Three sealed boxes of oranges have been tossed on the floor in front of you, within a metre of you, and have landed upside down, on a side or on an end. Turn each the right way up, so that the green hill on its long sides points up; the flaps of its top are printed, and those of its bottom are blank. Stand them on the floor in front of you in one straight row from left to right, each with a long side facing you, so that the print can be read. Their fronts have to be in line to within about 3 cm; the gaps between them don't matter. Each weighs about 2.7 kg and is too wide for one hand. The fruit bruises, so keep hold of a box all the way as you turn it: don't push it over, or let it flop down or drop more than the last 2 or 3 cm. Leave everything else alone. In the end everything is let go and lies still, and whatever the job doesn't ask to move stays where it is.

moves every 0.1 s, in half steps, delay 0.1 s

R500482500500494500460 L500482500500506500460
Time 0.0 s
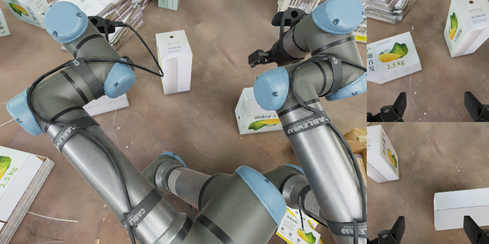C560 R567629379496586550600503504087 L442633376500587549600500500087

R500462500500488500460 L502462501500510500460
R504424501501476498460 L507424501502520501460
R507404501501470498460 L512404501502526501460
R520390503502464497460 L533390500502532501460
R530394503502464497460 L552394502502534501460
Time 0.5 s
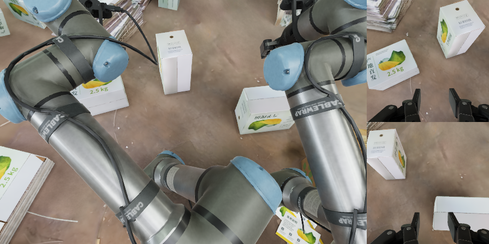C560 R568614379489586549598502520041 L443619376505587549599501487040

R551414506504464498465 L583414501502532501467
R564436506503466500480 L600434501502532501483
R575466507501466498493 L618464500502530501492
R578480507501466498500 L623480501502530501500
R579502508501468498500 L626500501502528501500
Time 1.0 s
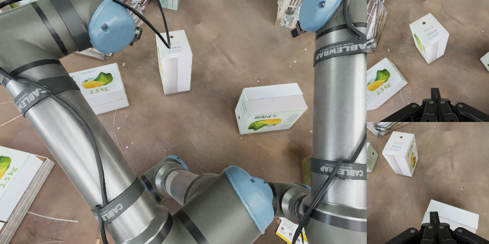C560 R581599380476585546589500546000 L464603376517587547593503462000

R579510508503468500500 L626508501502528501500
R579522508501468498500 L623520501502528501500
R578526507502466497500 L623528501502530501500
R577538509502466497500 L620538502502530501500
R575544507503466500500 L620542502502530501500
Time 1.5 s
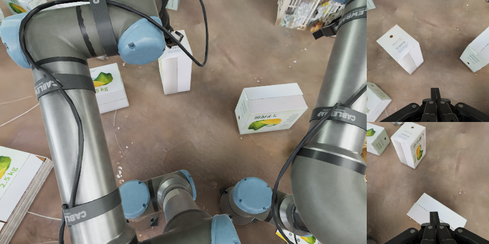C560 R599602382466585540573498568000 L493606376526586543581504442000

R574552506503466500500 L616548501502530501500
R572554505501466498500 L614554500502530501500
R571562507502466497500 L611562500502530501500
R569568508501466498500 L608566500502530501500
R566576506503466500500 L603572501500532503500
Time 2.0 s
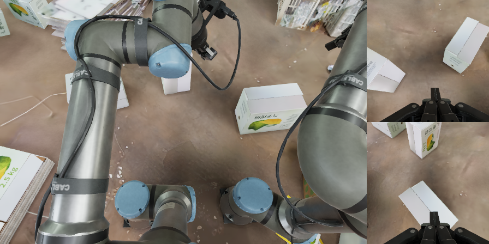C560 R616615384458585531552495585000 L519618376535586537565506424000

R564580506503464500500 L600578499500532503500
R559588505504464498500 L594586499502532501500
R558592504502462497500 L591588500502532501500
R553600503502462497500 L584594499502534501500
R550604504501462498500 L580598498502534501500
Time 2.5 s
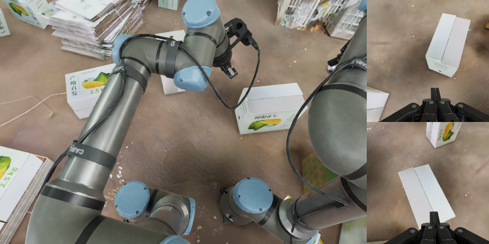C560 R630635385451585519525493596000 L541637376542586528544508411000

R545610504501462498500 L571604499502534501500
R543612503501462498500 L568606500502534501500
R539618502502462497500 L560612498502534501500
R537620501504462498500 L555616497502534501500
R530622500503462500500 L544614499502534501500
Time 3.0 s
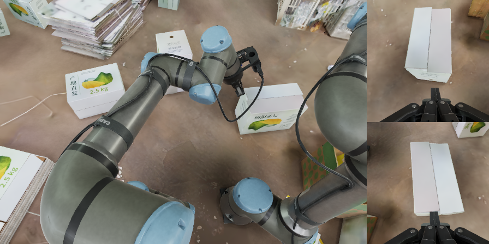C560 R640660386449586505495491599000 L557661376548586517518509402000

R526620500501462498500 L540612498502534501500
R517600501501468498500 L527594498502528501500
R512580501501474498500 L521578499502522501500
R506542502500488500500 L510540500502512501500
R503518500 L506518499
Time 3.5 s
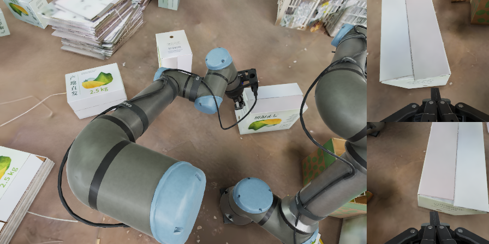C560 R644683386450586494470490595000 L564683376549587508496511401000

hold
hold
hold
R497516500 L503516500
R496532499 L504530501
R491564498 L507562501
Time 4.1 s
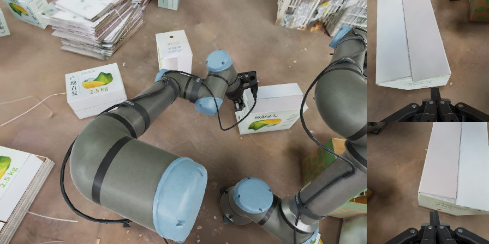C560 R644685386450586493470490595000 L564685375549587507495511401000

R488582499 L510582500
R486598499 L511600499
R484598501 L513598500
R487578500 L510580500
R490558500 L507560501
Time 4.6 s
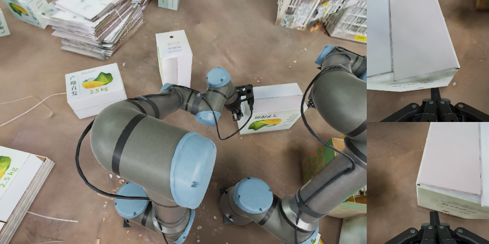C560 R642704385450587493470490595000 L567704376549587507495511401000

R491526498 L506526499
R488510499 L507508501
R490494500 L507494501
R492490501 L507492501
R494490501 L507494501
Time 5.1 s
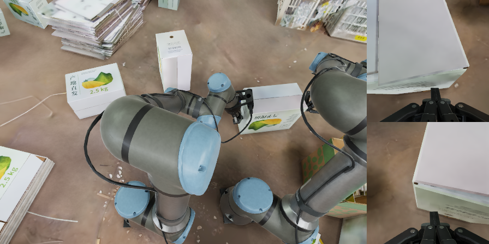C560 R640709385450586493470490595000 L568709376549587507495511401000

R493490499 L507492501
R493492499 L506492502
R493492499 L504492501
R493492499 L507490501
R493490499 L509490502
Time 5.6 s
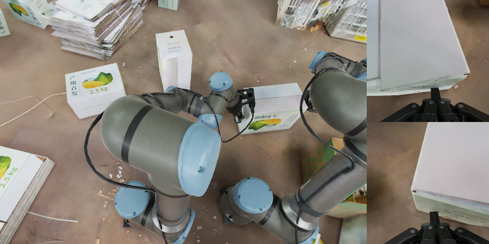C560 R639708385450586493470490595000 L569708376549587507495510401000

R496492499 L509490502
R494496501 L508490503
R494496501 L507492501
R494496501 L506492502
R494496501 L506492502
R494496501 L506492502
R494496501 L506492502
R494496501 L506492502
R494496501 L506492502
R494496501 L506492502
R494496501 L506492502
R494496501 L506492502
R494496501 L506492502
R493492502 L506488505
R492488507 L507482508
R490482513 L506476515
R490478520 L504470521
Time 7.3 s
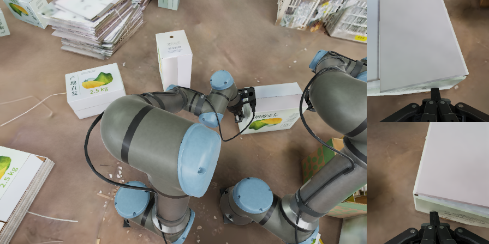C560 R639706386451587493470490595000 L569707376548587506495510401000

R489476524 L504468528
R488476529 L505468529
R488480531 L504472531
R488480531 L504474531
R487482533 L504474534
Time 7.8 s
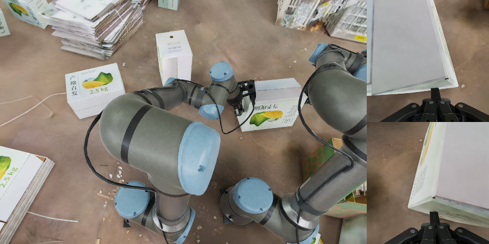C560 R638701391451587493470490595000 L569702382548587507495510401000

R487484533 L504476534
R487486533 L503478535
R487486533 L504480534
R486488535 L504482534
R486488535 L504482534
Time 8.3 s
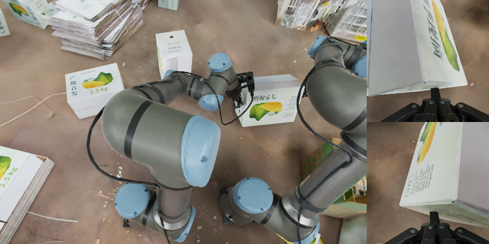C560 R637698399451587493470490595000 L568699390548587507495510401000

R485490536 L503484535
R485490536 L503484535
R486492537 L503486535
R485494536 L503486535
R486496537 L503488535
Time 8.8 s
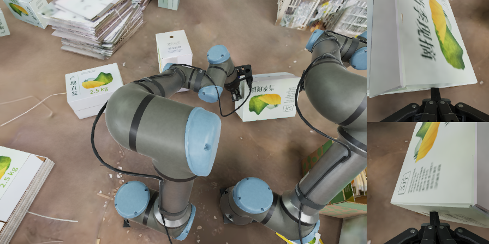C560 R636696406451587493470490595000 L567697398548587507495510401000

R485496536 L503490535
R486498537 L505492536
R485498536 L505492536
R486500535 L504492534
R486500532 L504494531
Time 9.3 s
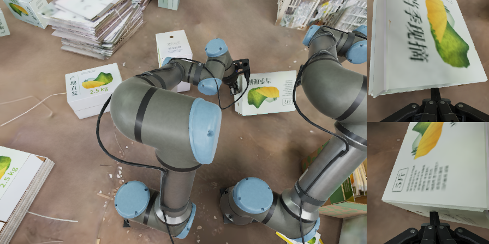C560 R635696414451587493470490595000 L566697406548587507495510401000

R486496527 L506490525
R487492520 L505486519
R489486514 L507482511
R489484511 L507480508
R489488507 L509484505
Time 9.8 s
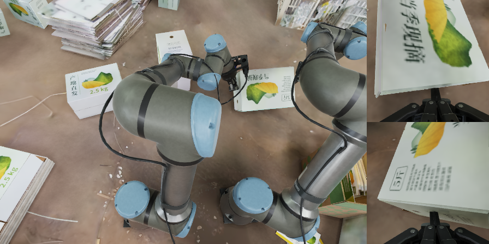C560 R634695419451587493470491595000 L565696410548587507495510401000

R491494505 L508486503
R490498503 L509488502
R490498503 L509490502
R490496503 L509490502
R490496503 L509490502
R490496503 L509490502
R490496503 L509490502
R490496503 L507490501
R490496503 L507490501
R490496503 L507490501
R490496503 L509490502
R490496503 L509490502
R491496498 L511492496
R493498492 L512492491
R494498485 L514494485
R496498482502502501500 L514492485502504497500
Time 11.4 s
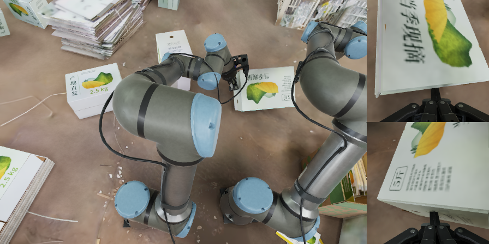C560 R634695418451587493470491595000 L565696410548587506495510401000

R496500489 L513496490
R495502496 L514498495
R491500511 L511498506
R491502518 L510500513
R489502524 L508498519
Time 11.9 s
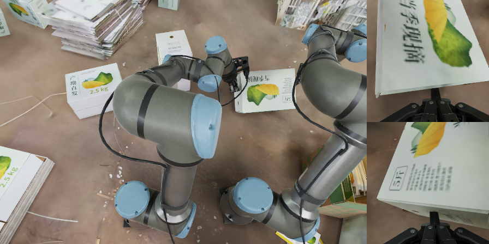C560 R635696417451587494470490595000 L566697409548587506494510401000

R488502526 L507496521
R486502525 L507496521
R485502526 L507496521
R486502527 L507496521
R486500527 L507496521
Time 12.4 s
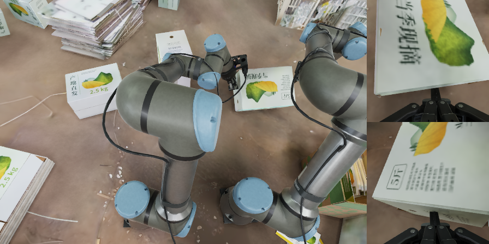C560 R635697421451587494471490595000 L565698413548587506494510401000

R485502529 L506498528
R486504532 L506500532
R485506536 L506502535
R483506538 L506502532
R483508538 L504502534
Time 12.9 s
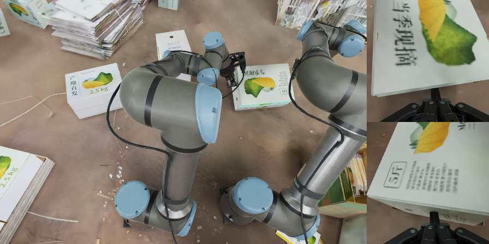C560 R634699428451587494471490595000 L565700420548587506494510401000

R483510538 L504504534
R485512536 L506506535
R485512536 L506508532
R483514535 L507508531
R483514535 L507510531
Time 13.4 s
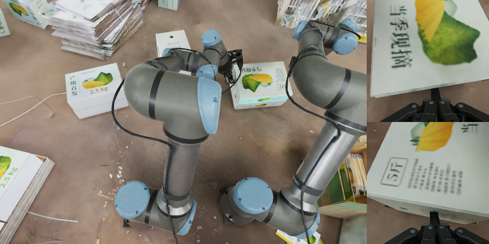C560 R633702435451587494471490595000 L564703427548587506494510401000

R486516532 L508510529
R484514531 L506510528
R486512525 L506508522
R488510521 L505506516
R489508517 L505504514
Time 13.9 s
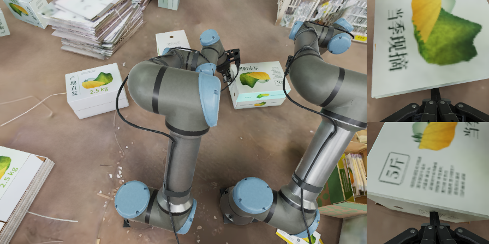C560 R632706441451587494471490595000 L563707433548587506494510401000

R491508515 L503504512
R496504512 L501502508
R500504510 L498500506
R514502508 L483498502
R529502505 L468498498
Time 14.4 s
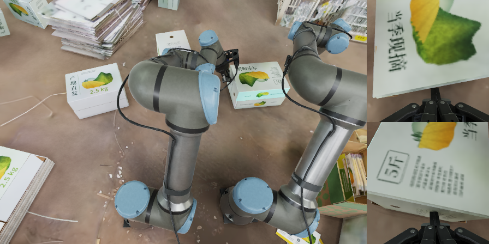C560 R632708444450587494471490595000 L562708434549587506494511401000

R527504491504500501500 L474502485
R516510479509500502500 L493506477
R507516455516500502500 L506514456
R510516442523500503500 L510518442
R510522425528500504500 L511522427
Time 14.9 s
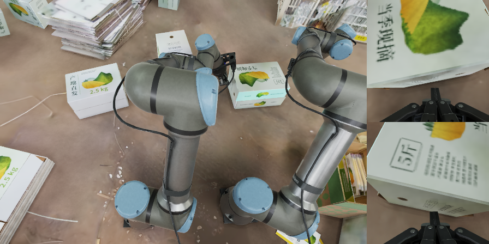C560 R636711439449586499470483594000 L559711429549587506494511401000

R510524425529500502500 L512522426
R510520435524500501500 L509520436
R508514451519500502500 L506514449
R504504475512500501500 L504506475
R501500488 L502500491
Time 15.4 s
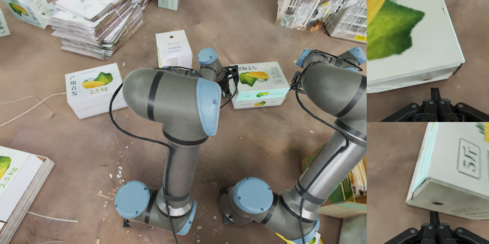C560 R638716424448584515471466589000 L561715415549587506494511401000

R500496500 L500498500
hold
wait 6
R495506496500502500500 L508506503500502500500
R489512494 L516514505
R486510495 L518510503
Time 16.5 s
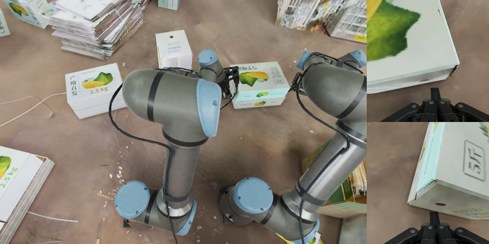C560 R638716423448584517471464589000 L562716414550587506493511401000

R487502497 L513504503
R488494499 L509496502
R490492500 L509494502
R492492501 L506496499
R491494498 L506496499
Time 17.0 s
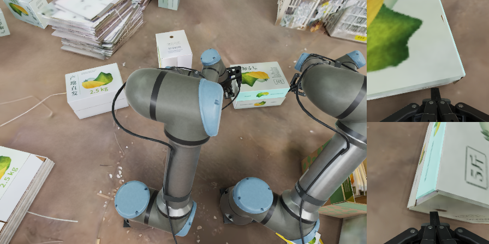C560 R636716423448584517472464589000 L565715415550587506493511401000

R491494498 L507494501
R491494498 L507492501
R493494499 L509490502
R491496498 L510490503
R493498499 L509490502
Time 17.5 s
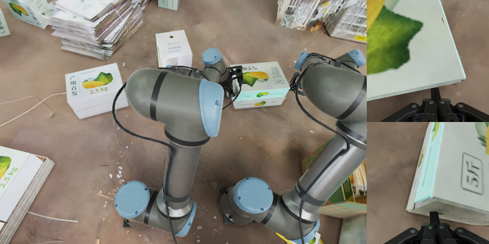C560 R635714423448584517472464589000 L565715415549587506493510401000

R493498499 L509490502
R493500499 L507492501
R493500499 L507492501
R493500499 L507492501
R493500499 L507492501
R493500499 L507492501
R493500499 L507492501
R493500499 L507492501
R493500499 L507492501
R493500499 L507492501
R493500499 L507492501
R493500499 L507492501
R490494503 L509486505
R491488505 L511480506
R490480510 L509470512
R489476514 L507466513
R487472517 L507462518
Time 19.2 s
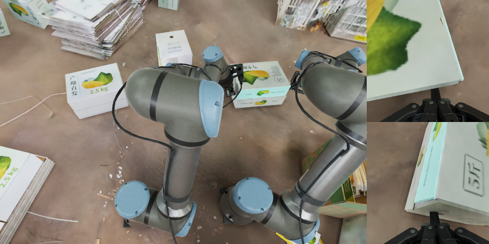C560 R635712423449584517472464589000 L566713416549587506493510401000

R487472520 L507462521
R487470523 L507462523
R486472525 L506462525
R488474526 L506464525
R486476527 L508466526
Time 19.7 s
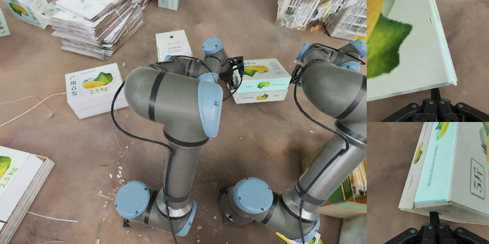C560 R634705428449584517472464589000 L565706421548587506493510401000

R486478527 L508468526
R486480527 L508470526
R485482529 L508472526
R485482529 L506472528
R484482531 L505474529
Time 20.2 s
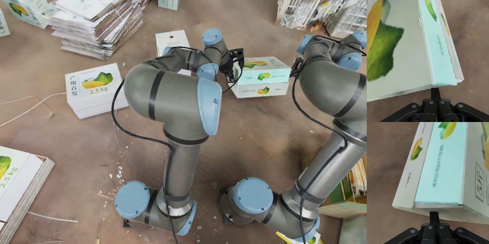C560 R634700434449584517472464589000 L564700427548587506494511401000

R484484531 L507474531
R484484533 L507476531
R484486533 L507476531
R483486535 L507478531
R484488533 L507480531
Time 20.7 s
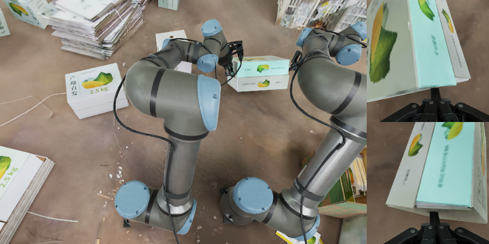C560 R633696441449584517472464589000 L564696434548587506494510401000

R483490535 L507482533
R483490535 L507482533
R483490538 L507482533
R485492536 L508484532
R483494538 L507486533
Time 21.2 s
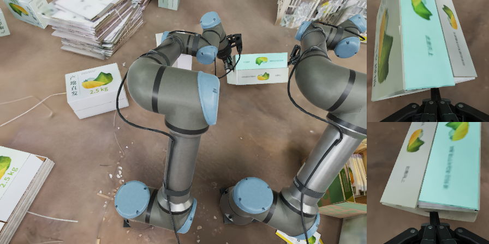C560 R632693448449584517472465589000 L563693441548587506494511401000

R482494537 L507488533
R481494538 L507488533
R482496537 L507488533
R482498539 L507490533
R482498539 L507492533
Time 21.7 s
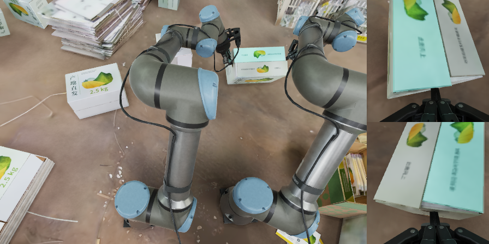C560 R632691456449584517472465589000 L562692449548587506494511401000

R482498539 L509494535
R482500539 L509494535
R482500537 L508496532
R480502535 L508496529
R482496527 L508492522
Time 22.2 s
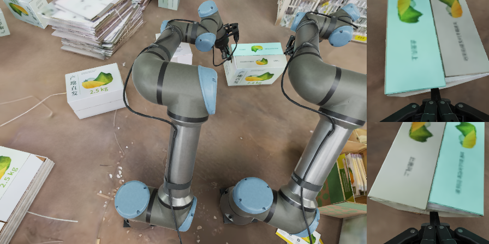C560 R631691464449584517472465589000 L561692457548587506494511401000

R483494522 L511488516
R483488515 L511484509
R485488513 L509484507
R485492509 L510486503
R485496506 L510490500
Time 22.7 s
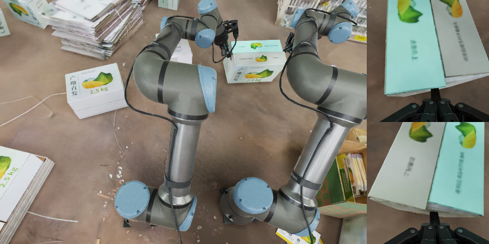C560 R630690467449584517472465589000 L561690460548587506494511401000

R485500503 L511494499
R486500505 L511494499
R486498505 L511494499
R485496506 L511494499
R486498505 L511494499
R486498505 L511494499
R486498505 L511494499
R486498505 L511494499
R486498505 L511494499
R486500505 L511494499
R486500505 L511494499
R486498499 L512494494
R486498495 L513494487
R487496485 L514492478
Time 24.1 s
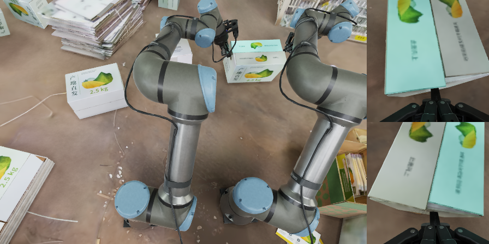C560 R630690467449584517472465589000 L561690460548587506494510401000

R489492481 L516488472
R492492471 L518488461
R493494467 L517490455
R492494461 L519488449
R493494460 L519490449
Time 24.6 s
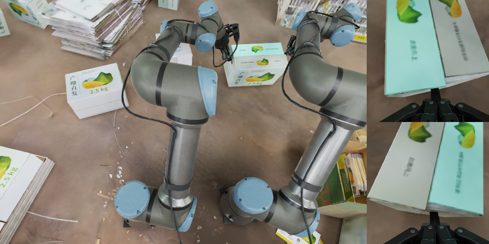C560 R631690460449584517472465589000 L561690453549587506494510401000

R495492458 L519490446
R495492458 L519490446
R493494457 L518488448
R493496457 L518488448
R494496455 L518488448
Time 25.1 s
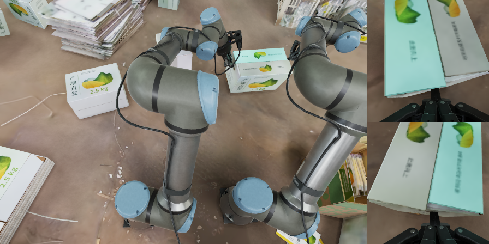C560 R632690450449584517472465589000 L562690441548587506494510401000

R496494456 L518490448
R494494455 L518490448
R494494455 L516490449
R494496455 L516490449
R496496456 L517490452
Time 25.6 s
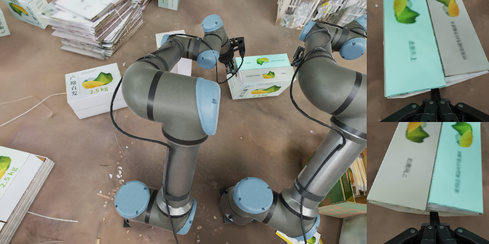C560 R633690439449584517472465589000 L564691429548587506494510401000

R495498461 L516490457
R494498465 L515490461501500498500
R494500475 L515494471
R493504482 L514498478
R492506494 L512500491
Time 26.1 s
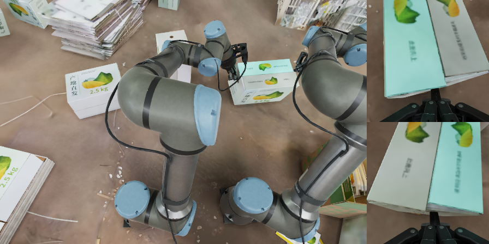C560 R634690431449584517472465589000 L565691421548588506494510401000

R489508501 L511500499
R489504511 L510498510
R487506517 L508500516
R484506523 L507498521
R486506525 L507496521
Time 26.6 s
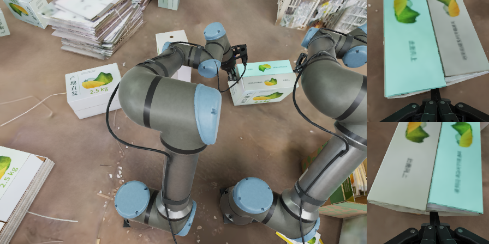C560 R634691432449584517472465589000 L565692422548588506494510401000

R486504525 L507498521
R486504525 L508498522
R485504526 L507500523
R485506529 L509500525
R483508535 L506502528
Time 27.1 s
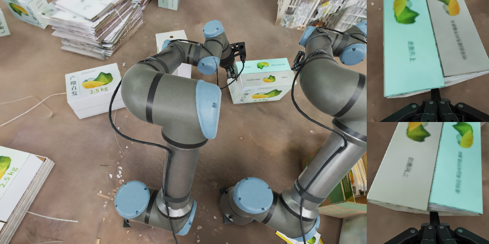C560 R633693436449584517472465589000 L564693427548588506494510401000

R483510538 L506504532
R485510536 L504504531
R487510530 L505504526
R488510526 L504504521
R489510524 L503506520
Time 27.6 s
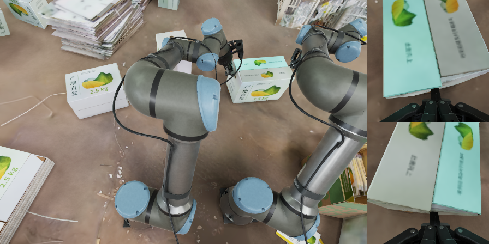C560 R633695443449584517472465589000 L563695433548587506494510401000

R494508518 L500506513
R497506510 L497504508
R512504507 L484502501
R528504506 L470504497
R524486506497498500500 L472482496
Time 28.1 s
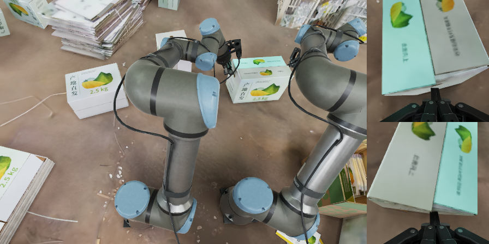C560 R634696446448584517472464589000 L562696435549587506494511401000

R510468500 L487462500
R489434501494498501500 L490426503498498499500
R479410504494498501500 L485406506
R452400513493496499500 L462398513
R429410516494496498500 L445408518501498498500
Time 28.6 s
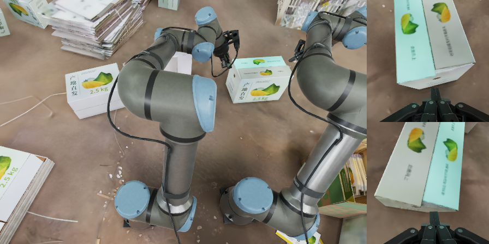C560 R633683447447584514471467590000 L557683435549587506495510401000

R403432524494496498500 L422430526
R394448526494498498500 L416446526500496500500
R384466529493498499500 L408466530
R381474529493498499500 L408472530
R380484528493498499500 L406482531
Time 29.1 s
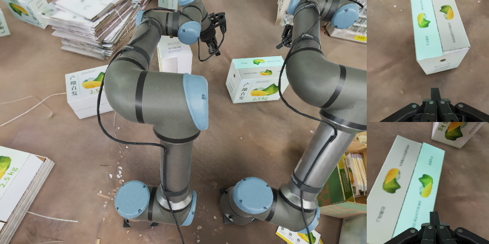C560 R611669453448585508468472591000 L539670441549587507497510401000

R380488528494498498500 L406484531500498500500
R380490528494498498500 L406488531
R380492528494498498500 L404490532500496500500
R378494530493496499500 L406492531
R380494531493496499500 L404498532
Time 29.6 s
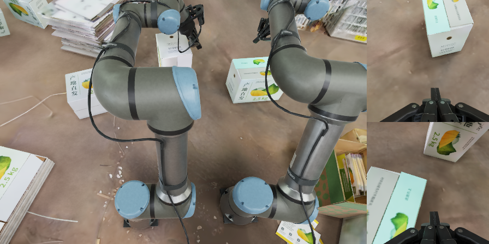C560 R583667459449586503467477591000 L518666448549587508498510401000

R380498531493498499500 L407498532500498500500
R378504530493498499500 L404500532
R378504530494498498500 L406502531
R379502533494496498500 L404502532500498500500
R378504530491498498500 L404502532
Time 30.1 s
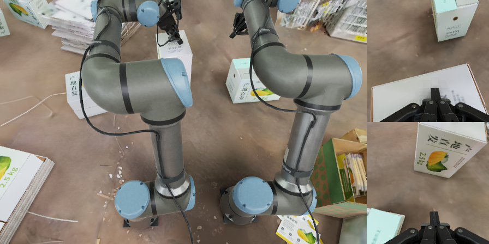C560 R556665466450586498465481592000 L496665455549587509500511401000

R380504531493498499500 L404502532498496499500
R378506530493498499500 L404504532
R378506530493498499500 L406504531
R380506528491498498500 L406504531500498500500
R382506528491498498500 L407504529
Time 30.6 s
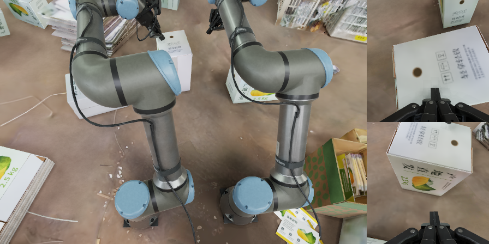C560 R528665473450586493463486592000 L474665462549587510502510401000

R403506524494498498500 L422504526
R421508520 L438504521
R459506511 L469504511
R482506504 L486504505
R498506499 L497504500
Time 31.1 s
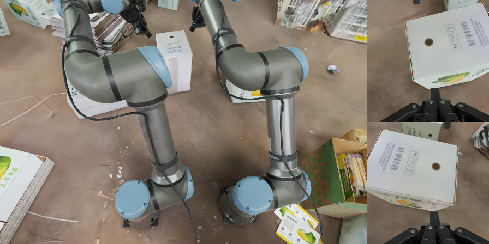C560 R510665478451587490462489592000 L460665467549587511503511401000

R498506499 L498504499
hold
hold
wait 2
R498516499 L502514501
R498530499 L503528500
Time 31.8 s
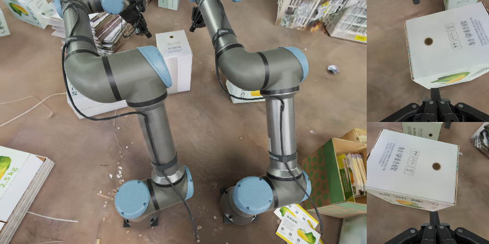C560 R510666478451587490462489592000 L460666467549587510503510401000

R495558496 L507556501
R494568495 L510574500
R492588494 L512592501
R492594494 L513600500
R492594494 L513598500
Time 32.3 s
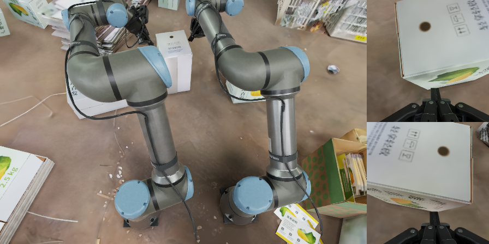C560 R509681477451587490462490592000 L461680467549587510503510401000

R491586493 L513592500
R494564495 L510570500
R495552496 L508554499
R494526498 L509524502
R492510497 L512508501
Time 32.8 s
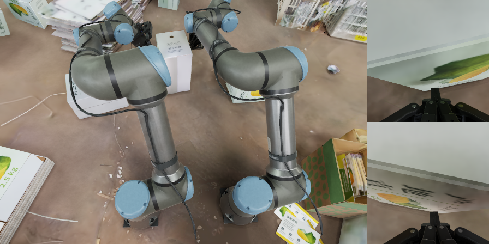C560 R507697476451587490462489592000 L463697467549587510503510401000

R492498497 L512494501
R494494498 L509492502
R494490498 L509490502
R494488498 L508488503
R493488499 L509490502
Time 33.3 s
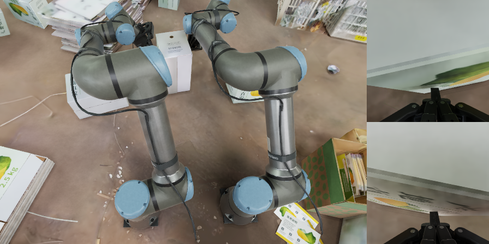C560 R506698475451587489462490592000 L465697467549587510503510401000

R493488499 L508488503
R491486498 L509488502
R490486497 L512486501
R488484499 L513486503
R486482499 L515484504
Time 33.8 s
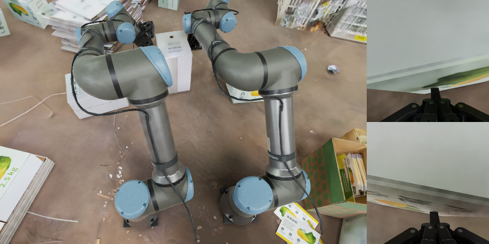C560 R506697475452587489462490592000 L466697467548587510503509400000

R486484499 L515484504
R486486499 L513488503
R487488497 L513488503
R487488497 L513488503
R487488497 L513488503
R486488499 L513488503
R486488499 L513490503
R486488499 L513490503
R487488497 L513490503
R487488497 L513490503
R486488499 L513490503
R486488499 L513490503
R486488499 L513490503
R486490499 L513490503
R486490499 L513490503
R486484495 L514484498
R486478492 L515480497
R488470483 L517472488
R489468479 L518470483
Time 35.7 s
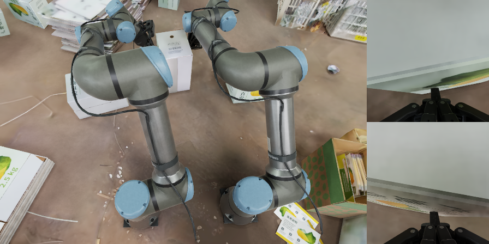C560 R506695475452587490463490592000 L466695467548587510503510400000

R489466471 L518468476
R489466471 L518470476
R489468469 L518470473
R489468469 L519472472
R490470467 L519472469
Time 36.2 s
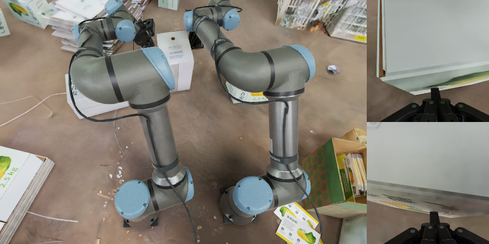C560 R507690469452587490463491592000 L467690461548587510503510400000

R490470467 L519474469
R490472467 L519474469
R490472467 L519476469
R491474465 L519476469
R491474465 L519478469
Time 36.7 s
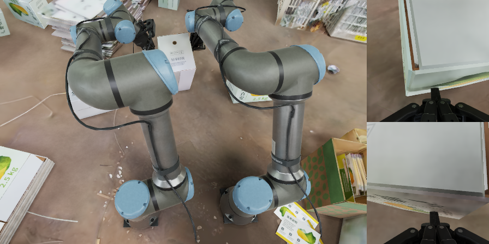C560 R509686462452587489463491592000 L468686454548587510503510401000

R491476465 L519480469
R491476465 L519480469
R491478465 L520482467
R493478464 L518482466
R493480464 L518484466
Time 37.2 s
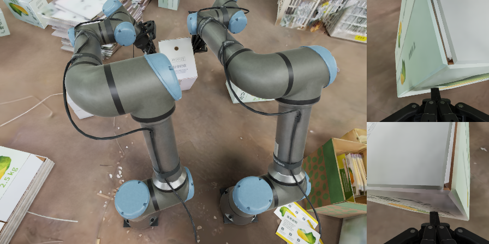C560 R510683454452587489463491592000 L470683447548587510503510401000

R493480464 L518484466
R493480464 L518486466
R493482464 L518486466
R493482464 L518486466
R493484464 L518488466
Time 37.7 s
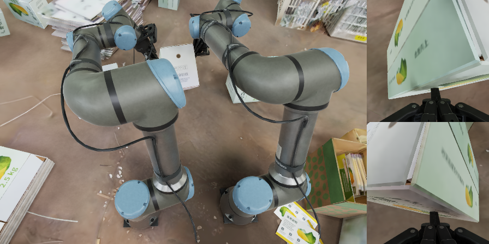C560 R512682446452587489463491592000 L472681438548587510503509400000

R493484464 L517488468
R493486464 L517490468
R493488464 L517490468
R494490462 L518492466
R494492462 L518492466
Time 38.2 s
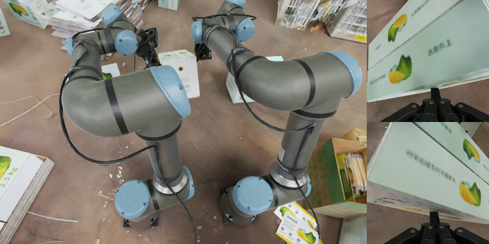C560 R513681439452587490463491592000 L473681431548587510503509400000

R494490462 L518494466
R493492467 L519494469
R493492469 L516494472
R491488475 L516490479
R490484480 L514488485
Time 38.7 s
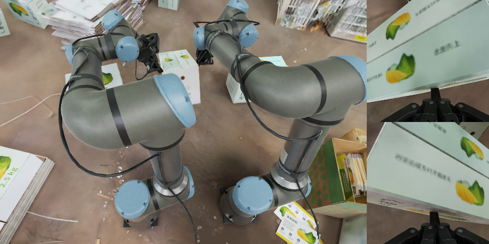C560 R515681431452587490463491592000 L475681423548587510503509400000

R490480487 L513484490
R489480489 L512482491
R488482493 L511484496
R488486496 L510488500
R487490497 L509492502
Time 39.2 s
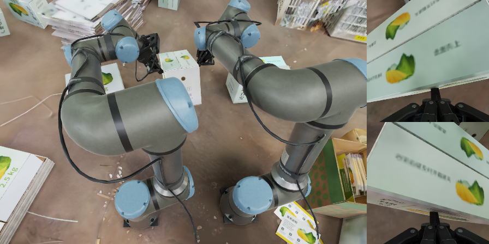C560 R515680429452587490463490592000 L475680421548587510503509400000

R487490497 L509492502
R487490497 L509492502
R487490497 L512492501
R487490497 L512492501
R488490499 L512492501
R488490499 L512492501
R488490499 L512492501
R487490497 L512492501
R488490499 L512492501
R488490499 L512492501
R483492502 L506494505
R481494505 L503494510
R476494512 L500496513
R473496515500496503500 L497496513502498497500
R471494521500492503500 L497494513502494497500
R468494521500488503500 L495492516502490497500
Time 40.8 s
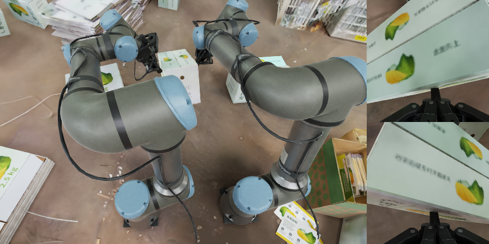C560 R513680431452587489462490592000 L473680422548587510504510401000

R468494526500486503500 L495492516501488498500
R465494529500486503500 L493494515501488498500
R464496530500486503500 L493494515501488498500
R462496529500486503500 L493494515501488498500
R464494527500484503500 L492494517501488498500
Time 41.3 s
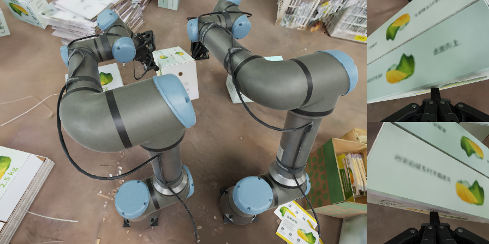C560 R509680438454587485453490588000 L470679425546587515513510401000

R462494526500484503500 L492494517501488498500
R462494526500486503500 L492494517502486497500
R462494526500486503500 L494494518502486497500
R461494528500486503500 L494494518502486497500
R461494528500484503500 L495492519501488498500
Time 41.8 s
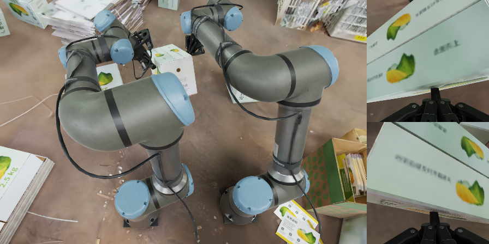C560 R504680445455587480444490582000 L466679429545587520524510403000

R462494526499484504500 L494492518501488498500
R460494525498484503500 L494494518501488498500
R460494525499486502500 L493492519504488498500
R460494525500486503500 L493494519503488500500
R460494525500486503500 L495494519503488500500
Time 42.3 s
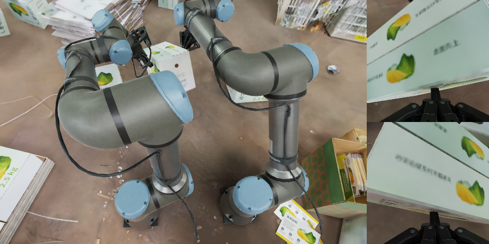C560 R498680452458587475435491576000 L463679432542587525534510407000

R460494525500486503500 L495494519501488498500
R463494522499486502500 L495492519502488497500
R464496517499488502500 L497492518502490497500
R469498514499490502500 L499492517504494498500
R473500509500494503500 L502496514503496500500
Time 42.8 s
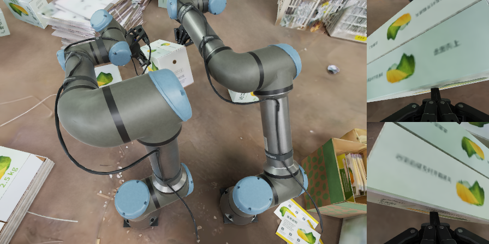C560 R493680459461587471428491569000 L460679435540587528543510410000

R478502503 L504500511
R481502495 L505502506
R489502489 L514502498
R495502481 L519500492
R497496478 L521496489
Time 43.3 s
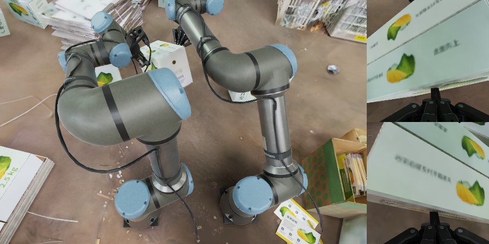C560 R492683459461587470427491568000 L459681435539587529545510411000

R500492477 L524494488
R500492477 L524494488
R502492478 L525494487
R503494477 L525494487
R504496475 L528496484
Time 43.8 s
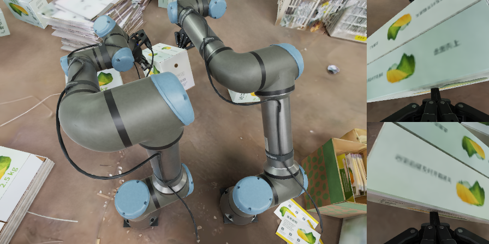C560 R495684455461587470427491568000 L462682431539587529545510411000

R508496471 L529498482
R509496469 L532498479
R510498467 L533498477
R509498469 L533498477
R509500469 L533500477
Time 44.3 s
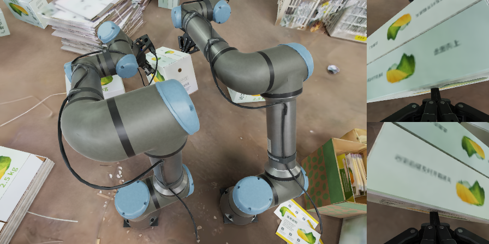C560 R499685450461587470427491568000 L466684425539588529545510411000

R512502469 L533502477
R512504469 L533504480
R512504469 L533504480
R509504469 L530504480
R509504469 L532506479
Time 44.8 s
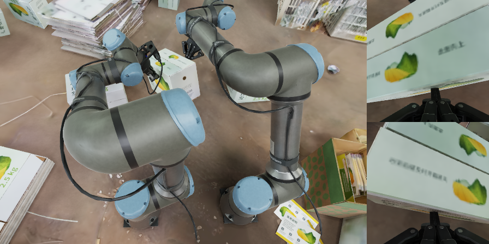C560 R504688444461587470427491568000 L471687419539587529545510411000

R510508470 L532506482
R509508469 L532508479
R510510470 L532508482
R500500500500500500500 L500500500500500500500
R500500500500500500500 L500500500
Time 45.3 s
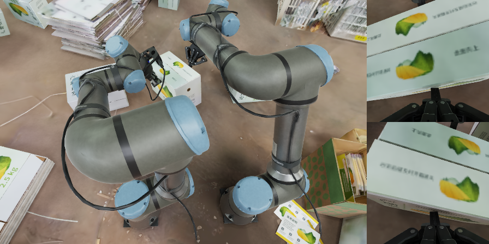C560 R508691438461587470427491568000 L474690414539587529545510411000

R484488501 L472484516
R489488504 L488486516
R492492504 L496496505
hold
hold
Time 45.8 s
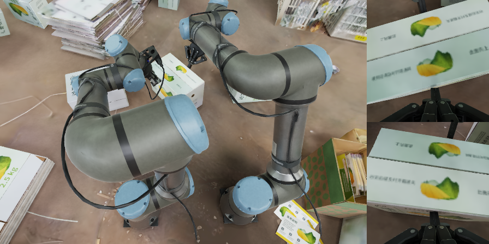C560 R507690439461587470427490568000 L472689415539588529545510411000

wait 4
R499502502
R502504504
R505506506
R505508506
R507506508 L498500499
R510506510 L497500498
R515500514 L494496495
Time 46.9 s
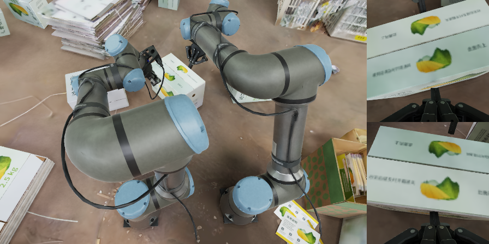C560 R508692440461587470427490568000 L472689415539588529545510411000

R521494516 L491494493
R516478512500506500500 L493480492501506498500
R508468506500514500500 L498468496503514500500
R502440501500526500500 L500438500506526499500
R503420500500534500500 L500422503507534501500
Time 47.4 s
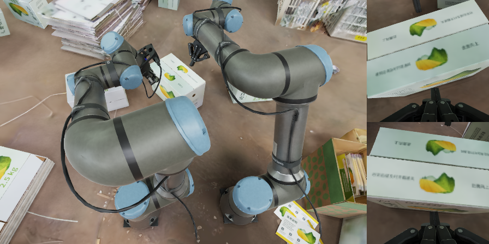C560 R510688442459587472431490572000 L471684414541587527540510409000

R504404495500542500500 L498406506508540499500
R505404491500544500500 L498406509508542499500
R504404478502544501500 L497406520510544497500
R504408468502542501500 L497412530508544499500
R507428442502544501500 L496434555508544499500
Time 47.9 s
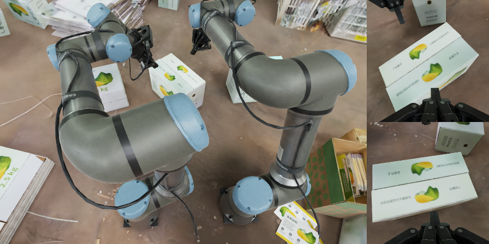C560 R511667440452587487457490590000 L471664417549585518509516402000

R509448426501544498500 L493454571508544499500
R511484410501544498500 L492490585508544499500
R511504410500542500500 L491512587508544499500
R510532412500542500500 L492540585507542498500
R510542419500544500500 L492552579507544498500
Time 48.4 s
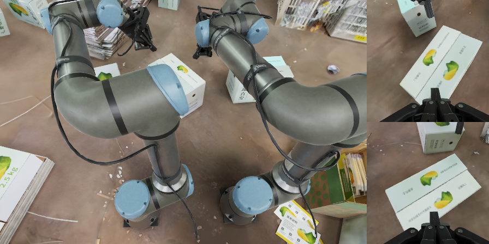C560 R513661422450587504491490599000 L469658434554584506475523406000

R509558426500544500500 L493566571508544499500
R509562433502544501500 L494574564508544499500
R507570442502542501500 L494582554508542499500
R508574448501542498500 L495586549507544498500
R507582458500544500500 L494590541508544499500
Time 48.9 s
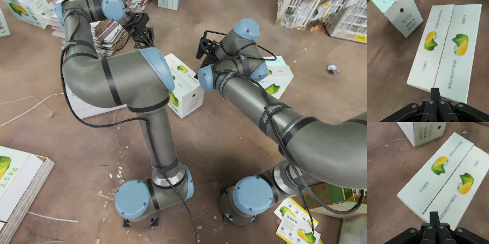C560 R514675406454587521525490596000 L467673449555583492445529422000

R507584462500544500500 L495594536508544499500
R505586471502544501500 L496596528508542499500
R505584474500542500500 L499596524507542498500
R503572482500534500500 L499582514506536499500
R504560488500528500500 L499566512506530499500
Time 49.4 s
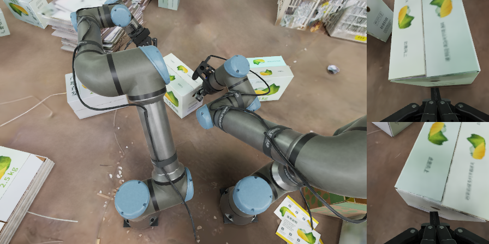C560 R515695399464586535556490582000 L466694456551583479423534446000

R501532496501514498500 L499536504503516500500
R501514498500506500500 L499516504501506498500
hold
hold
hold
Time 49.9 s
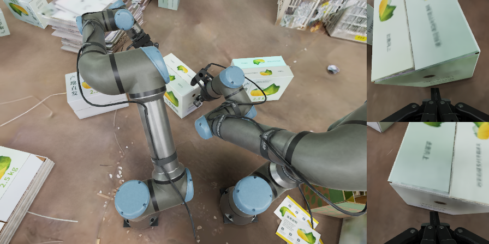C560 R515701397467587538563490577000 L466700457550583476418536455000

hold
R502504507 L506508492
R501512511 L517514485
R499508512 L517510485
R495500509 L513496490
R495492506 L506490495
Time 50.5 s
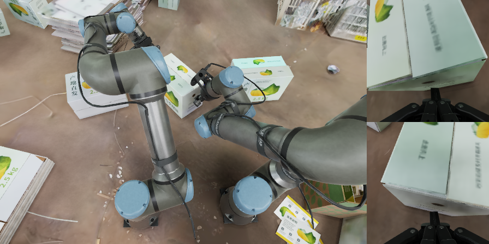C560 R515702399467586538563490577000 L468703455550583476418536455000

R496494505 L508488493
R495494504 L506488495
R495494504 L506488495
R495494504 L506490495
R496494505 L506490495
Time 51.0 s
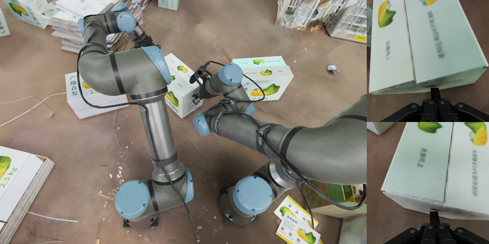C560 R514700400467586538563490577000 L469701454550583476418536455000

R496494505 L505490494
R498494503 L506488495
R498494503 L506490495
R498494503 L506492495
R498494503 L506494495
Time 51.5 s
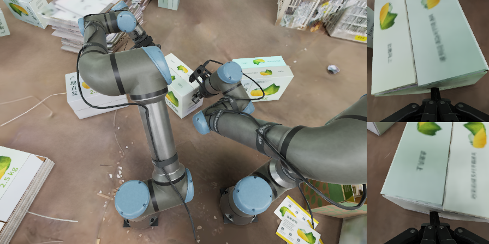C560 R514699401468587538563490577000 L469700454550583476418536455000

R498494503 L506494495
R498494503 L505494496
R498494503 L505494496
R498494503 L505494496
R498494503 L505494496
R498494503 L505494496
R498494503 L505494496
R498494503 L505494496
R498494503 L505494496
R498494503 L505494496
R496490505 L506488495
R495484506 L508484493
R495478506 L508478493
R494472505 L506474495
R494472505 L506476495
R494474505 L508478496
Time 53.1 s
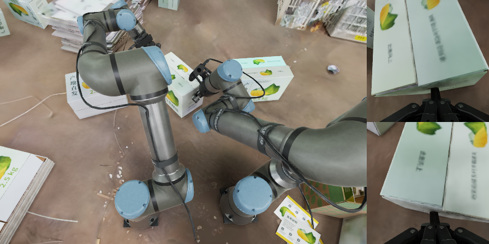C560 R514698401468587537563490577000 L469698454550584476418536455000

R494480505 L508484496
R494484505 L508488496
R494488505 L508492493
R495488506 L508492493
R494488505 L506492495
R494488505 L508494496
R494488505 L508494496
R494488505 L508494496
R494488505 L508494496
R494488505 L508494496
R495488506 L508496496
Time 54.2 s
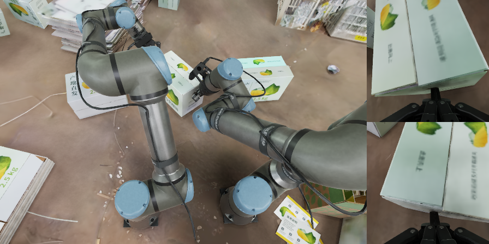C560 R514696401468587537563490577000 L469696454549584476418536455000

R495488506 L509496495
R495488506 L508496496
R494488505 L508496496
R494488505 L508494496
R494490505 L509496495
R494490505 L509496495
R494484505 L508492493
R495480506 L508488493
R498480509503496502500 L505486491500496500500
R500482510503494502500 L501488488500494500500
R503486512503490502500 L499490484500490500500
R505488514503488502500 L498492483498488499500
R507490518503484502500 L497492480498486499500
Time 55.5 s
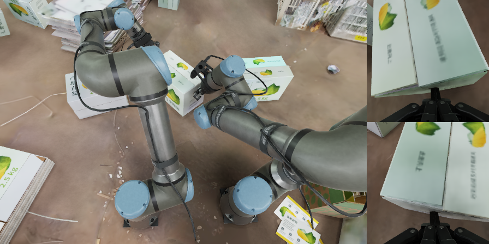C560 R516695402467587536560490580000 L468695452550584479420535451000

R507490518503484502500 L497494480498484499500
R505490519502484501500 L497494480500484500500
R505490519502484501500 L499494479500484497500
R505488519502482501500 L497494478500486497500
R504490518503482502500 L499494479500484497500
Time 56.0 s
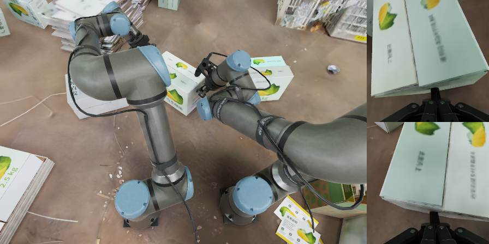C560 R519695405463587531550490586000 L465695449552584485427535441000

R504490518503482502500 L500494477500484500500
R503490520502484504500 L502492478500484500500
R503488520502484504500 L502494478498484499500
R501490518502482504500 L502494478500484497500
R501490518503482502500 L502494478500484497500
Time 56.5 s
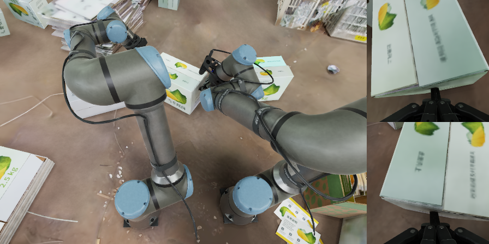C560 R521695408459587527538490592000 L462695445553584492435535432000

R501490518502482501500 L502492478501484498500
R500490520502484501500 L503492480501484498500
R500490520500482503500 L504494478501484498500
R498490519502482504500 L504494478500486497500
R498490519502482504500 L504494478500484497500
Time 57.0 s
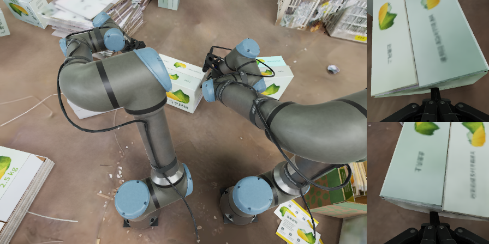C560 R524695412456587521526490596000 L460695440554584499445535424000

R497492518503482502500 L506494479500484497500
R498492519502482504500 L506494479501484498500
R497490518502482504500 L506494479501486498500
R497490520500484503500 L507494478501484498500
R495492519502484501500 L506494479500484497500
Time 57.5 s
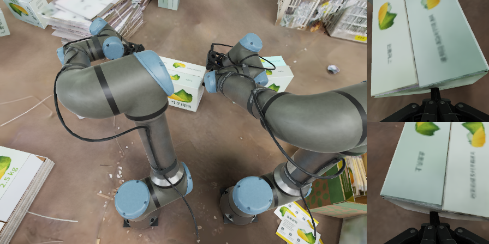C560 R525695416453587515513490599000 L459695436554584506455535418000

R495492519500482503500 L507492478500484497500
R494492518502482504500 L507492481500486497500
R493490519502482504500 L509494479501484498500
R493492519502482504500 L509494479501484498500
R493492519500482503500 L509494479501484498500
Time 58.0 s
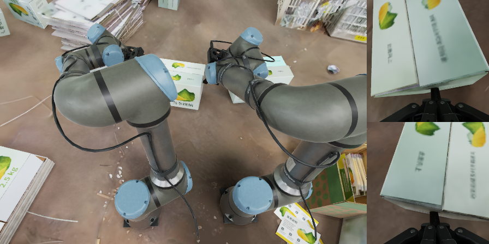C560 R526695420452587509500490599000 L458695431552584513466535413000

R491492518500482503500 L510492480501484498500
R491492518500482503500 L510494480501484498500
R491492518502482504500 L510494480501484498500
R491492518500484503500 L510494480502486497500
R489494517500484503500 L510494480502486497500
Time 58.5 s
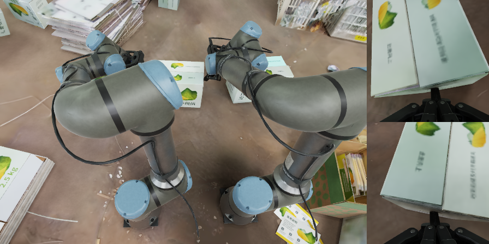C560 R527695424451587502487490599000 L457695427550584520477534409000

R488494519500482503500 L510492480502486497500
R488494516502482504500 L512494481501484498500
R488492516500484503500 L512494481501486498500
R487494513500488503500 L512494484501488498500
R487494513499488504500 L511494489501492498500
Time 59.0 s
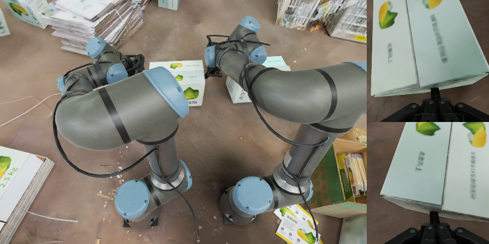C560 R527695428451587496475490596000 L458695422547584526489535407000

R488498506499492504500 L511498493501494498500
R488502503500494503500 L511504496
R487508500 L510510497
R489512501 L510512500
R490512500 L507512501
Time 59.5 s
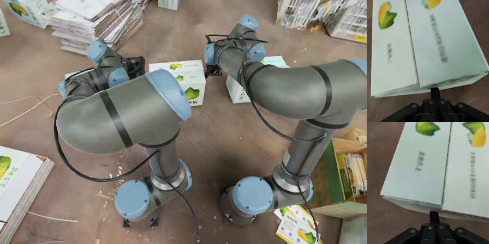C560 R527696429451587494471490595000 L458697420546584528492535407000

R491510498 L507510501
R491508498 L506508499
R493506499 L504508501
R497504500 L502504501
R500502500 L499502502
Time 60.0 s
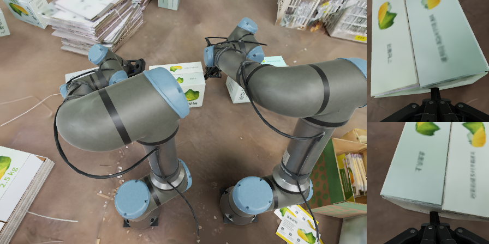C560 R527699429451587494471490595000 L458700420546584528492535407000

R516500502 L484500498
R530500503 L468500496
R528484504 L471480495498498499500
R510466500499498502500 L484462498
R489440504 L470436500496496499500
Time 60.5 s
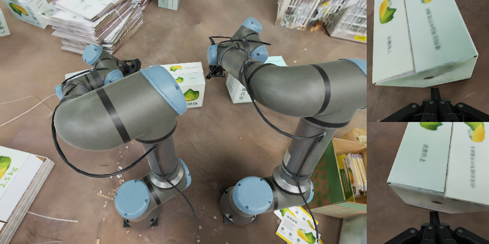C560 R531698430451587494470490595000 L453698420547584528493535406000

R481424508500494500500 L444424500496494499500
R458432515 L407430499494494498500
R443450519500494500500 L393448498496494499500
R423472521500494500500 L379468500493496499500
R417480522500494500500 L379480500493494499500
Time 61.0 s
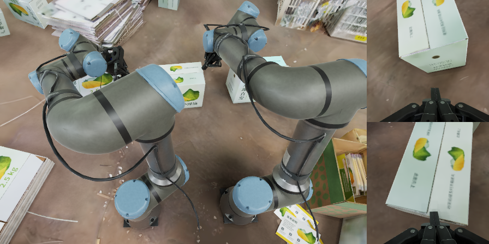C560 R523684433451587492467489594000 L436684420547584526497531405000

R406490521500494500500 L375490502494494498500
R403494521499494502500 L375494502494494498500
R394500522499494502500 L375496502493494499500
R390500524500494500500 L375498502493494499500
R383504524500494500500 L375504502493494499500
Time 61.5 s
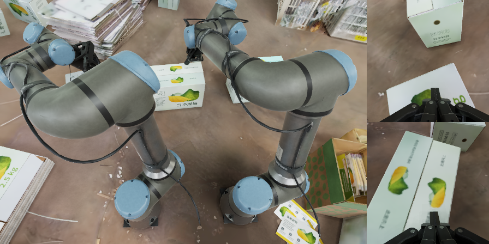C560 R501682438451586490462489592000 L408682420547585524502526403000

R380506524500494500500 L375506502492494497500
R379510523498494499500 L379510503491494498500
R376512523498494499500 L381510504494494498500
R377514521498494499500 L388514504493494499500
R379516520500494500500 L391514504494494498500
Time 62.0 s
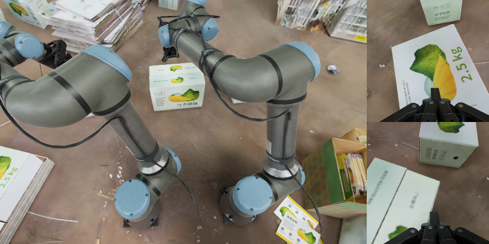C560 R473683444452587487458490590000 L380684421547586521507520402000

R379518520500494500500 L398518505491494498500
R377522519500494500500 L402520505494496498500
R378526517500494500500 L411524504493496499500
R379528515 L415526505494496498500
R382534515498494499500 L428530505493494499500
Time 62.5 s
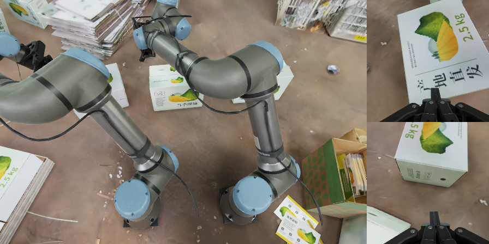C560 R445687448452586486454489588000 L357688422547586518511515402000

R383536514 L437534507494494498500
R405536508498496499500 L458532505496496499500
R425532503500498500500 L472530504496496499500
R462522501 L489518501
R483510499 L494508501
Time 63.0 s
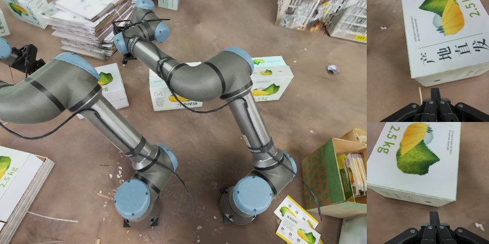C560 R423694451453587484451489586000 L346695424547587517515511402000

hold
hold
hold
R498514499 L504514501
R497528500 L506526502
R494556498 L510552503
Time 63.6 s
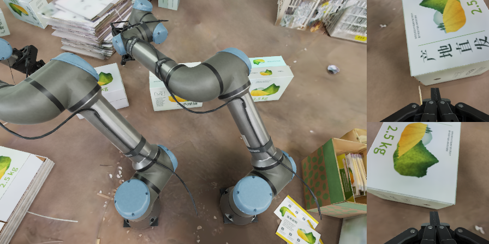C560 R422696451452586484451489586000 L345696424547587517516510402000

R491574495 L514570505
R489588494 L518586506
R488588496 L518586509
R492572497 L515568507
R494554498 L511550506
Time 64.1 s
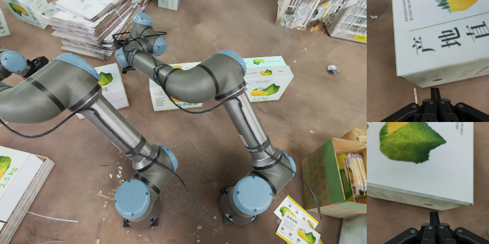C560 R420712450452586484451489586000 L348713425547587516516510402000

R494526498 L509522505
R491510495 L509508505
R491496495 L510496503
R492494497 L509492505
R494492498 L508488503
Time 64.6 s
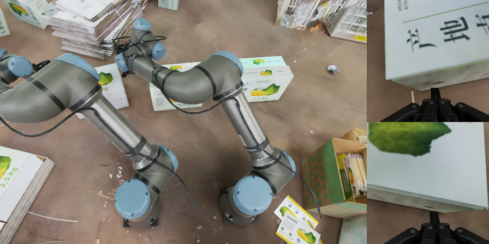C560 R418716450453587484451489586000 L350717425547587516516510402000

R494494495 L506488505
R494494495 L508488503
R492492497 L508490503
R494490498 L508488503
R492488497 L508488503
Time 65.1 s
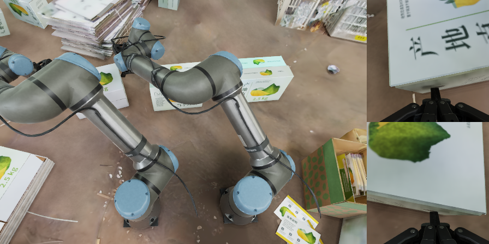C560 R417716449453587484451490587000 L351716426547587516516510402000

R491488495 L509486505
R488486496 L511486506
R488486496 L511488506
R488488496 L511490506
R489492494 L511494506
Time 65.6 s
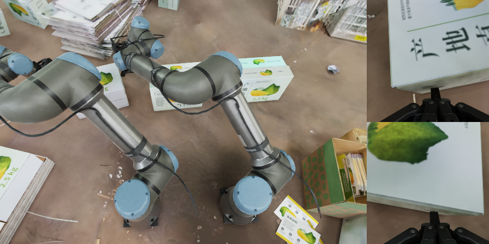C560 R417715450453587484451490587000 L352715426547587516516510402000

R489492494 L511494506
R489492494 L511494506
R489492494 L511494506
R489492494 L511494506
R489492494 L511494506
R489492494 L511494506
R489492494 L511494506
R489492494 L511494506
R489492494 L511494506
R489492494 L511494506
R489484491 L512488504
R489478489 L514482501
R489468484 L515474497
R492460481 L515470494
R493458477 L516466489
R494458472 L518466486
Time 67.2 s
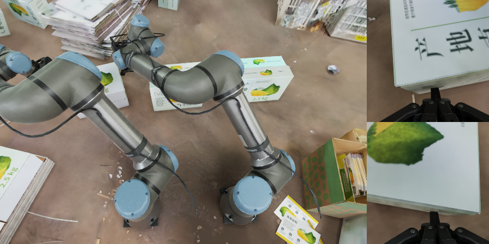C560 R418711448454587484451490587000 L352711424546587516516510402000

R493458469 L518466483
R493460469 L519466482
R493462469 L519468482
R493462469 L517470481
R494464468 L519470479
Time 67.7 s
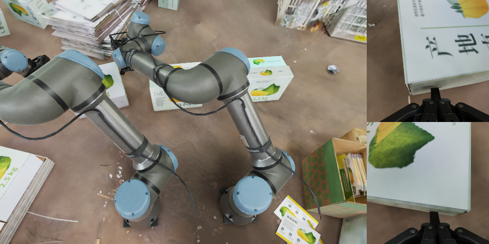C560 R420705443454587484451490587000 L354705419546587516516510402000

R496464466 L519472479
R496464466 L520472477
R497466465 L520474477
R497468465 L518474476
R497468465 L518476476
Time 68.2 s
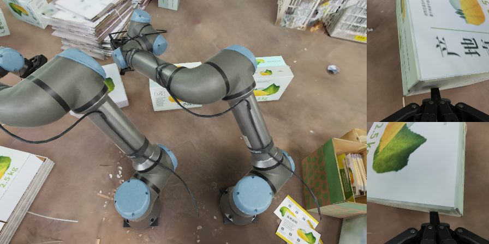C560 R422700437454587484451490587000 L356699414546587516516510402000

R497470465 L520478475
R497472462 L520478475
R497472462 L521480473
R497474462 L521482473
R498476460 L521482473
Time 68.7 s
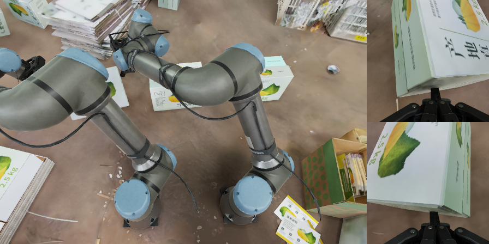C560 R424696431454587484451490587000 L358696407546587516516510402000

R498476460 L519484472
R499478459 L520486470
R498480460 L520486470
R499482459 L520488470
R501482460 L520490470
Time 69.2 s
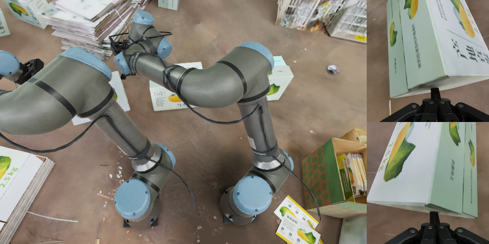C560 R427693424454587484451490587000 L361693400546587516516510402000

R499484459 L520490470
R501484460 L520492470
R501486460 L520494470
R501488460 L522494469
R501490460 L520496470
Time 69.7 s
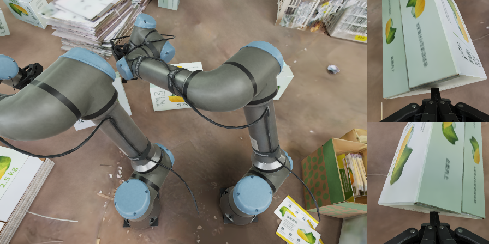C560 R429692416454587484451490587000 L364692392546587516516510402000

R501490460 L520496470
R499492462 L519498472
R498492463 L520498475
R496488472 L516496482
R496484476 L515492487
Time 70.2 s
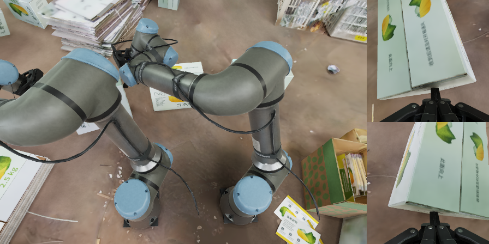C560 R432692409454587484451490587000 L366692385546587516516510402000

R492478484 L512486494
R491476485 L512482494
R490480490 L510486500
R489484491 L509490502
R489488491 L508494503
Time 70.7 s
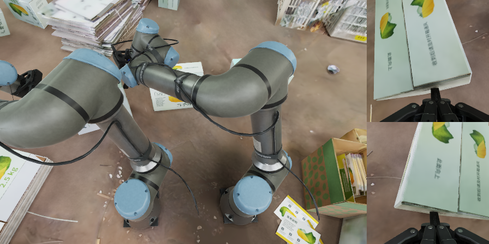C560 R433690407454587484451490587000 L367690383546587516516510402000

R489488491 L508496503
R489488491 L508496503
R489488494 L508496503
R489488494 L508496503
R489488494 L508496503
R489488494 L508496503
R489488494 L508496503
R489488494 L508496503
R489488494 L508496503
R489488494 L508496503
R488490499 L507496508
R485490503 L505498514
R484492511 L502500524501502498500
R483494515500500503500 L501500531501504498500
R483494519500504503500 L497498540502506497500
R480492523499506502500 L495496546500508497500
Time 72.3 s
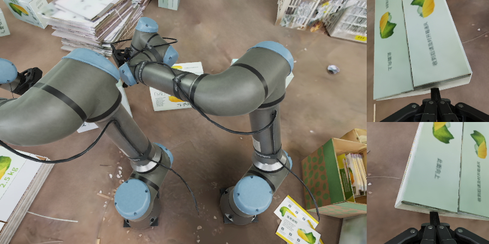C560 R431690410454587484452490587000 L365690387546587516515510402000

R479492527499508504500 L492498552500510497500
R479492527500508503500 L494496554501510498500
R478492526500508503500 L494498551501510498500
R478490528500508503500 L494496554501508498500
R479492527499506504500 L494498554500510497500
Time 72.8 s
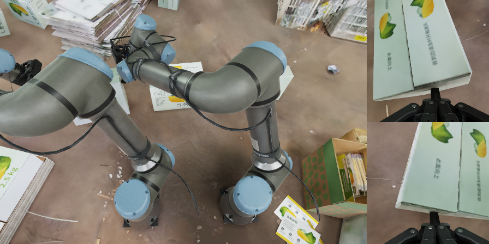C560 R429691416453587488458490590000 L361690397547587513508510401000

R479492527500506503500 L494496554500510497500
R478490526500508503500 L494496554501510498500
R478490526500508503500 L494496554501508498500
R478492526500508503500 L494498554501510498500
R476490527502506504500 L494498554500510497500
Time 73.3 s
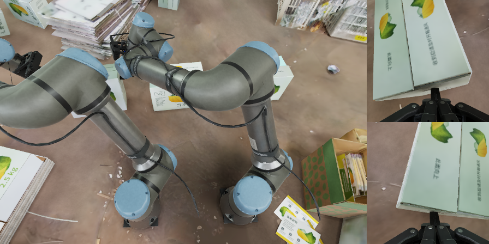C560 R426691423452587490464491593000 L358690408548587510501510401000

R478490526500508503500 L495498552500510497500
R479490524500508503500 L498498549500508497500
R480490520500506503500 L500498543501508498500
R483494515 L503500535501506498500
R483496509 L504504524
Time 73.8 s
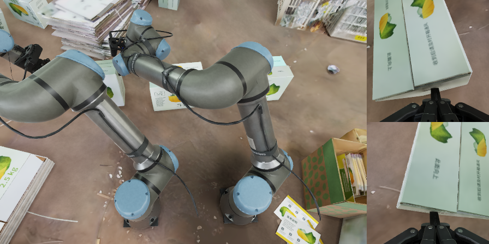C560 R423691429451587494470490595000 L354690419549587506495510401000

R485500506 L506506515
R488500493 L509506502
R489498484 L511504493
R491496475 L513502487
R500500500500500500500 L500500500
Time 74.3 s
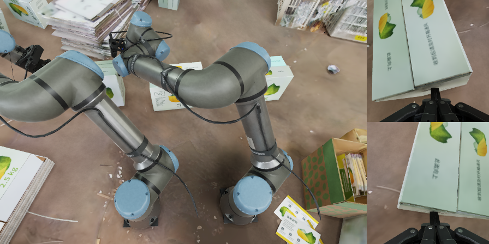C560 R423693429451587494470490595000 L353692420549587506494510401000

R500500500 L500500500500500500500
R493490512 L493496519
R493494502 L497498510
R495492504 L501498508
R497494508 L505500504
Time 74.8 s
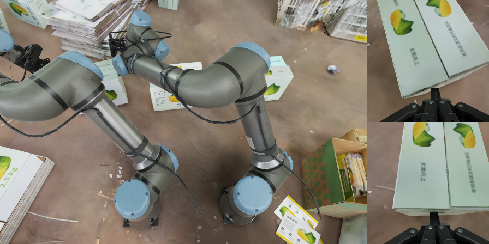C560 R423693430452588494471491595000 L352692420549587506494510401000

R497492508 L505500504
R495492506
R494494498
R494494498
R494494498
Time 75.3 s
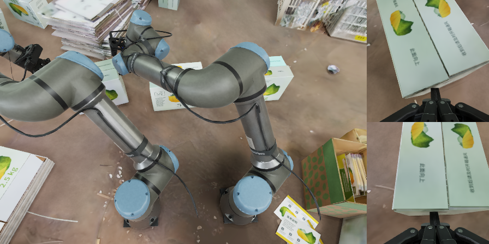C560 R423693431452588494471491595000 L353692421549587506494510401000

R494494498
R494494498
R496498499
R498500499
R502504501
R504506501
R506508502 L498500499
R509510502 L495500496
R513508503 L489502494
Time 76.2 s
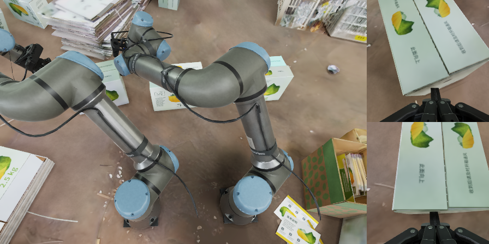C560 R424694432452587494471491595000 L353692421549587506494510401000

R521510506 L485506493
R515508507500494503500 L489512489500496500500
R507506508500490503500 L497516485500490500500
R500512510500482503500 L505526474500482500500
R499520514502476501500 L508530466502476501500
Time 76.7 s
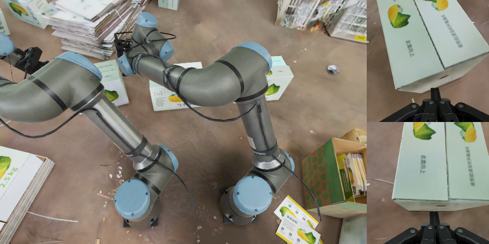C560 R427696433451587492466490594000 L352695419550587507498510401000

R499520514500476503500 L508530463502478501500
R500518513500480503500 L506522469502480501500
R499512507499490502500 L502510484500490500500
R500506503 L501502493
L497496500
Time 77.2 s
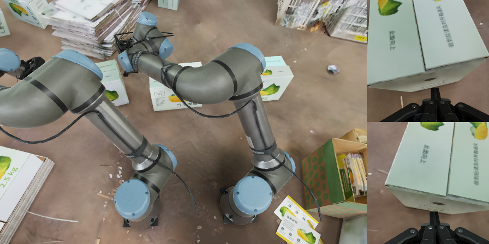C560 R427700435451586485453489588000 L353701413548586515512510401000

hold
hold
R496512502500500497500 L504508501
R490522503 L509516505
R487518500 L512512504
R488504496 L511502506
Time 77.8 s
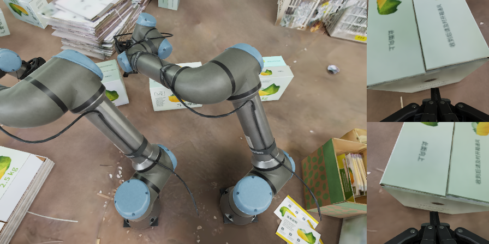C560 R426702436452586485453490588000 L354702413548587515512510401000

R490494497 L509494502
R491492498 L508488503
R493492499 L506488502
R494494498 L508490503
R494494498 L506490502
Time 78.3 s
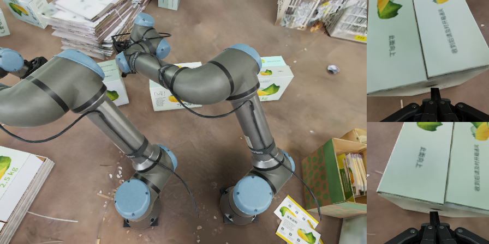C560 R424701435452586485453489588000 L356702414548586514512510401000

R494494495 L506490502
R494494498 L506490502
R492494497 L508490503
R492490497 L508488503
R488490496 L509486505
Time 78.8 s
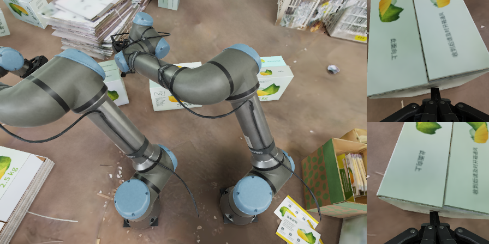C560 R423701435453587485454490588000 L357701414548587514512510401000

R488490496 L509488505
R488490496 L508490503
R489490494 L508492503
R489490494 L508492503
R489490494 L506492505
R489490494 L506492505
R489490494 L506492505
R489490494 L508494503
R489490494 L508494503
R489490494 L508494503
R489490494 L506492505
R489490494 L506492505
R489490494 L506492505
R489490494 L506494505
R489490494 L506494505
R488484493 L509488505
R486478495 L509484505
R486470495 L509478505
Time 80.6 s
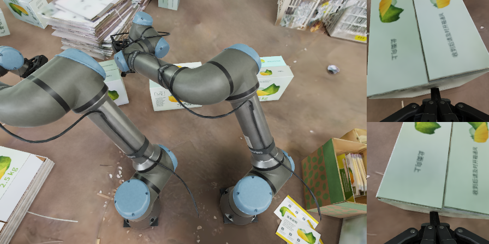C560 R423700435453587485454491588000 L357700414548587514512510401000

R486464495 L508474506
R488466493 L508476506
R488470493 L508478506
R486476495 L509484505
R486480495 L509486505
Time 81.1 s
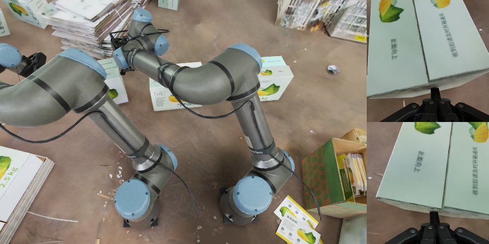C560 R423697435453587485454491588000 L357696414548587514512510401000

R486482495 L509490505
R488486493 L509492505
R488486493 L509492505
R488486493 L509492505
R488484493 L509492505
R488484493 L509492505
R488484493 L509492505
R488486493 L509492505
R488486493 L509492505
R488486493 L509492505
R486486495 L509492505
R486482492 L508488503
R487478490 L508486503
R488480483500500503500 L507486501501502498500
R490482477500502503500 L508488499501504498500
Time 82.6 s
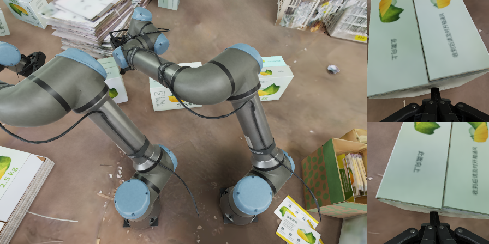C560 R424696435453587485454491588000 L357695414548587514512510401000

R490486470500506503500 L506492495501508498500
R490486467502508504500 L506494495501510498500
R491490460502508504500 L506496492501512498500
R493490457502508504500 L507500491501512498500
R494490452500510503500 L509502489500512500500
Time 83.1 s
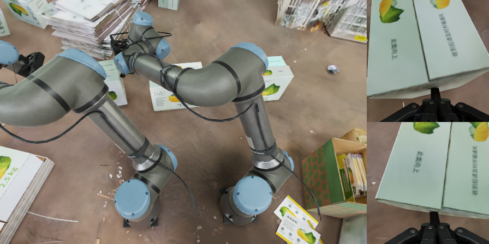C560 R425696429453587488460491591000 L357695412549587511505510401000

R493488454502510504500 L507502491500512500500
R493488457502510504500 L507502491501510498500
R493488460502508504500 L509500492501510498500
R493488467500508503500 L508502493500508497500
R491490473502506504500 L509502495500508497500
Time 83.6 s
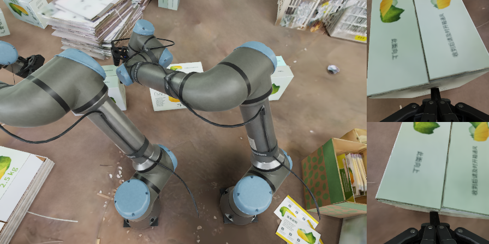C560 R426697420452587492468491594000 L357696409549587508497511401000

R491494483 L508506499
R490498487 L508508499
R489500491 L507512501
R489502494 L506514502
R491504495 L506514502
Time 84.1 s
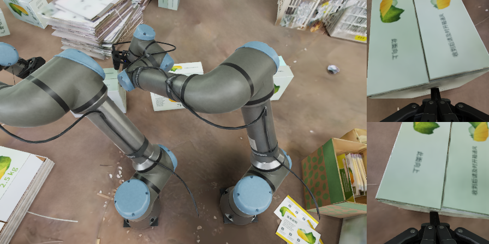C560 R426699418451587494471490595000 L357698408550587506494511401000

R492504497 L504512501
R492504497 L503508502
R495506496 L503508502
R500508497 L502506501
R504508495 L500504500
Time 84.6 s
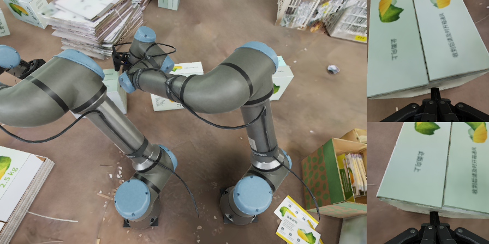C560 R426700418450586494470489595000 L356700408549587506494511401000

R520508497 L484504498
R533504503 L470502497
R529484505 L470486497
R516466502 L482470497
R510438500500500500540 L490442497499502502540
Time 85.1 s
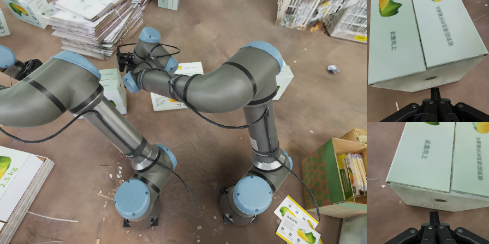C560 R430700418450586494470490595000 L353700408550586506494511401000

R513416503500500500540 L485420496499500502540
R516396502500500500540 L481398498502500501540
R519392502500500500540 L481392498502500501540
R519392502500500500540 L481392498502500501540
R518394503502500501540 L482398497500500500540
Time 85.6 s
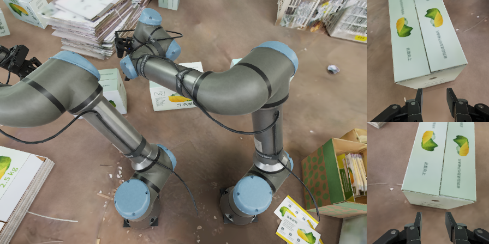C560 R433681418451587493470490595045 L349680408550586506493511401047

R513412503502500501536 L484420498500500500534
R512430501502500501523 L487436497500500500521
R507462501500500500510 L491468498500500500508
R504482501 L496488499
R500496500 L498502499
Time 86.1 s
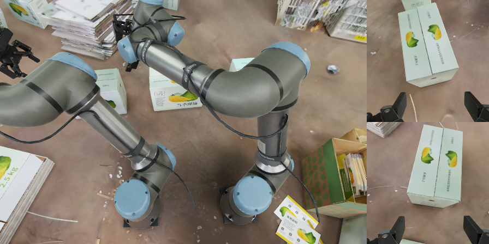C560 R436665418450587494470490595087 L346665407550586506493511401087

hold
hold
hold
hold
hold
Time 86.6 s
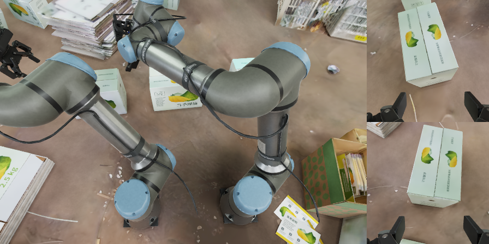C560 R436665418450587494470490595087 L346665407550586506493511401087

hold
hold
hold
hold
hold
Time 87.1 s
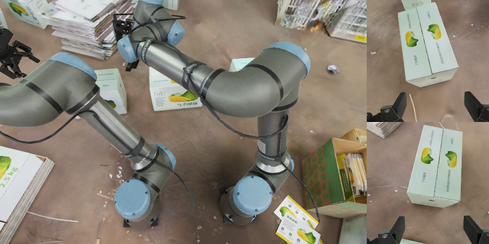C560 R436665418450587494470490595087 L346665407550586506493511401087

hold
hold
hold
hold
hold
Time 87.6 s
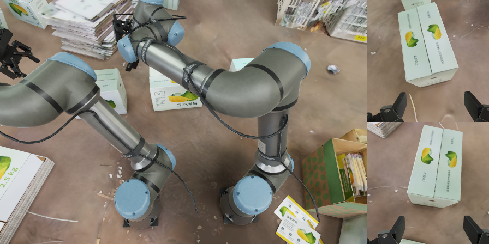C560 R436665418450587494470490595087 L346665407550586506493511401087

done
